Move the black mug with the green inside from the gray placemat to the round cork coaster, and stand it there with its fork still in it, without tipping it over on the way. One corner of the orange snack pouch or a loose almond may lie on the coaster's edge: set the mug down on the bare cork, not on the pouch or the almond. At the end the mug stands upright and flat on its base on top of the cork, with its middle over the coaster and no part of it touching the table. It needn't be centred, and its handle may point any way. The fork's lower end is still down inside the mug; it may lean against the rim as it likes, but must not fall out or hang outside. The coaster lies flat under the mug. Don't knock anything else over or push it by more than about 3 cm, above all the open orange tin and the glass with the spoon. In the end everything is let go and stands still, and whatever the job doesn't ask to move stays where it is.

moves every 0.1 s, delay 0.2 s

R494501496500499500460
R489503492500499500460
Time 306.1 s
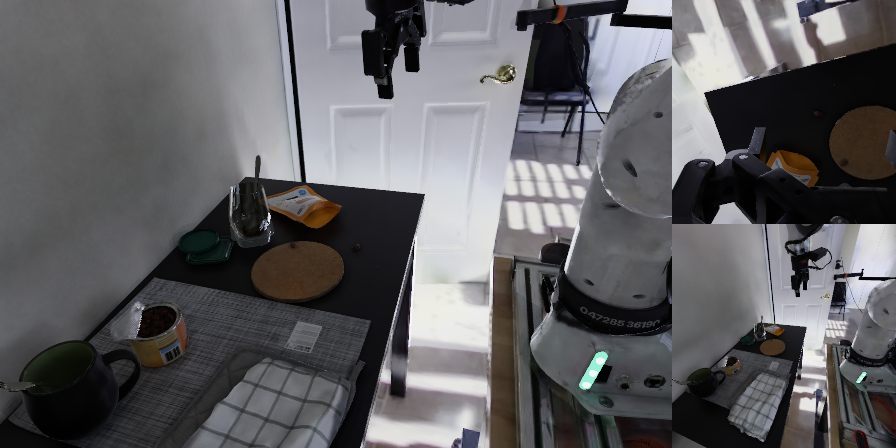C533 R524548419513598514448519417088e613465340

R472507481500498501460
R456510471500497502470
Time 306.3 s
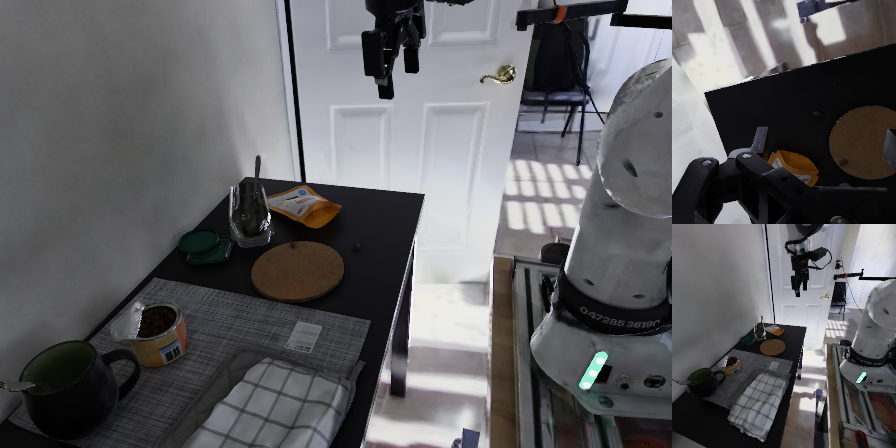C533 R524548419513598514448519417074e613465340

R437515459500496502480
R425519452500495502490
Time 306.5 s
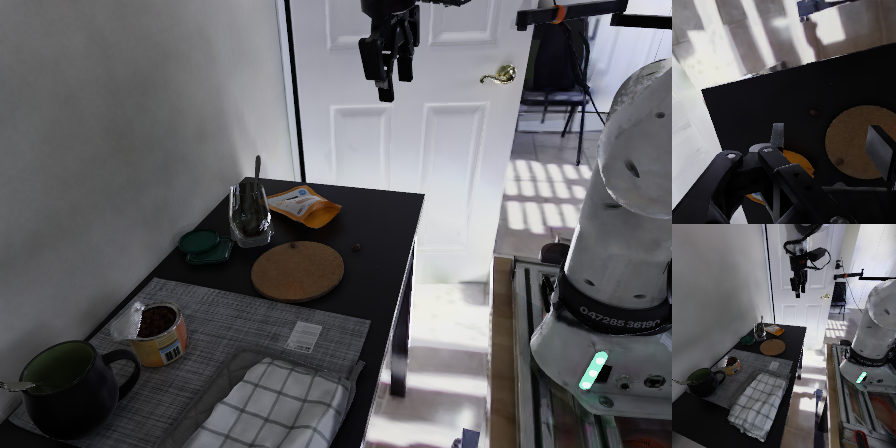C533 R520549415512598515450519415054e612465341

R417521448500494502500
R413521448500494503500
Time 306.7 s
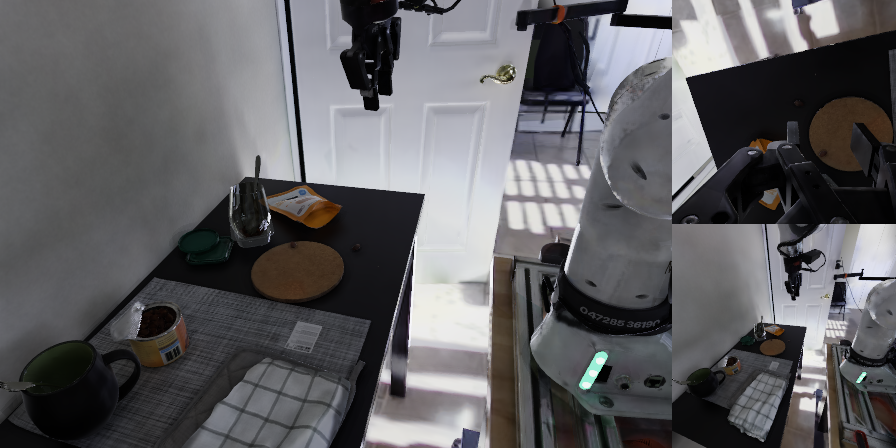C533 R511552408511598516453519414044e609464342

R411520448499495503500
R411520448499495502500
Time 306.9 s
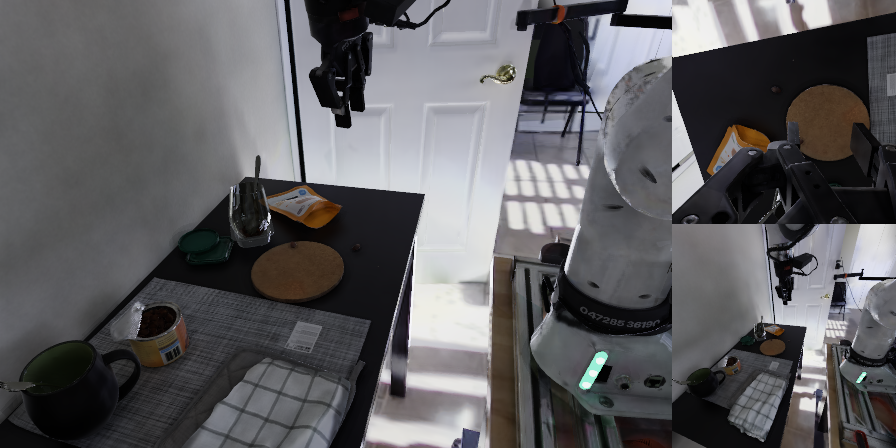C533 R499555400508598518457520412044e603462345

R410520448498495502500
R408521447498495502500
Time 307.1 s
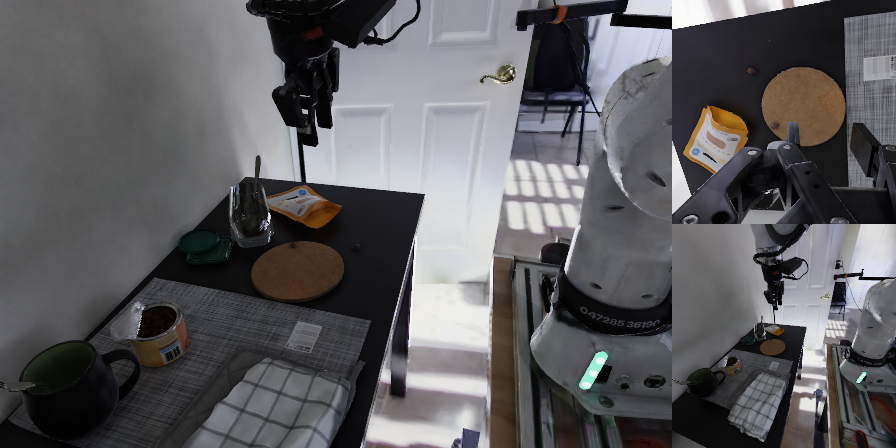C533 R487557392506598519460520411044e596460347

R408521447498495502500
R407522447498495502500
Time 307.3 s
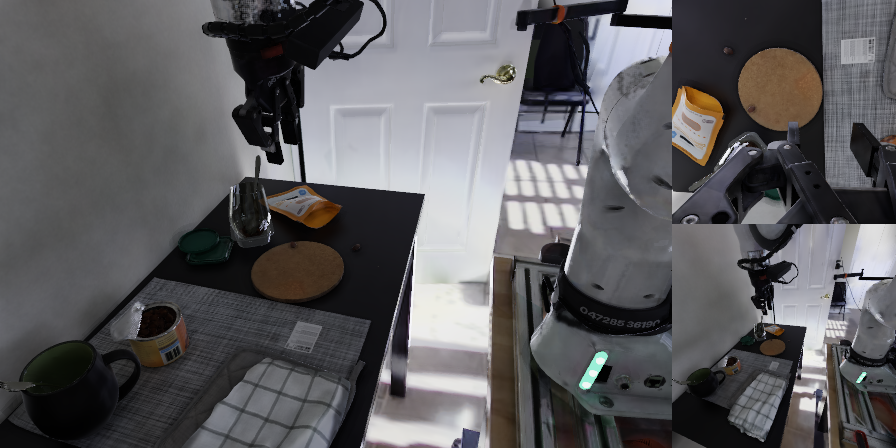C533 R476560383504598520463520409044e587459350

R407523448499495502500
R407524450500495502500
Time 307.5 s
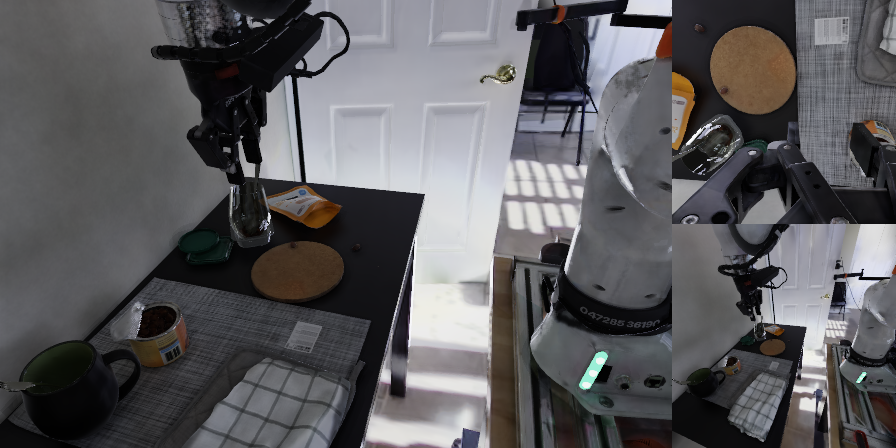C533 R464563374502598519466518408044e577459352

R407527452501494502500
R406530452501494502500
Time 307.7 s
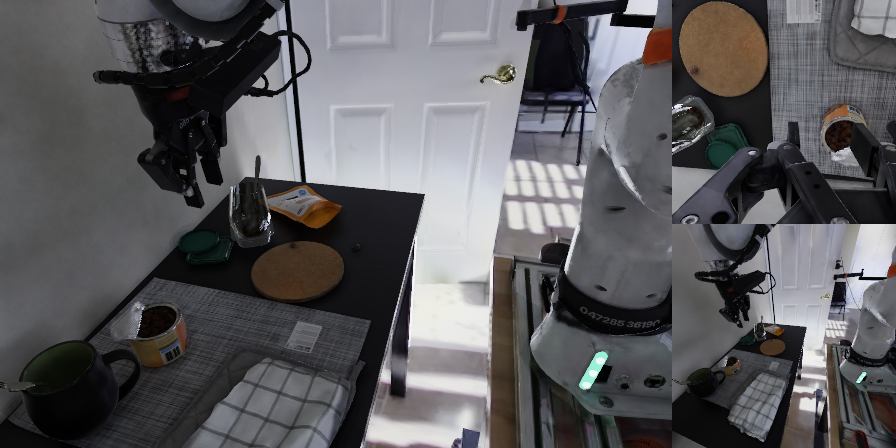C533 R452566366500598518469517407044e566461354

R409537456501495502500
R412542459501495502500
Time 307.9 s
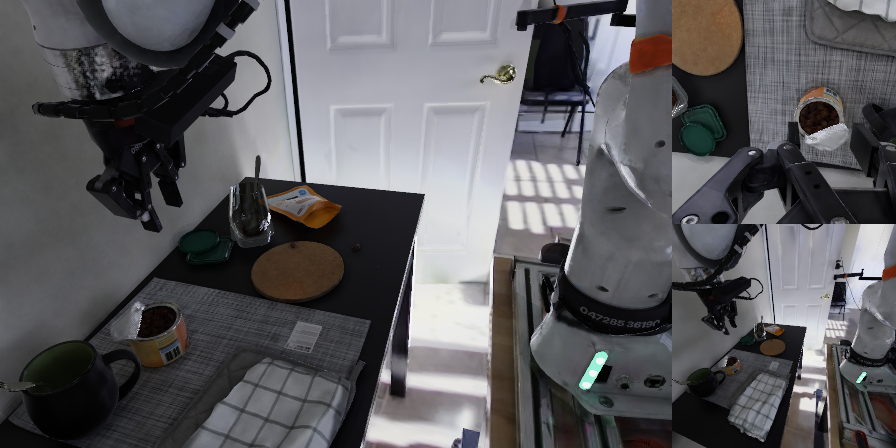C533 R441569358498598519473518405044e555464356

R426546471501497502500
R439546480
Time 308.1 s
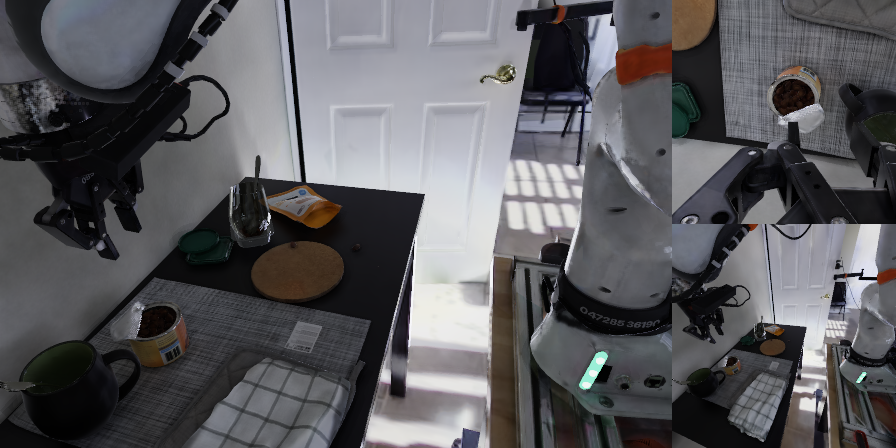C533 R429575351496598519476518405044e544469356

R457538491
R470527499
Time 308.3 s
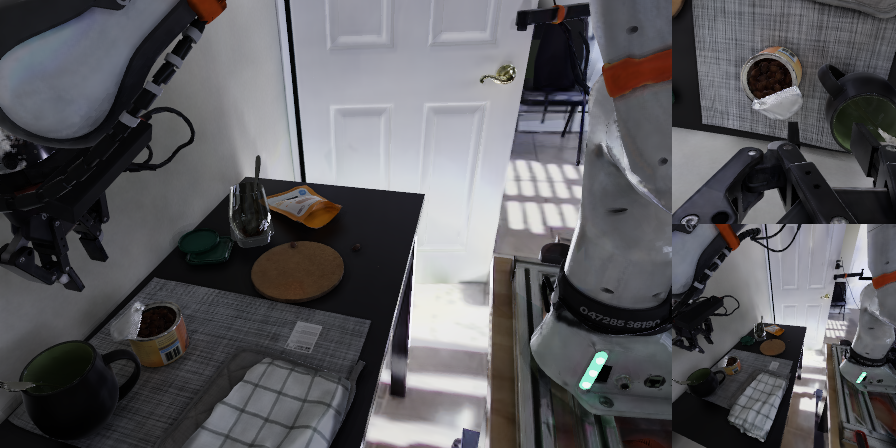C533 R421582347496598519478518404044e535475357

R480514502
R486503503
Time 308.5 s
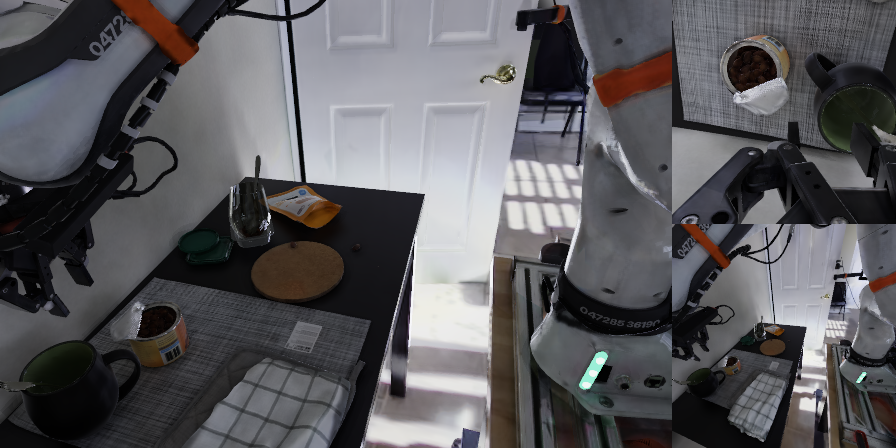C533 R417588346497598519478517404044e530479357

R489498501
R491496501
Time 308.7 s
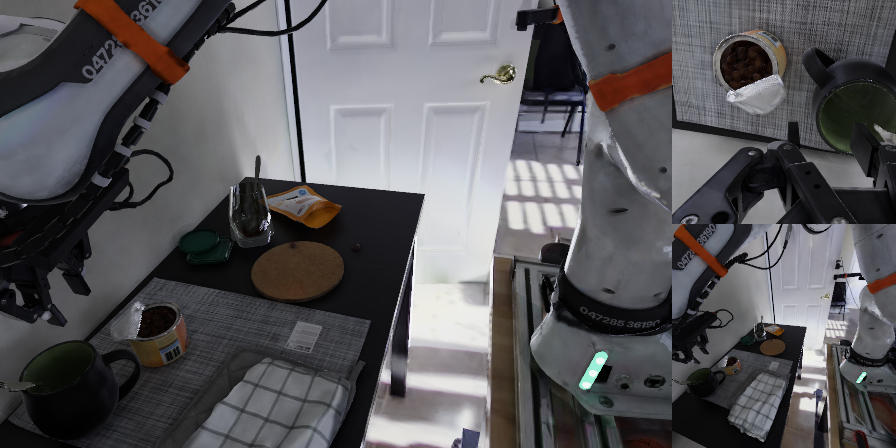C533 R416590346497598518478517404044e528481357

R492497501
R493498501
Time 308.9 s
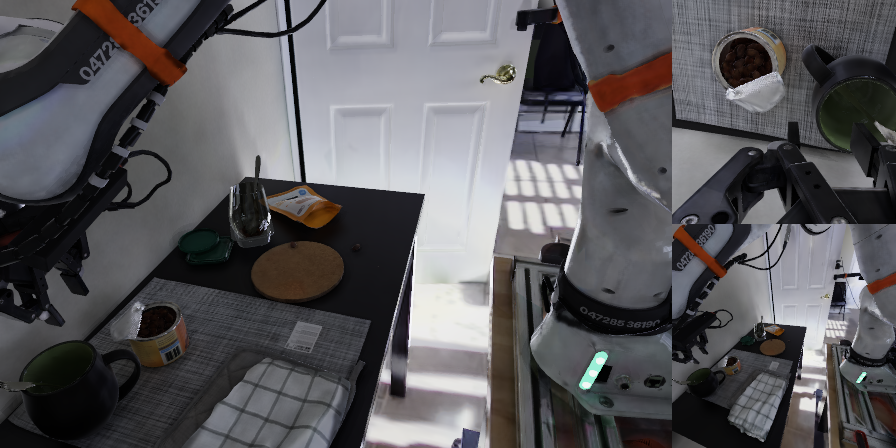C533 R416590346496598518478517404044e528481357

R494499501
R496501501
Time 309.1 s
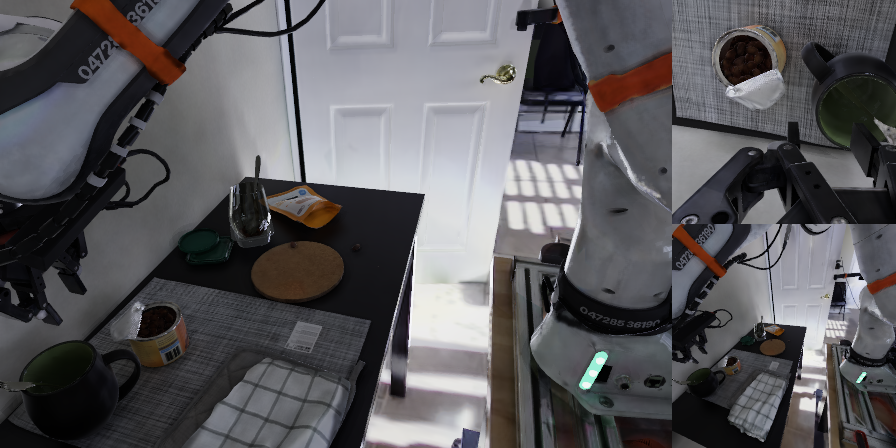C533 R415589346495598519477518404044e528481357

R498501501
hold
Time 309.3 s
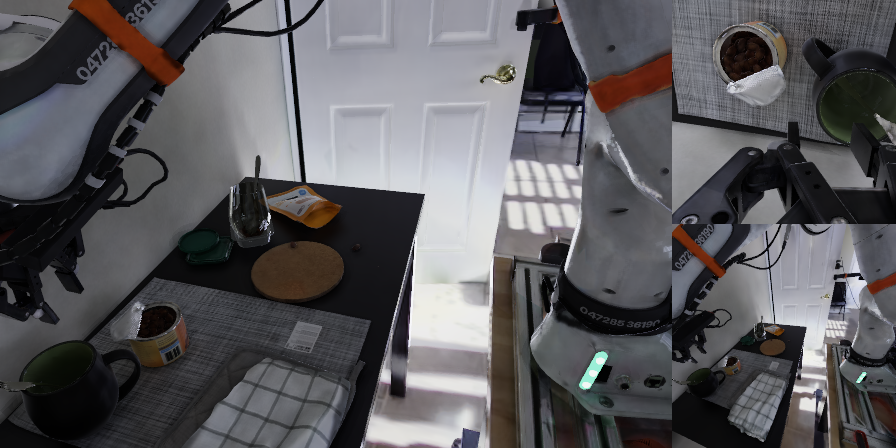C533 R414589346495598520477518404044e528481357

hold
hold
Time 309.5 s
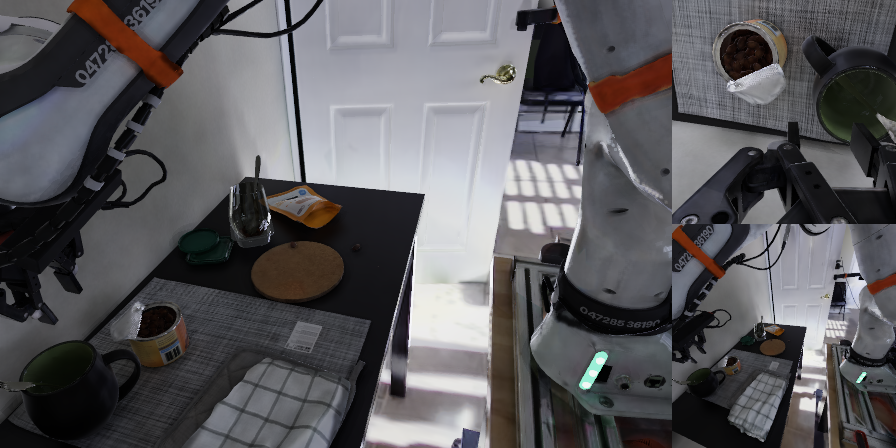C533 R414589346495598520476518405044e528482357

hold
hold
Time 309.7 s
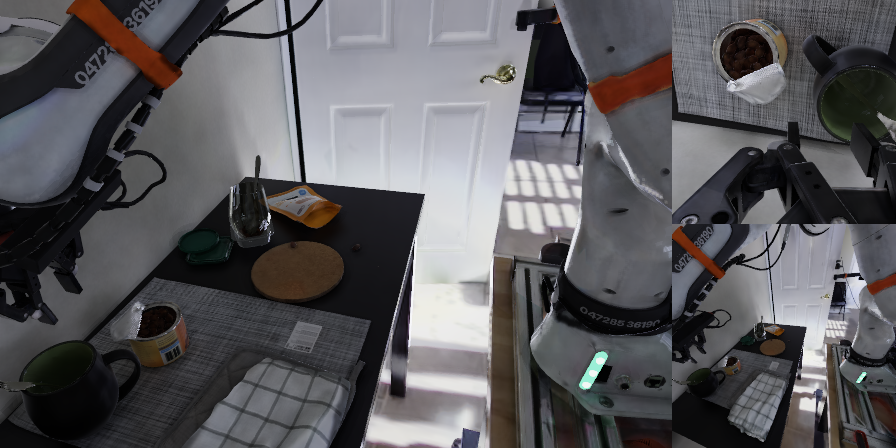C533 R414589347495598520476518405044e527482357

R500505500500498500500
R499511500500497500500
R496527500500493500500
R494541501499490500500
R494552504499490500500
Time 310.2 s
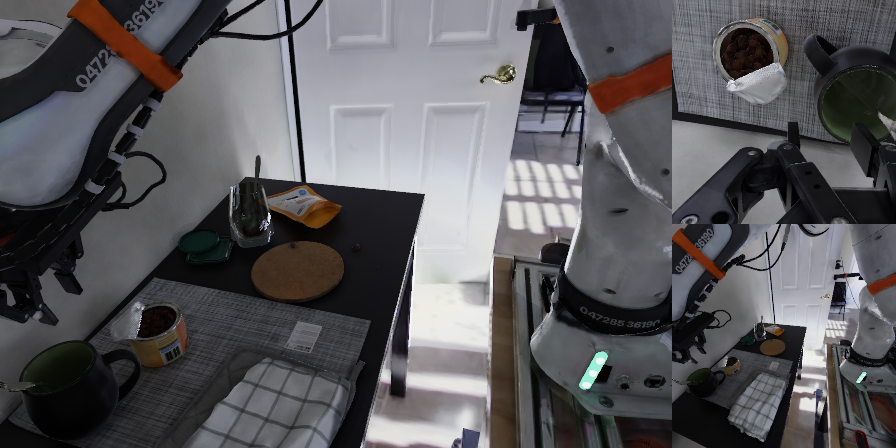C533 R413591347494598520478519404044e526483357

R495558507499490499500
R497550508499493499500
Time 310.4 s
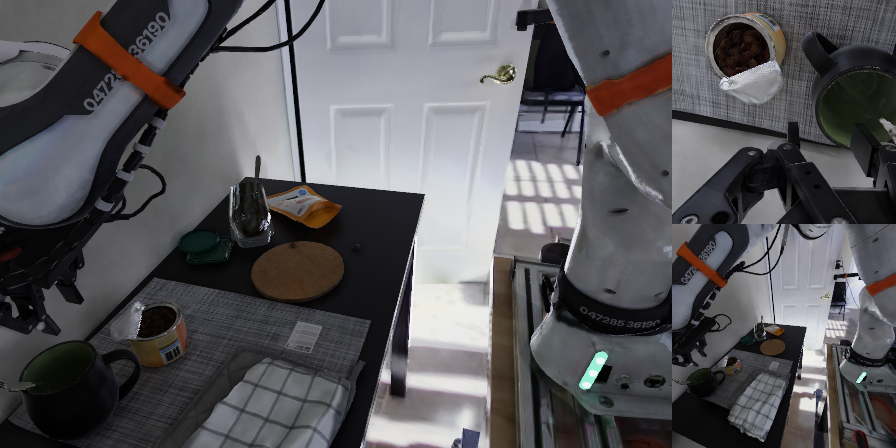C533 R412598347493598520481519404044e524485357

R497540507499495500500
R497526505499496500500
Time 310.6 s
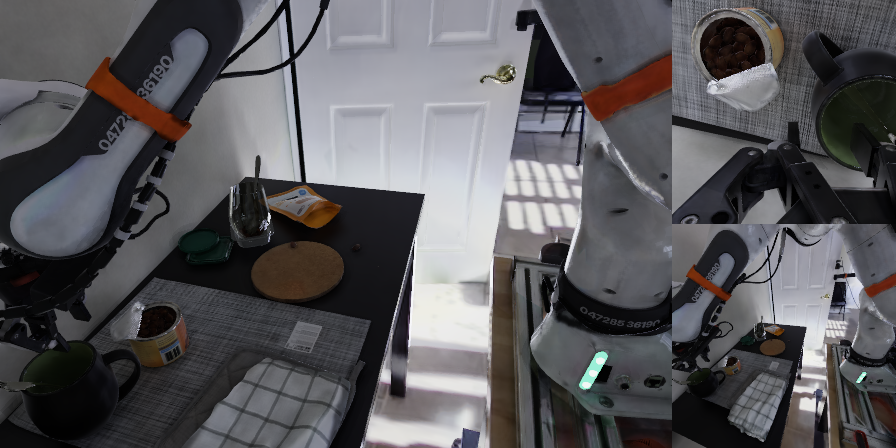C533 R412607348494598520484519403044e521489358

R496516503499496500500
R496507502499497500500
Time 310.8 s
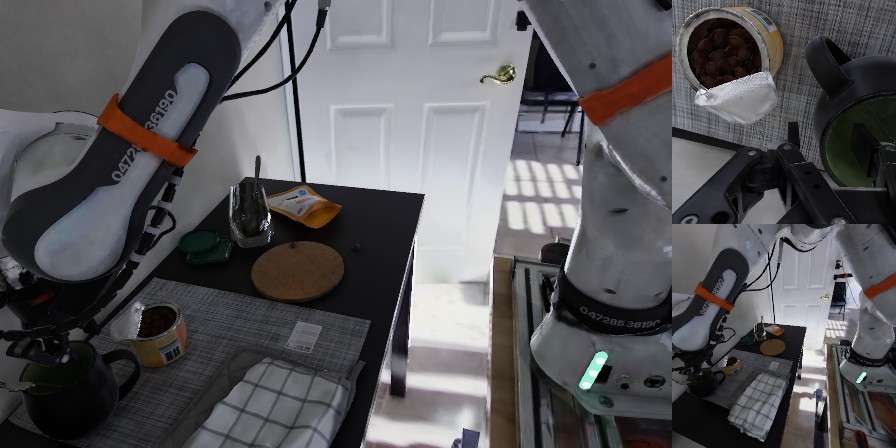C533 R412613349494598520485518403044e519491359

R496502501500497501500
R497500500500497501500
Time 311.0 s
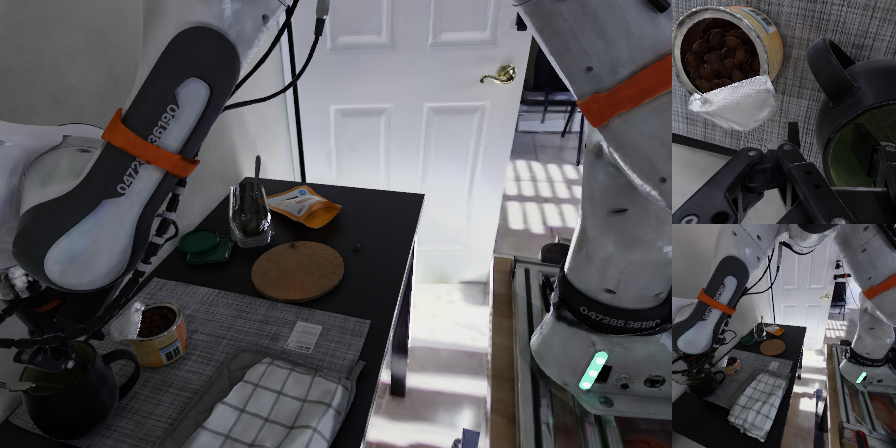C533 R412615349494598519485518403044e518492359

R498499500500497501500
hold
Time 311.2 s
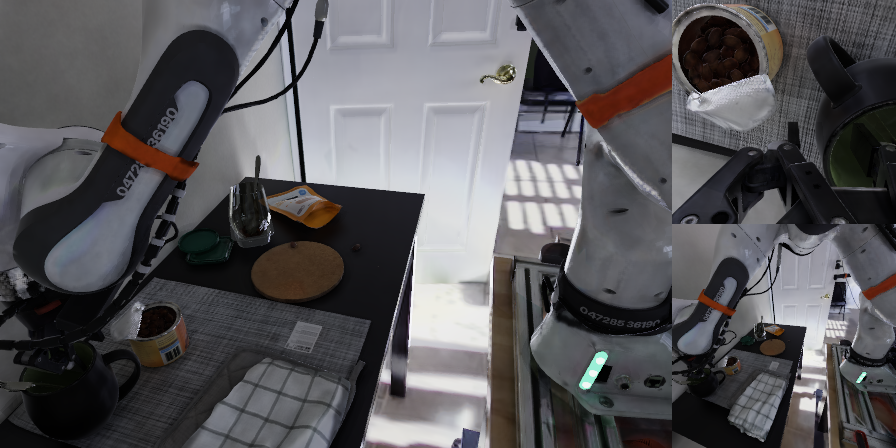C533 R411615350493598520485519403044e518493359

hold
hold
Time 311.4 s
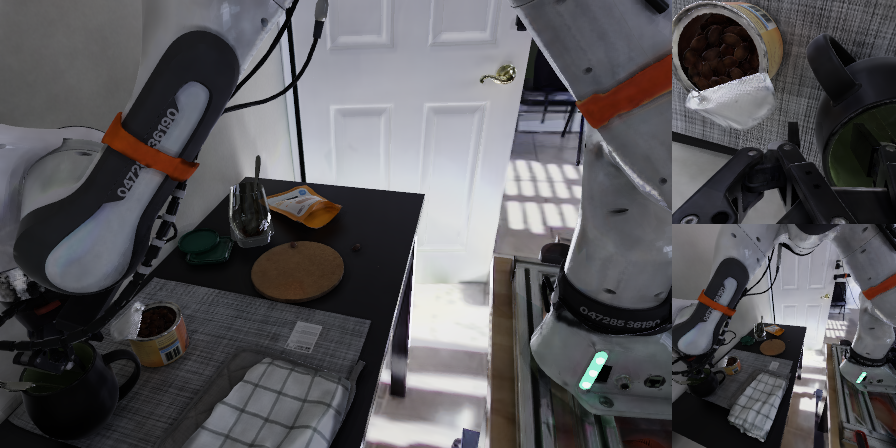C533 R411615349493598520486518403044e518493359

hold
hold
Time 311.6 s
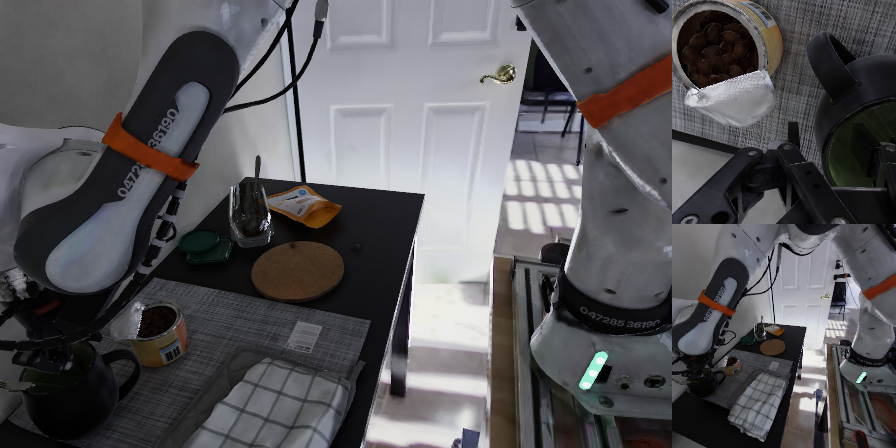C533 R411614350493598520486518403044e518493359

hold
R502500500
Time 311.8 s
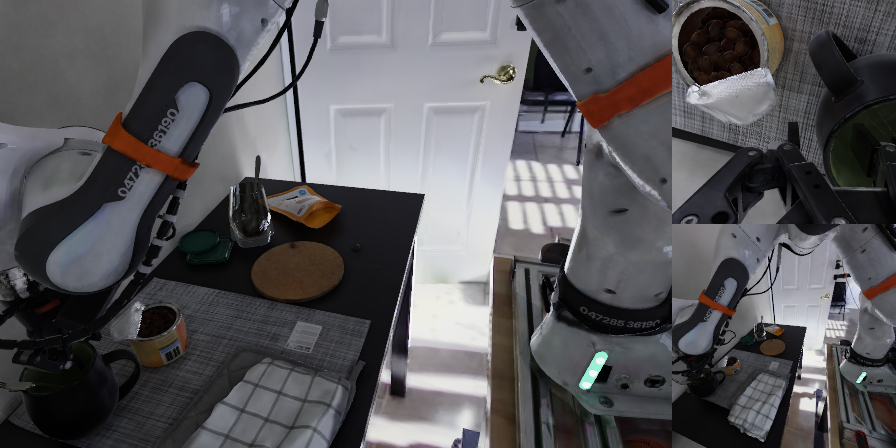C533 R410614350492598520487518403044e518493359

R502500500
R502500500499500499460
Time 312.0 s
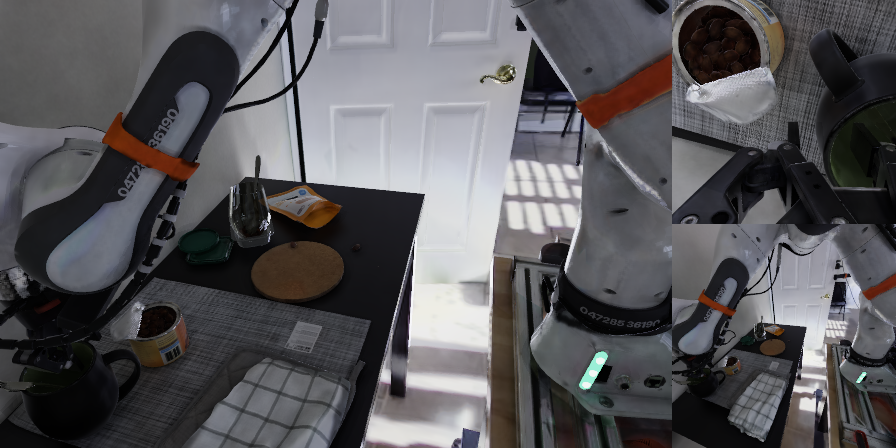C533 R410614350492598519488518403044e518493359

R502500500499500499460
R502500500499500499460
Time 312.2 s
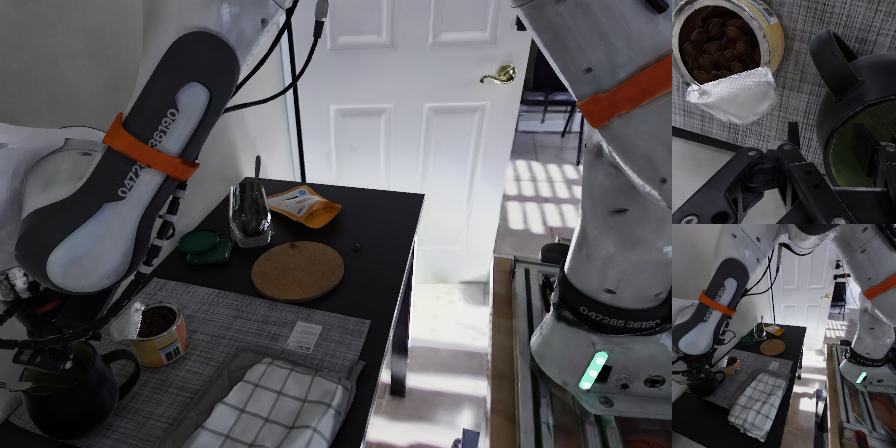C533 R410615350492598519488518402040e518493359

R502500500499501499470
R502500500499501500480
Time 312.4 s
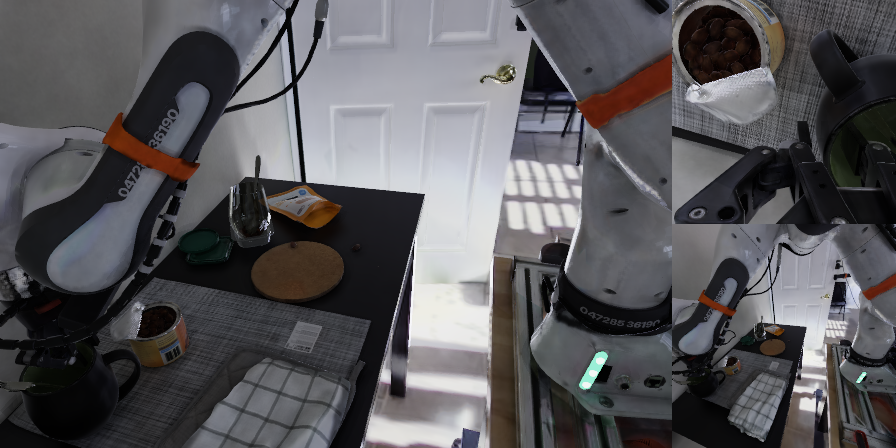C533 R411615350492598519488519402020e518493359

R501500499499501500491
R501500499499501500493
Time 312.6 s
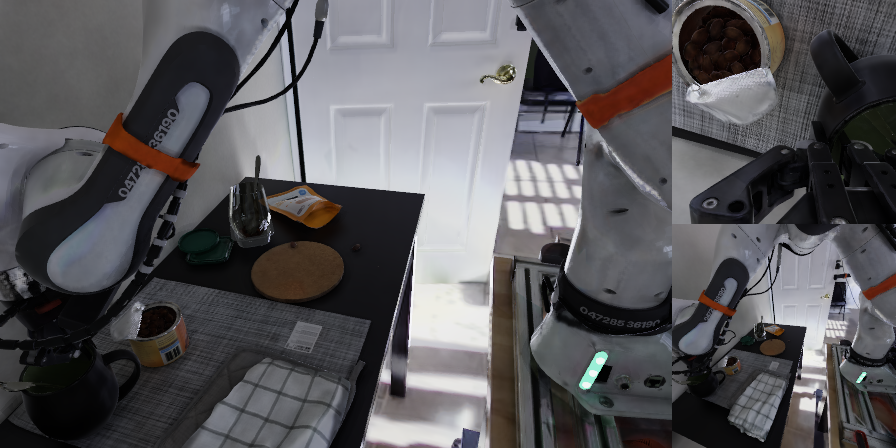C533 R411615350492598520488519402007e518493359

R501500499499501500493
R501500499499501500493
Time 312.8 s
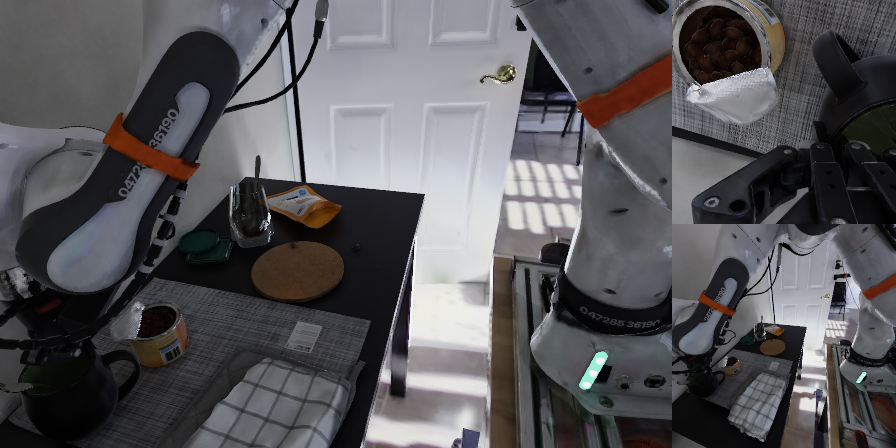C533 R411615350492598519488518402007e518493359

hold
hold
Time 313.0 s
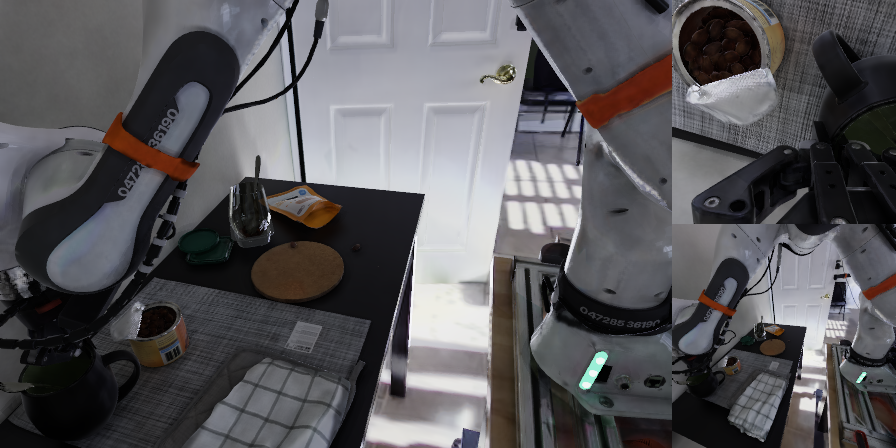C533 R411615350493598519488518402007e518493359

hold
hold
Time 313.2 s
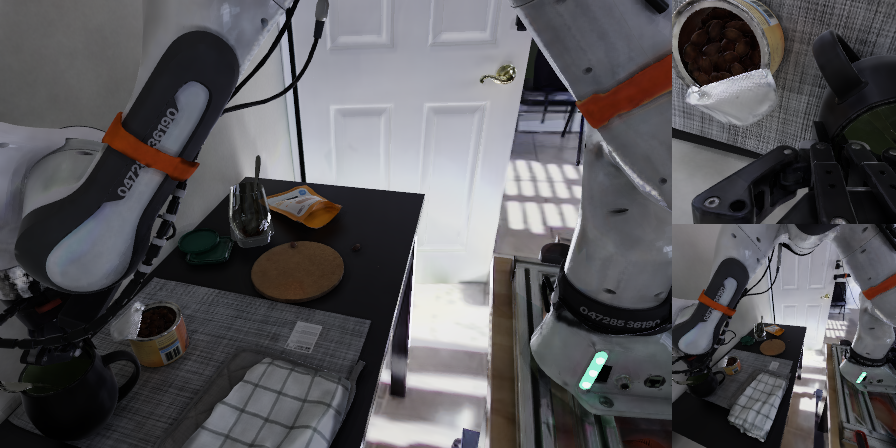C533 R411615350493598519487518402007e518493359

R500494500500499500493
R500489500499497500493
R501474501
R502460501
R511439507
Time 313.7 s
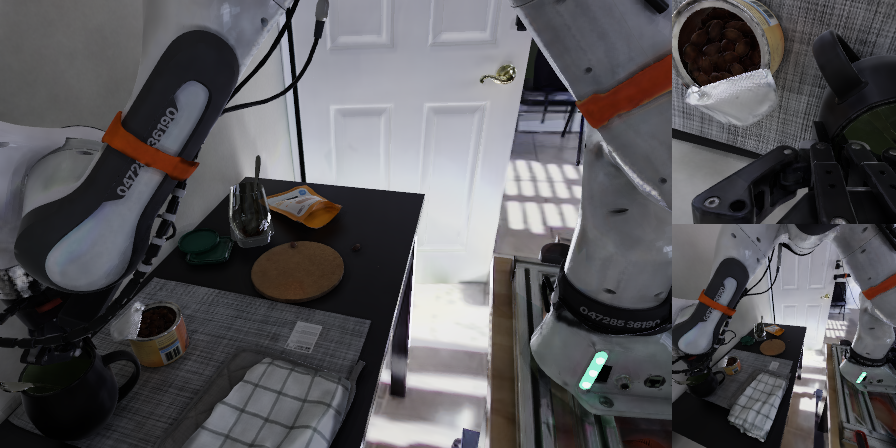C533 R411614350493598518488517402007e518492359

R522424513
R545425524
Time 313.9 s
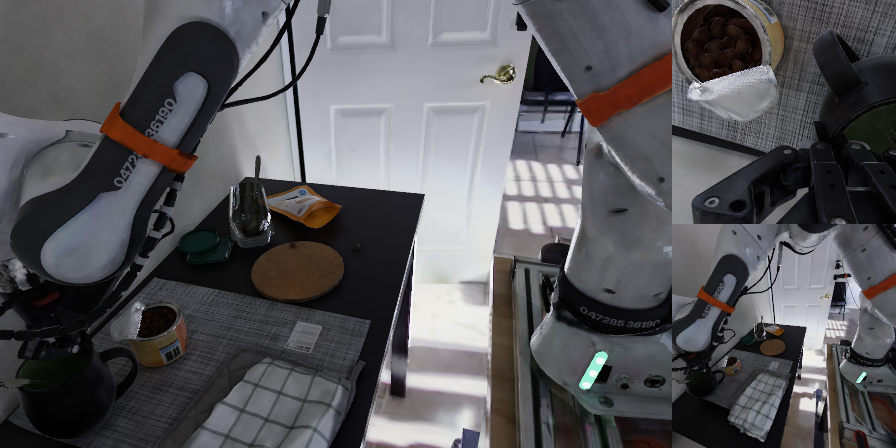C533 R410610350492598517489516402007e520490360

R565432533
R582452542503499498493
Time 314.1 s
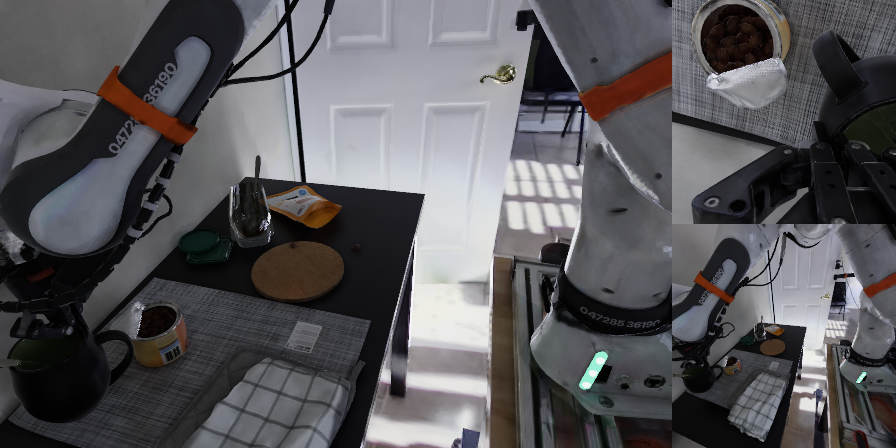C533 R412600352491598516489515402007e525484360

R591469546503499499493
R591481549
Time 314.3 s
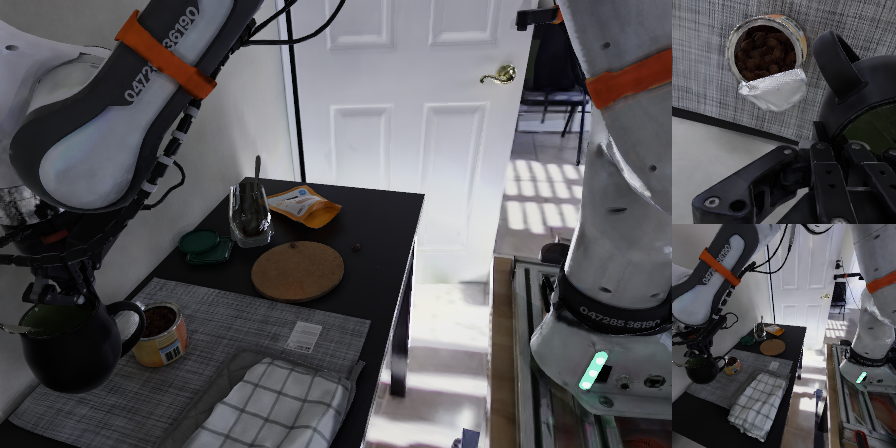C533 R422593358492598516489516402007e534477361

R588487551
R581489558
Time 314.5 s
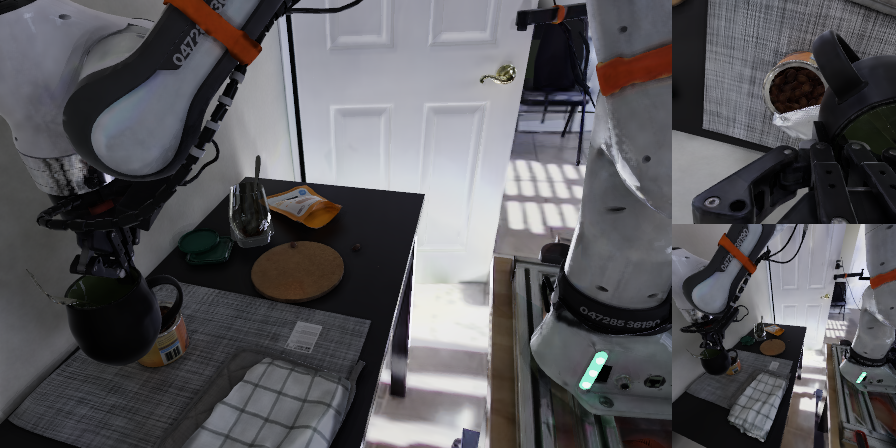C533 R434591365494598517489516402007e543470362

R574488563
R564488570502499502493
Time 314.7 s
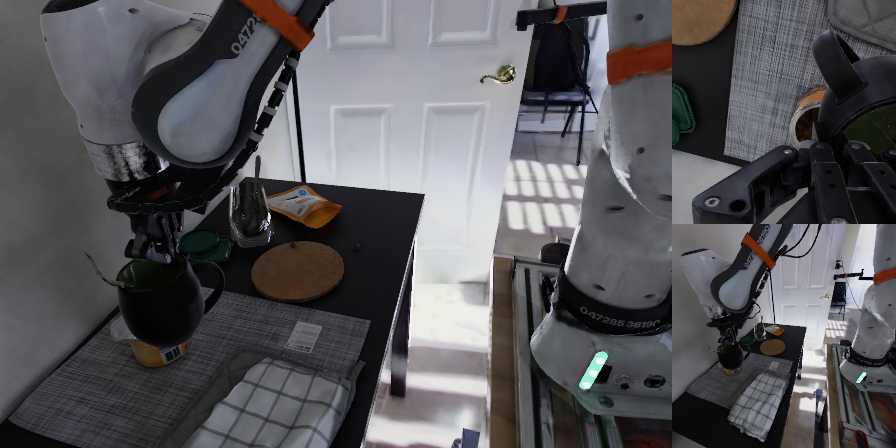C533 R447592373495598517489516402007e551466361

R555488573502499503493
R546490576501498503493
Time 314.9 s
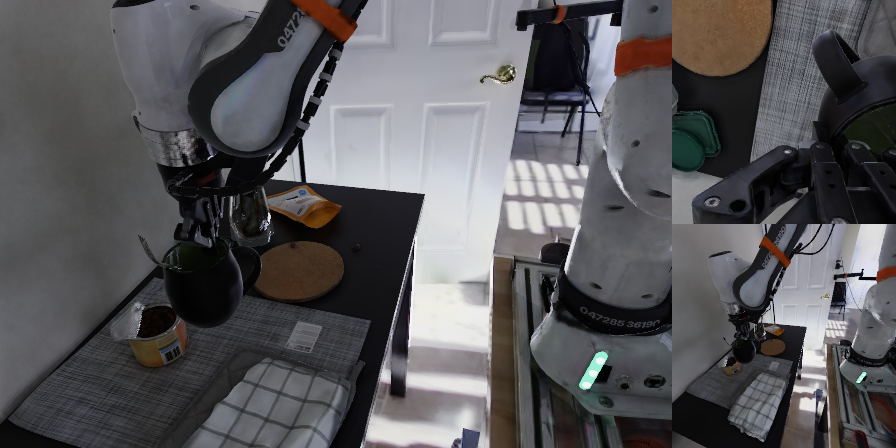C533 R457593384495598517489516402007e558463361

R539493578501498503493
R532502577501498502493
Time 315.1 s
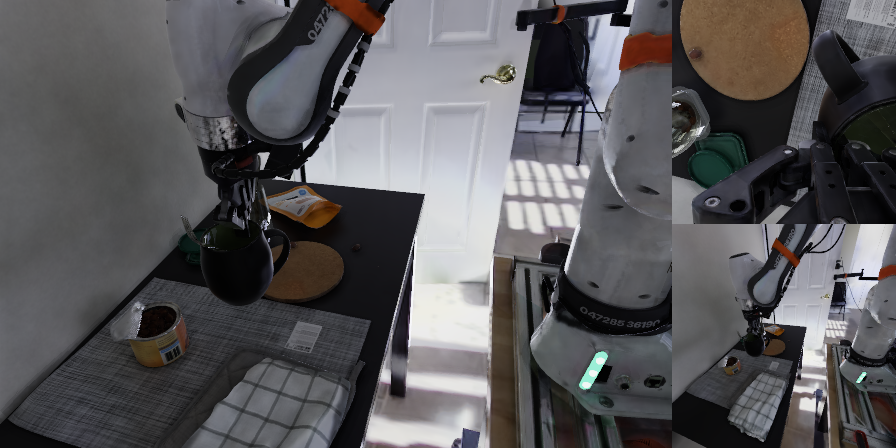C533 R465593396495598517488516402007e563462362

R528510575502498502493
R518521558501498502493
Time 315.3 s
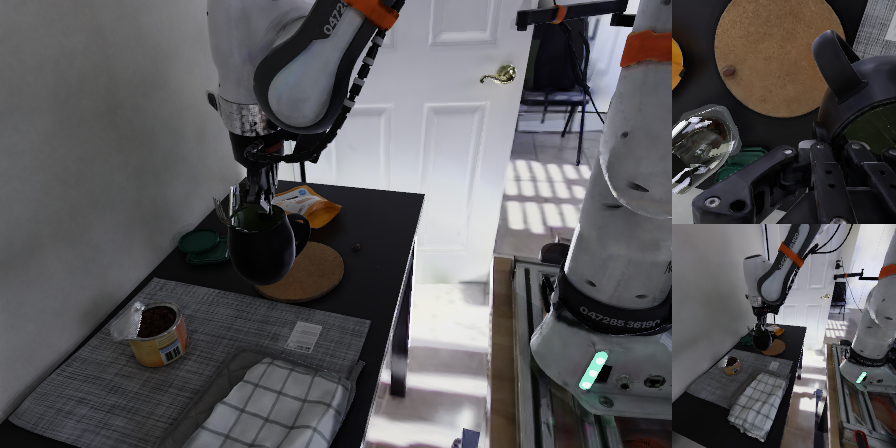C533 R472594408494598517488516402007e565462363

R509531543501497502493
R499530525501497501493
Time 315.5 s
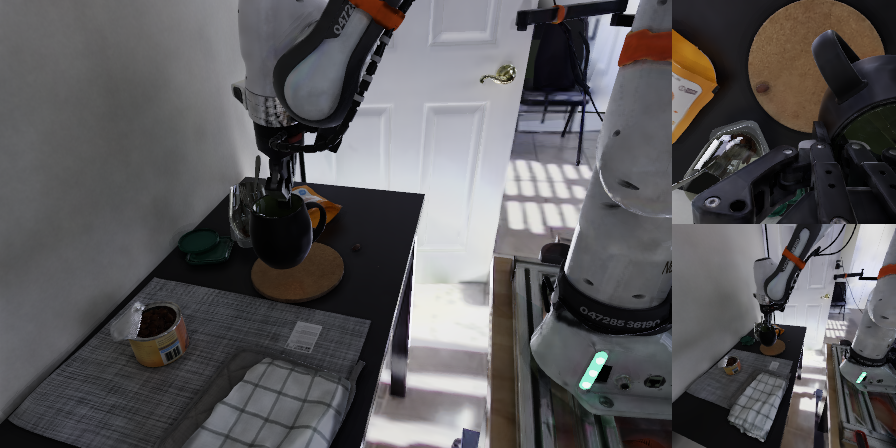C533 R478596418494598517487516402007e565462366

R493525515502497501493
R489513510502497501493
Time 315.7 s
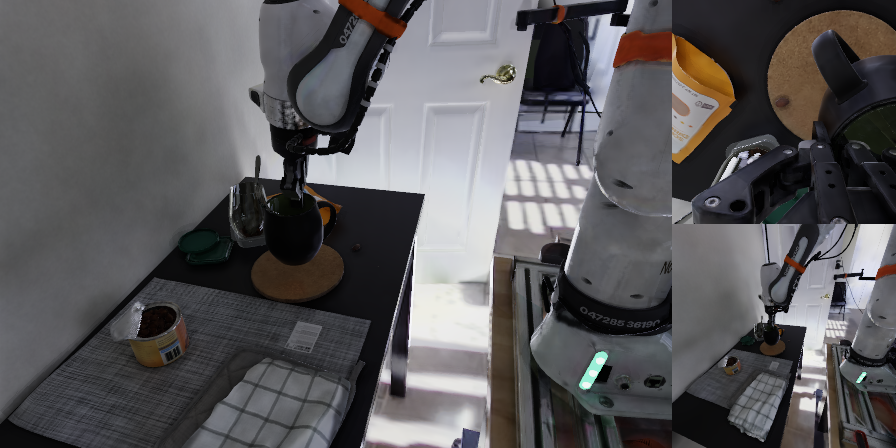C533 R480602422493598516487515402007e562463369

R488503509503497501493
R488496510503498501493
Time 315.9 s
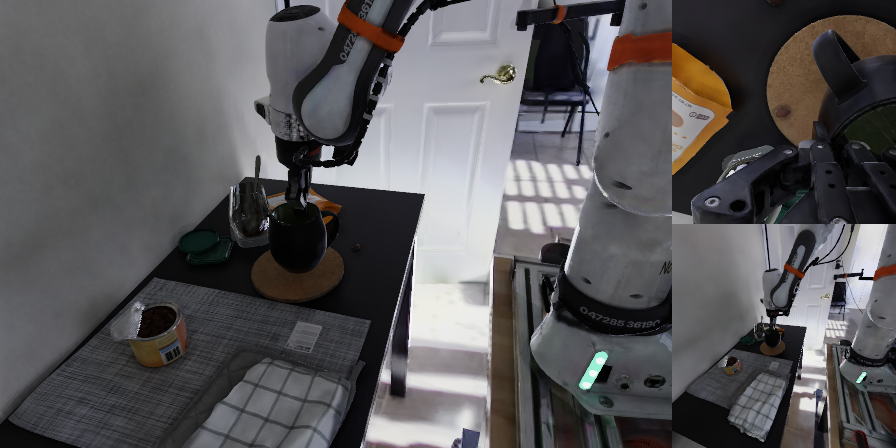C533 R480606422493599516488515402007e560464371

R489492510503498501493
R489492510503498501493
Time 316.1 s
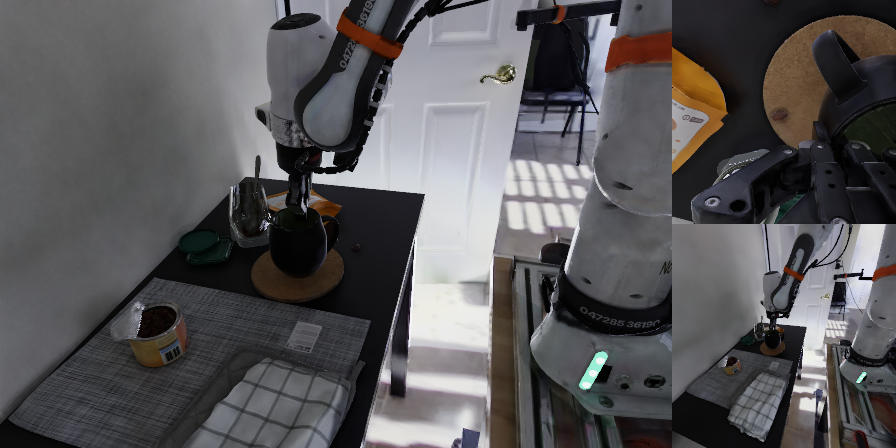C533 R480607422493599515488515402007e559465372

R489492510503498501493
R491493509503499500493
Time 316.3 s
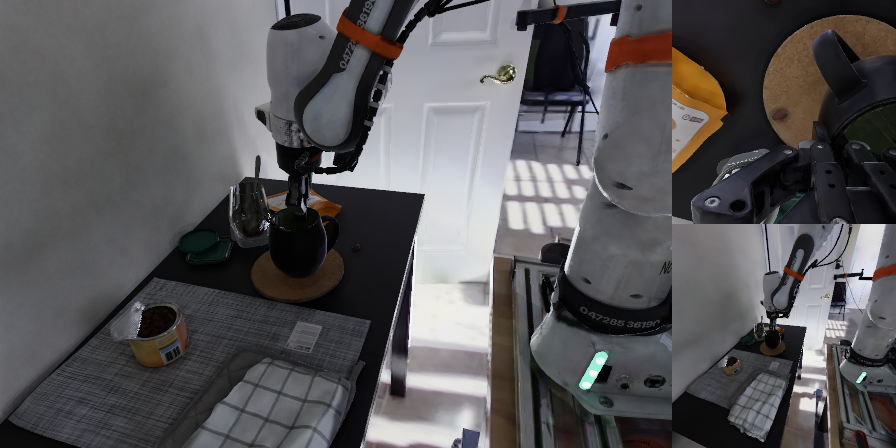C533 R480607423493598516488515402007e559465372

R494496507
R497499504
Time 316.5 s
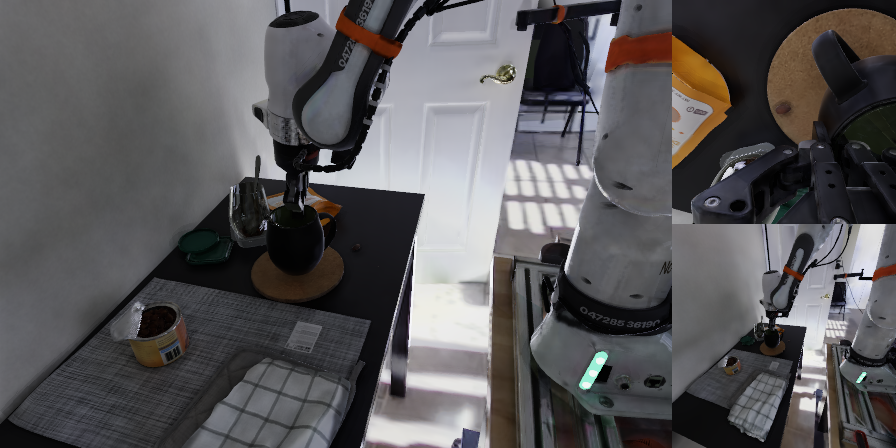C533 R478605424492598517490516402007e559465372

hold
R501503499
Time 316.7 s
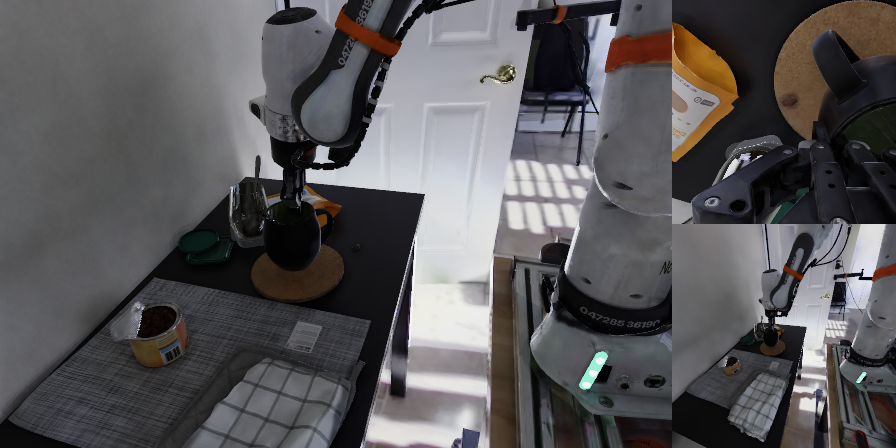C533 R477605425491598518490518402007e559465372

R502502499
R502501499
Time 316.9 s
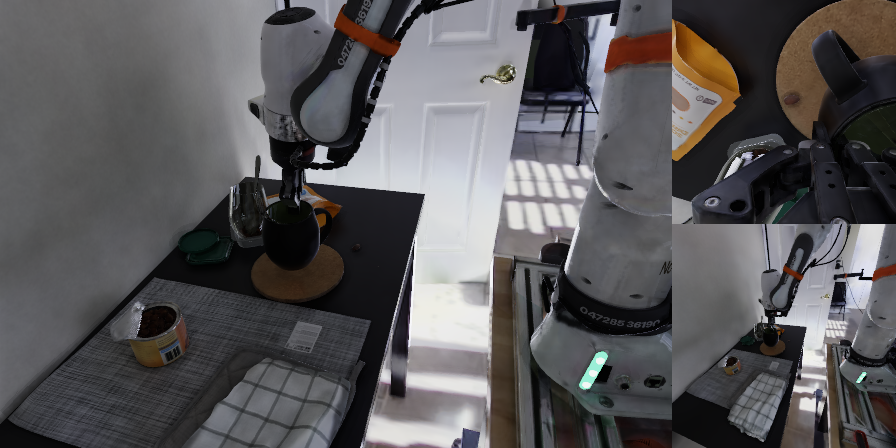C533 R477605425492598518490518402007e558465372

hold
hold
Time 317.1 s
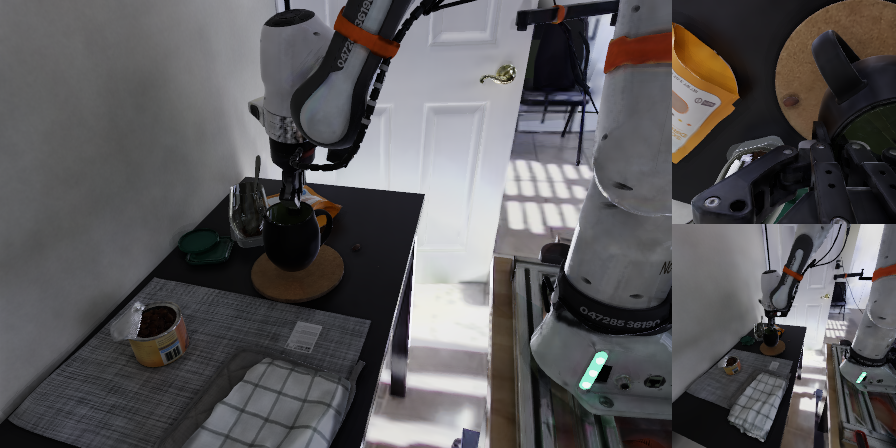C533 R477606425492598518489517402007e558465372

hold
R500499498
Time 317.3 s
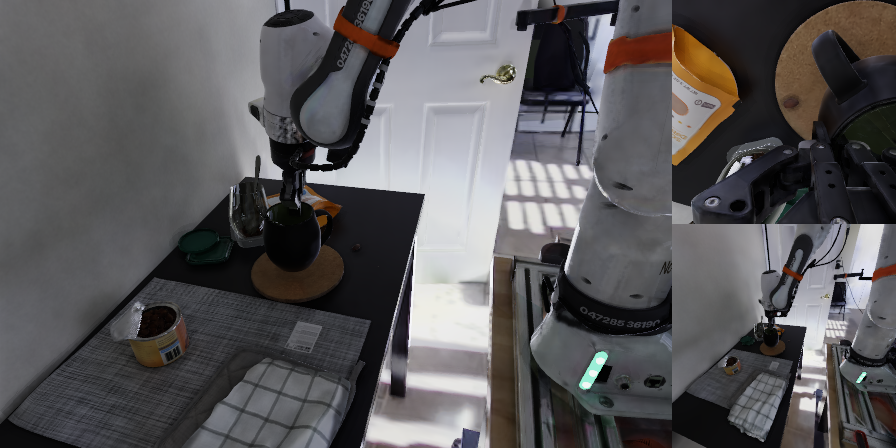C533 R477606425493598518489517402007e558465372

R500499498
R500499498
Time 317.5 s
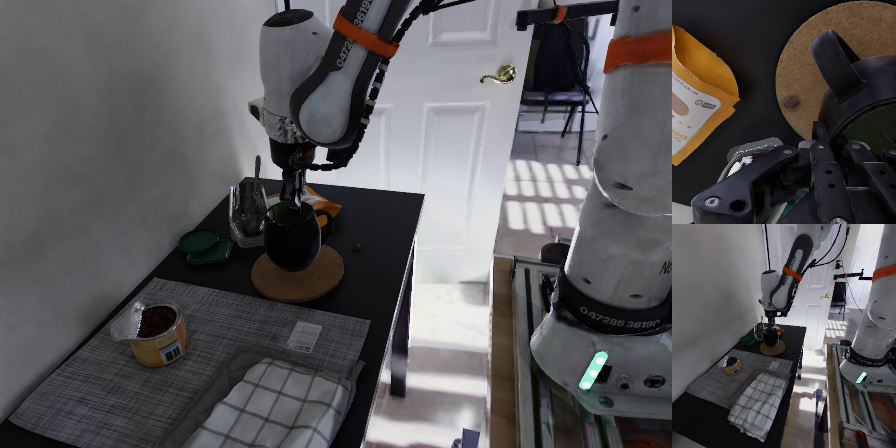C533 R477606425493598518489518402007e558465372

R502504497
R503510495
R504516493
R505521492500501501493
R504520493
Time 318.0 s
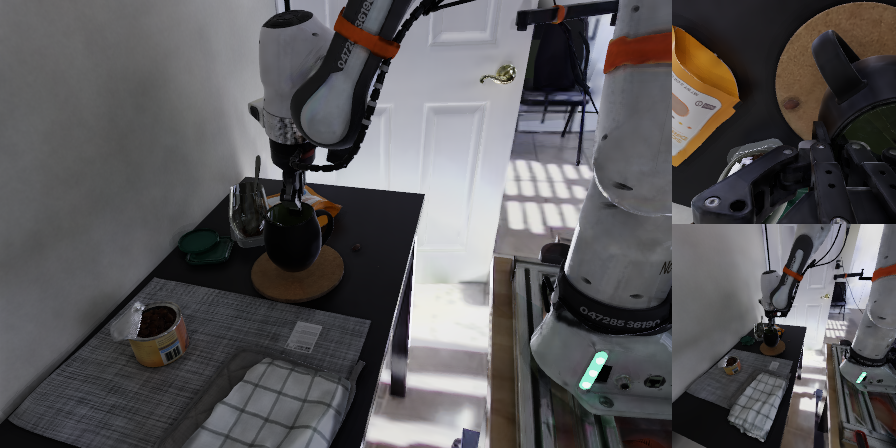C533 R478607425494598519489518402007e557466373

R502517494
R501511496
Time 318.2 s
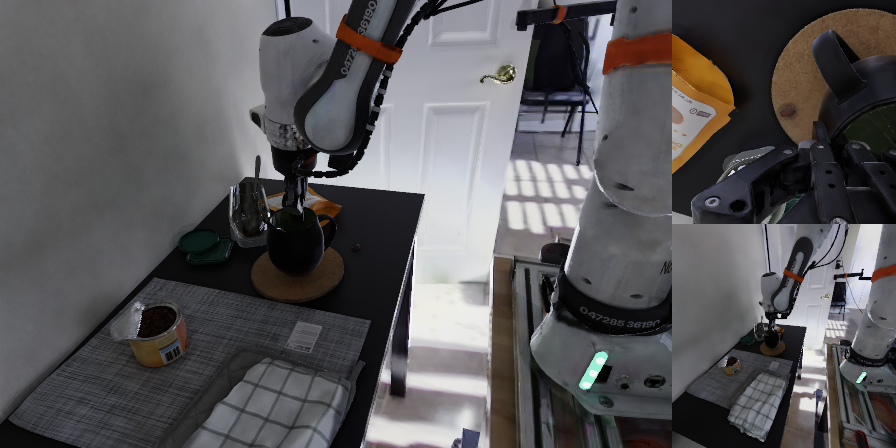C533 R479609424495598519489518402007e556466373

R499507497500500503493
R499504497500500503493
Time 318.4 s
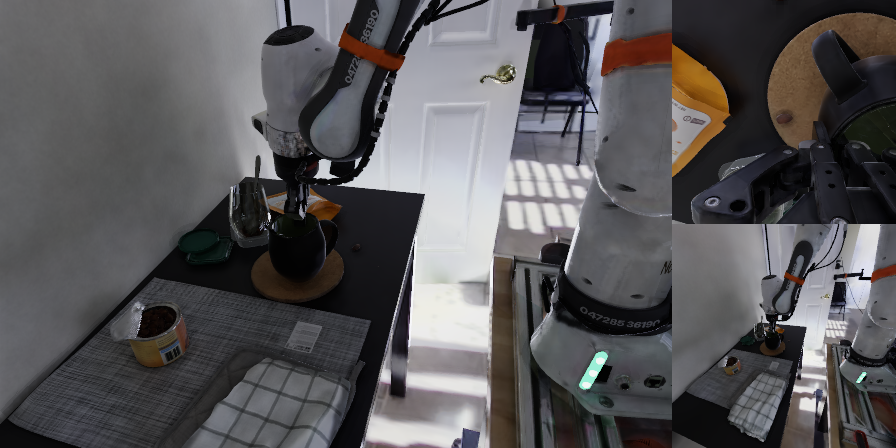C533 R480611423495598519488518402007e555467374

R498502497500500503493
R498502497500500503493
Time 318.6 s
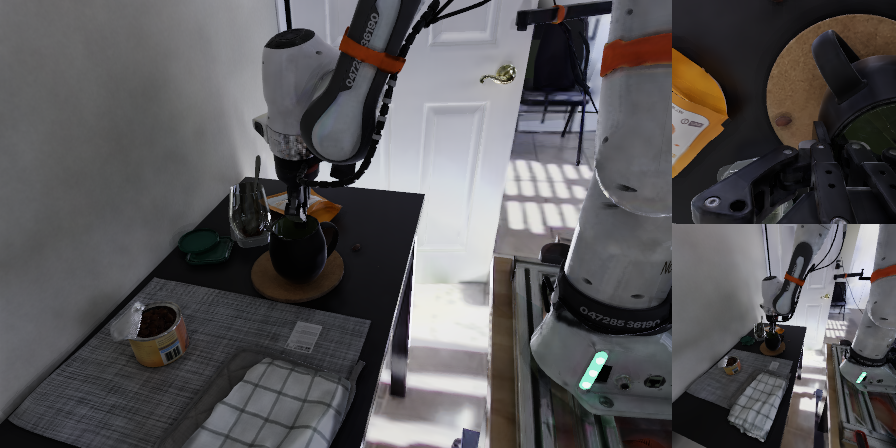C533 R480612423495598519488518402007e555467374

R498502497500500503493
R500502498
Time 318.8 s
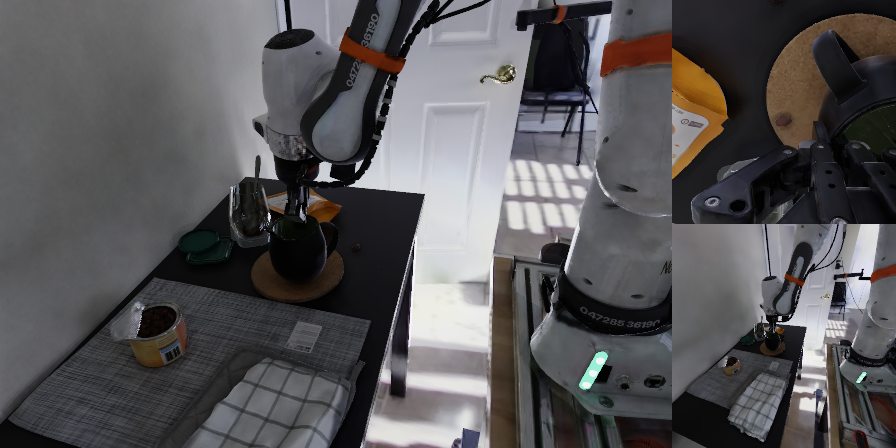C533 R479612423494598519488518402007e555467374

R501502498
hold
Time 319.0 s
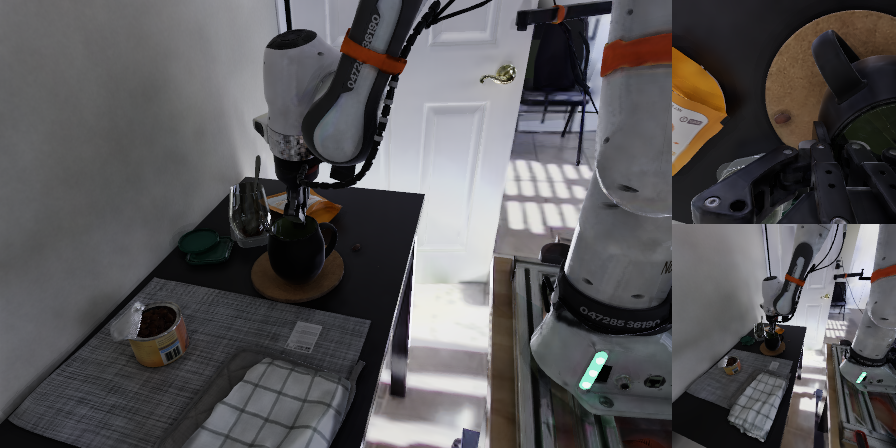C533 R479612423493598519488518402007e555467374

hold
hold
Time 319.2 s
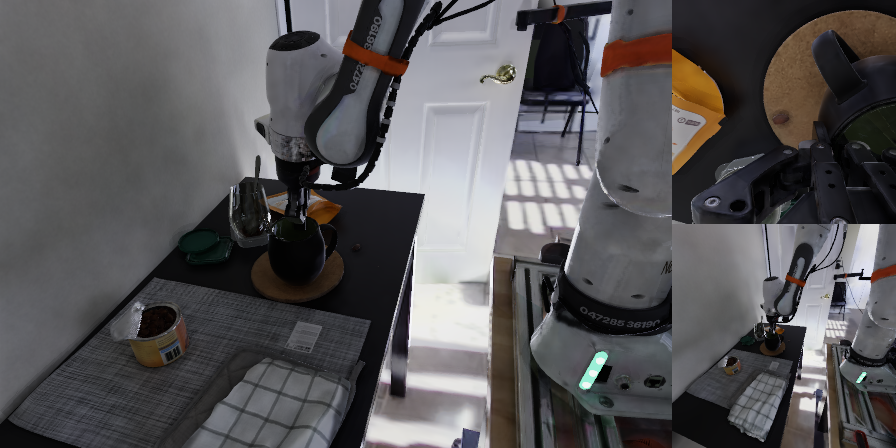C533 R479612423493598519487518402007e555467374

hold
R499500501500500500537
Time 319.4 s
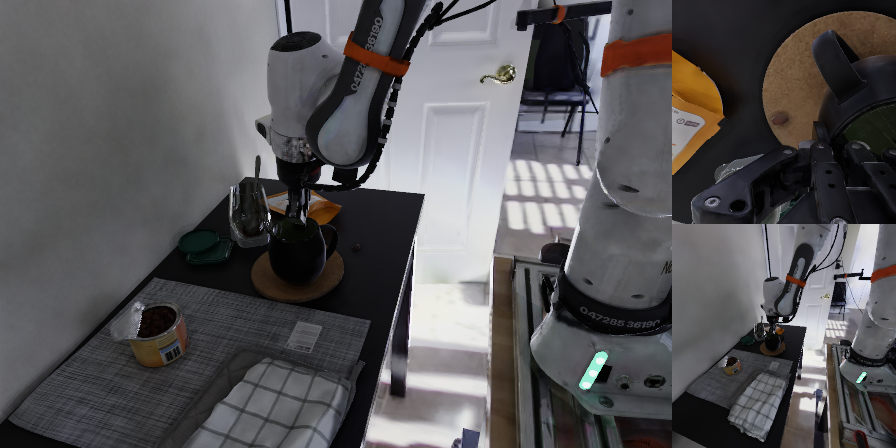C533 R479612423492598519487518402007e555467374

R499500501500500500537
R500500501500500500535
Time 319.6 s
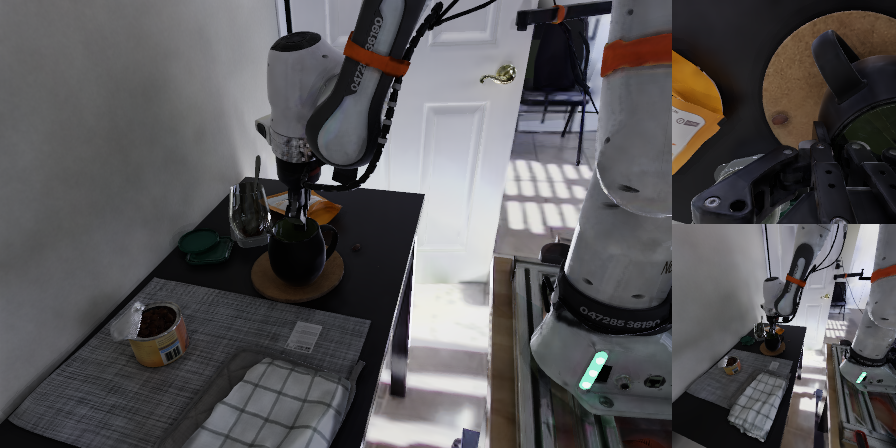C533 R479612423492598519487518402009e555467374

R501501500500500499525
R502501500500500499515
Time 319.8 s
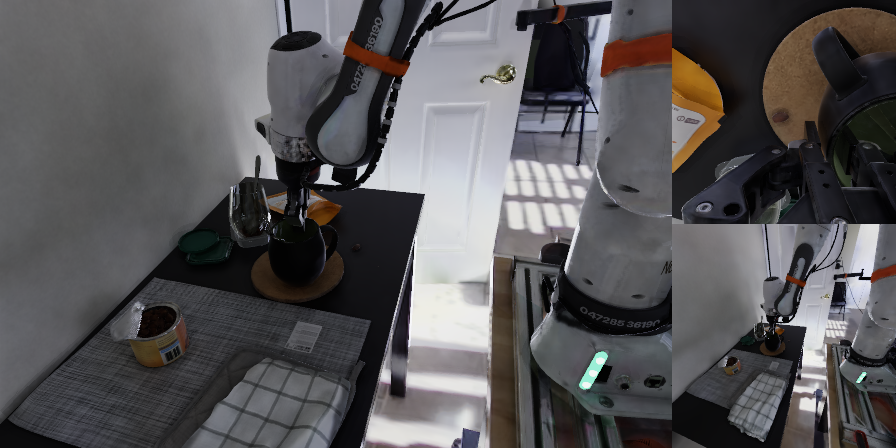C533 R479612423492598519487518402029e555467374

R501501500500500499506
hold
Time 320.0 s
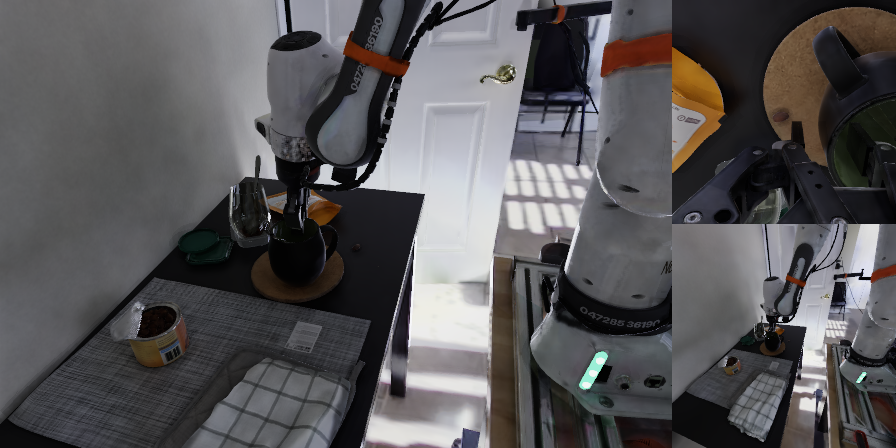C533 R479612423492598519487518402044e555467374

hold
hold
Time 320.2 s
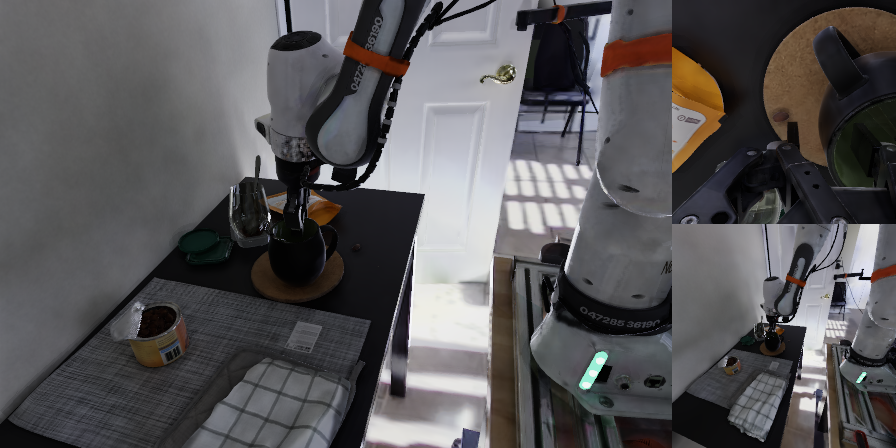C533 R479612423492598519488518402044e555467374

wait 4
R502494499
R502486497
R503466493
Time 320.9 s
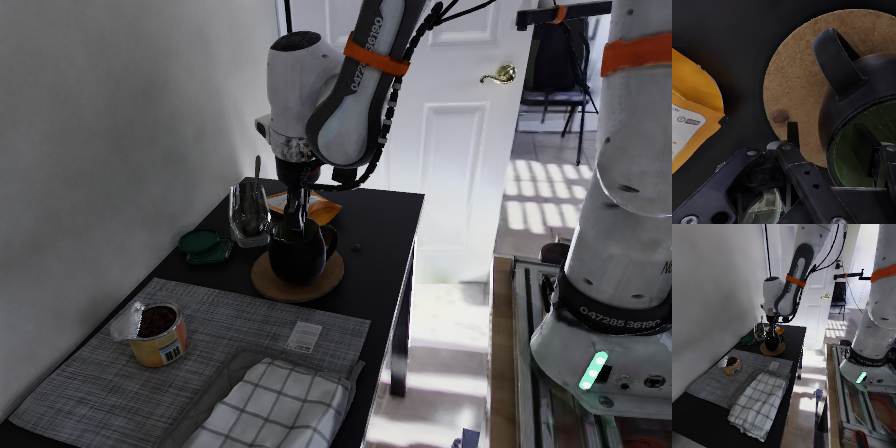C533 R479612423492598519488518402044e555467374

R504447489
R505436485
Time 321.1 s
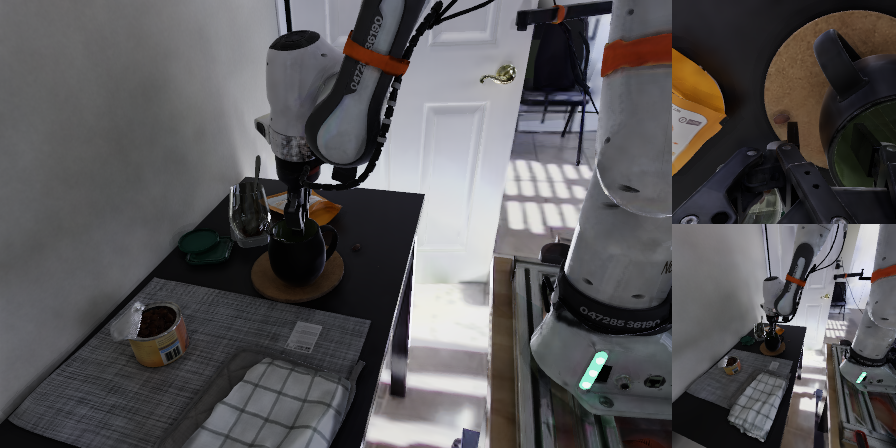C533 R479611423493598519487518403044e556466373

R508432482
R510445483
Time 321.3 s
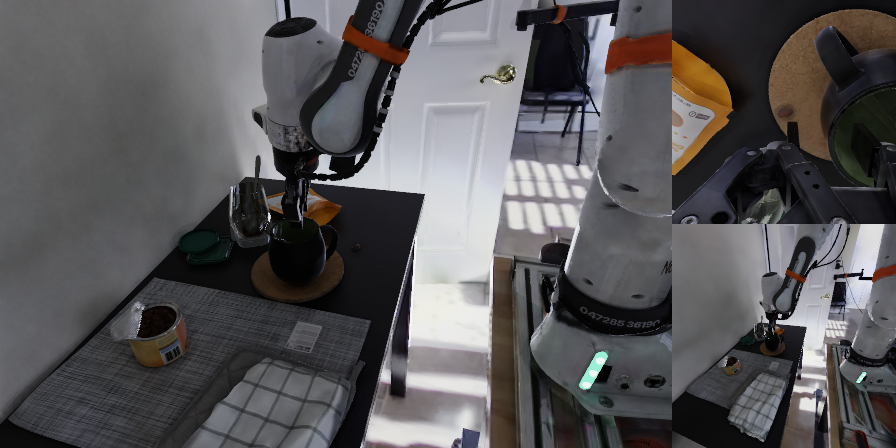C533 R479603423494598520486519403044e561464370

R511460484498497501500
R511479487498497501500
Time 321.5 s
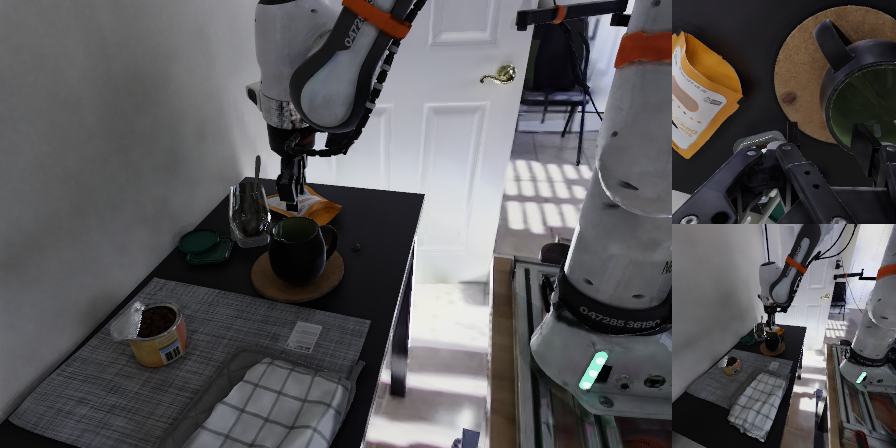C533 R479593421493598521486520403044e567461365

R509491489497497501500
R507499491497498500500
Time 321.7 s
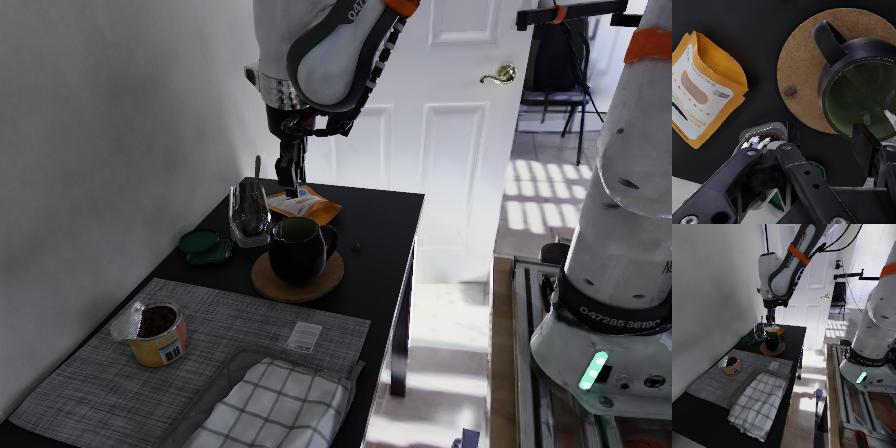C533 R480588420493597521486520403044e571460362

R505501492497498500500
R503500493497498500500
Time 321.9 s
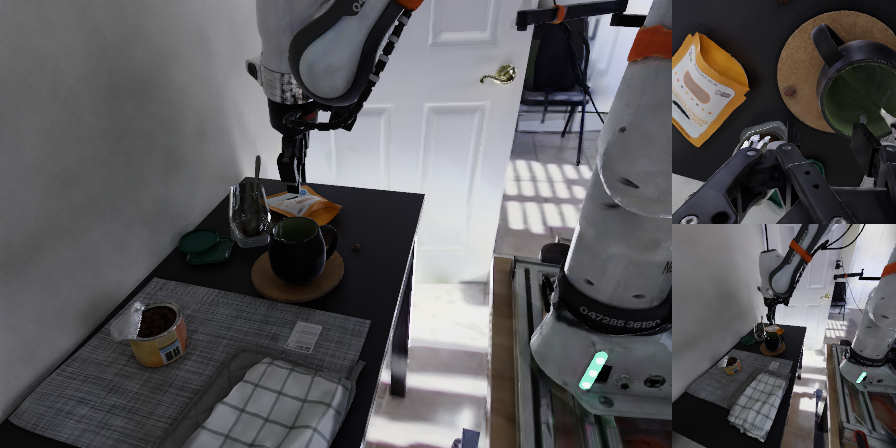C533 R480588420493598521486520403044e572460361

R503500493498498501500
R502499494
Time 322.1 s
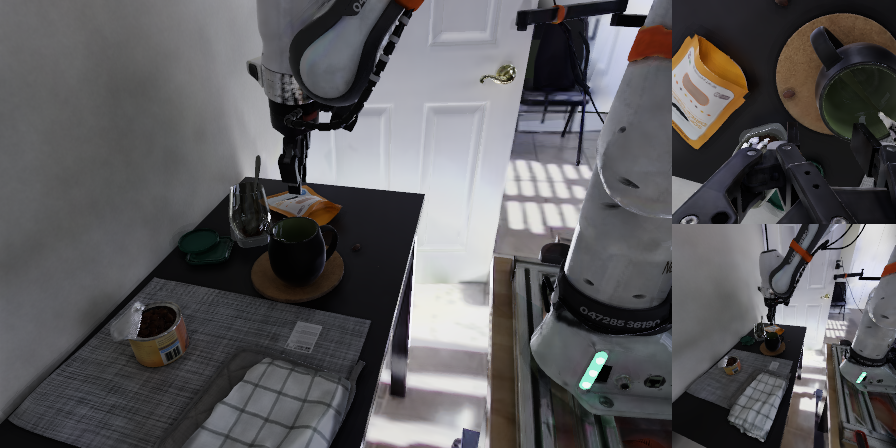C533 R481588420493598520486519403044e572460361

R502498496
R502498498
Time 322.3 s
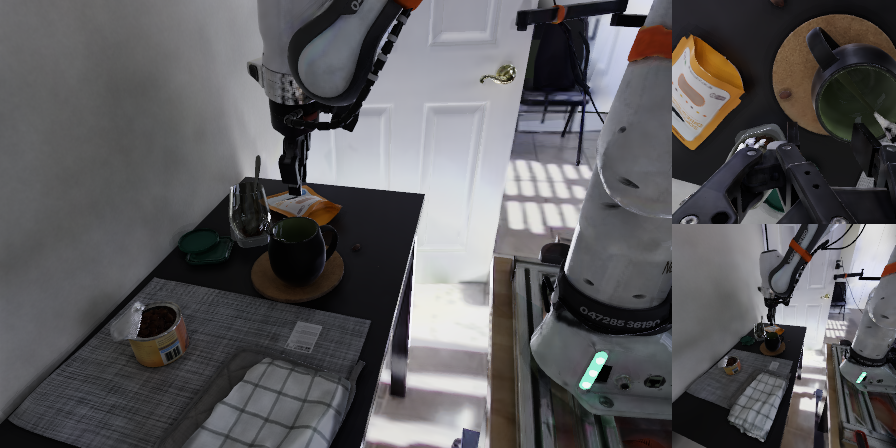C533 R481588419493598519487518403044e573460361

R501498500
R501499502
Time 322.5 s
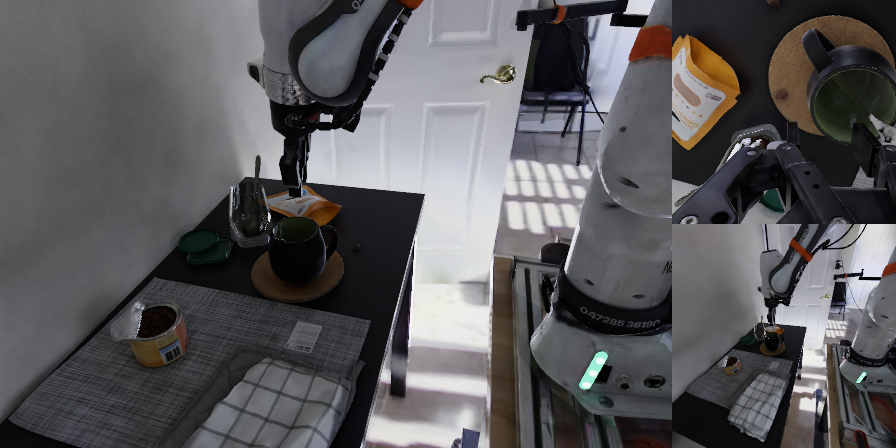C533 R481588418493598519488518402044e573460361

R500500503
R499501503
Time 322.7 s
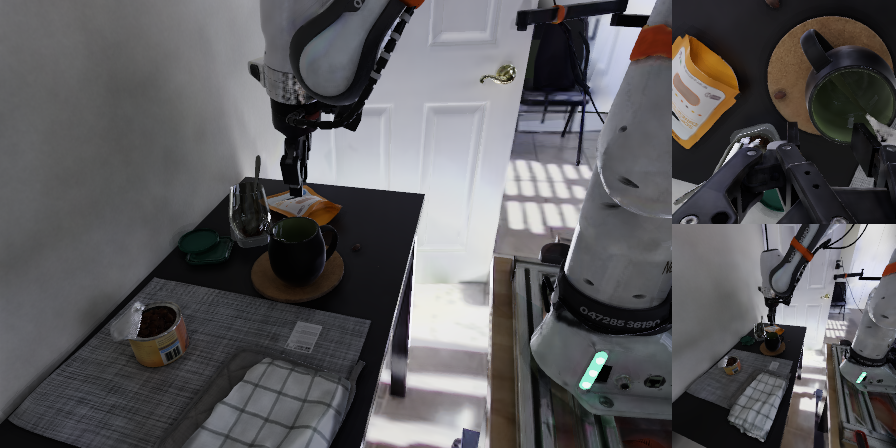C533 R481588417492598519488518402044e574460360

R499501502
R498501501
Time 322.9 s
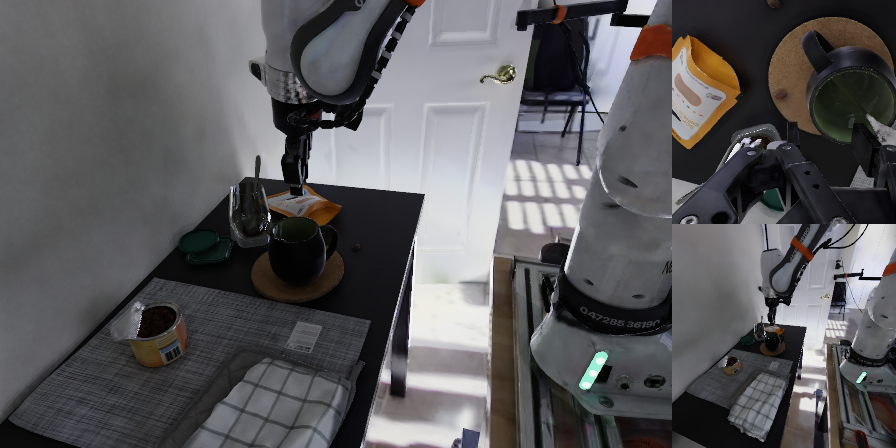C533 R482588418493598519488518402044e574460360

R498501500
R498501500
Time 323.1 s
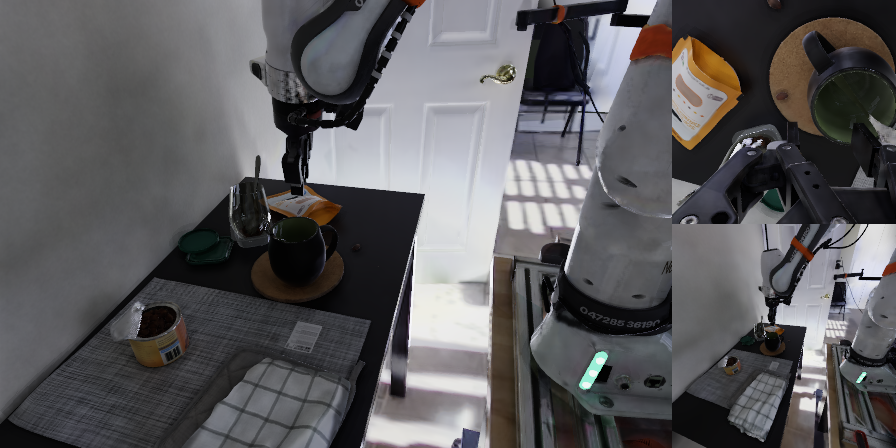C533 R482587418492598519488518402044e574460360

R498501501
R499501501
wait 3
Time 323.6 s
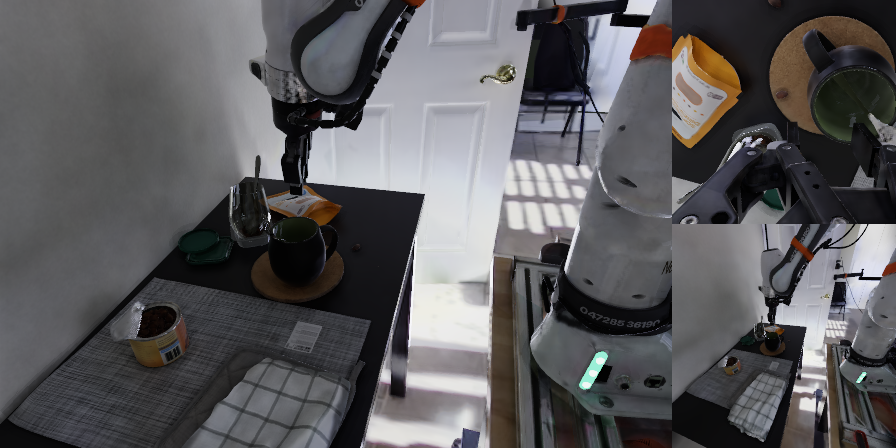C533 R482587418492598519488518402044e574460360

hold
hold
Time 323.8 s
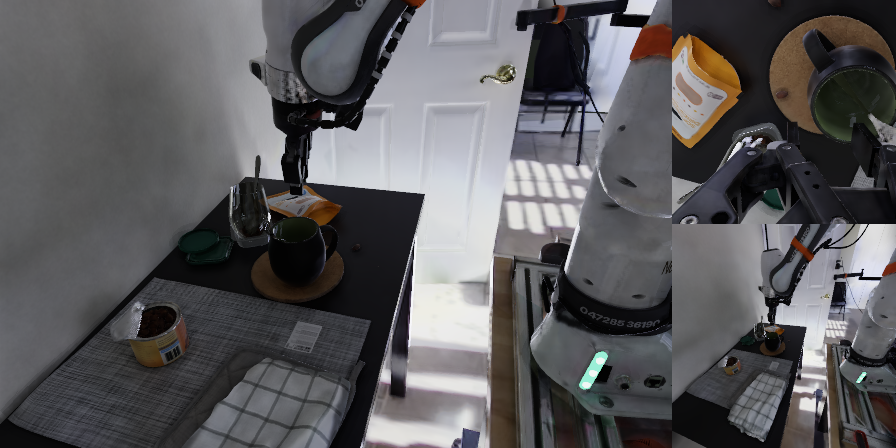C533 R482587418492598519488518402044e574460360

hold
hold
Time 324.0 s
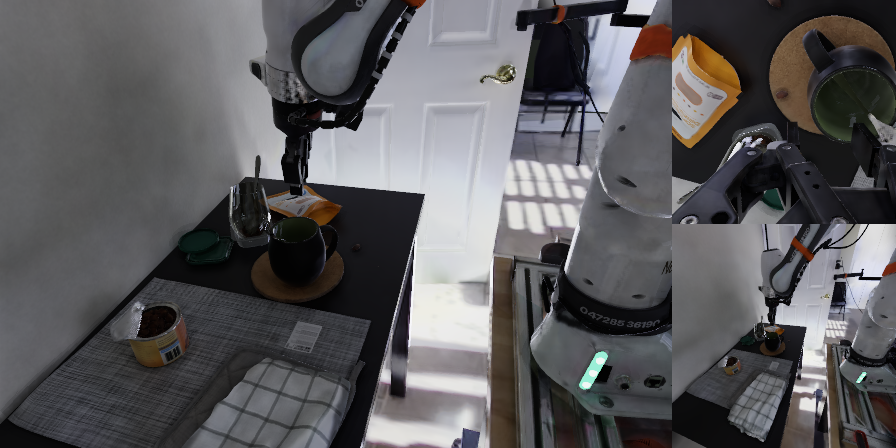C533 R482588418492598519488518402044e574460360

hold
hold
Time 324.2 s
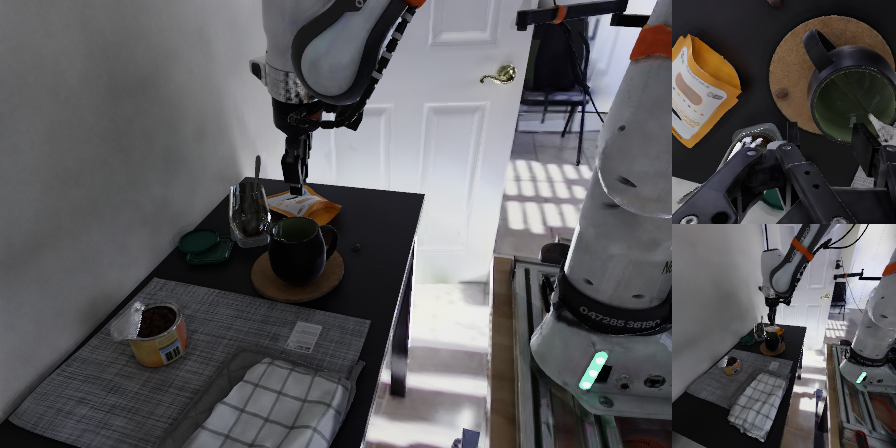C533 R482588418492598519488518402044e574460360

hold
hold
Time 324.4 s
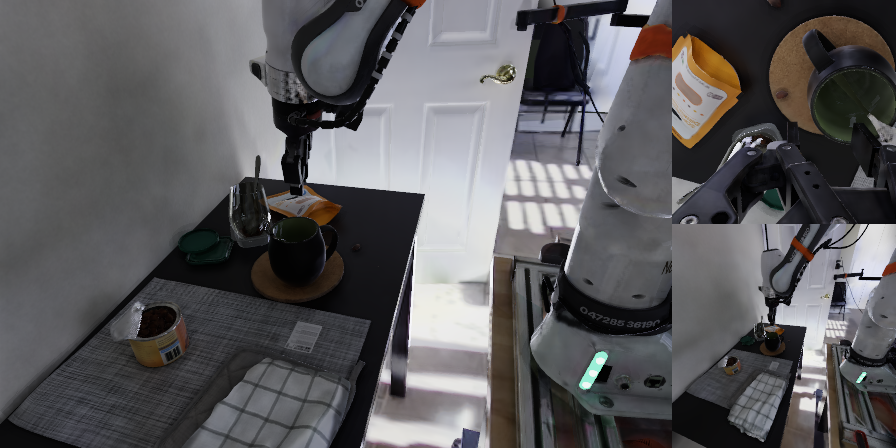C533 R482588418492598519488518402044e574460360

hold
hold
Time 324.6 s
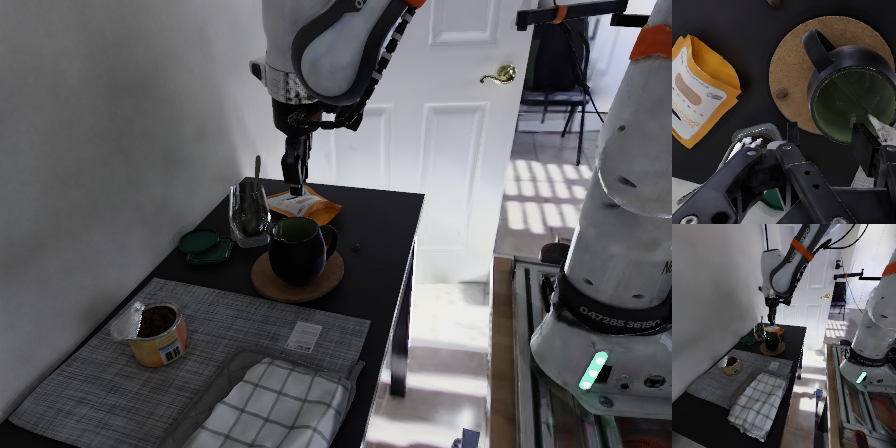C533 R482588418492598519488518402044e574460360

done
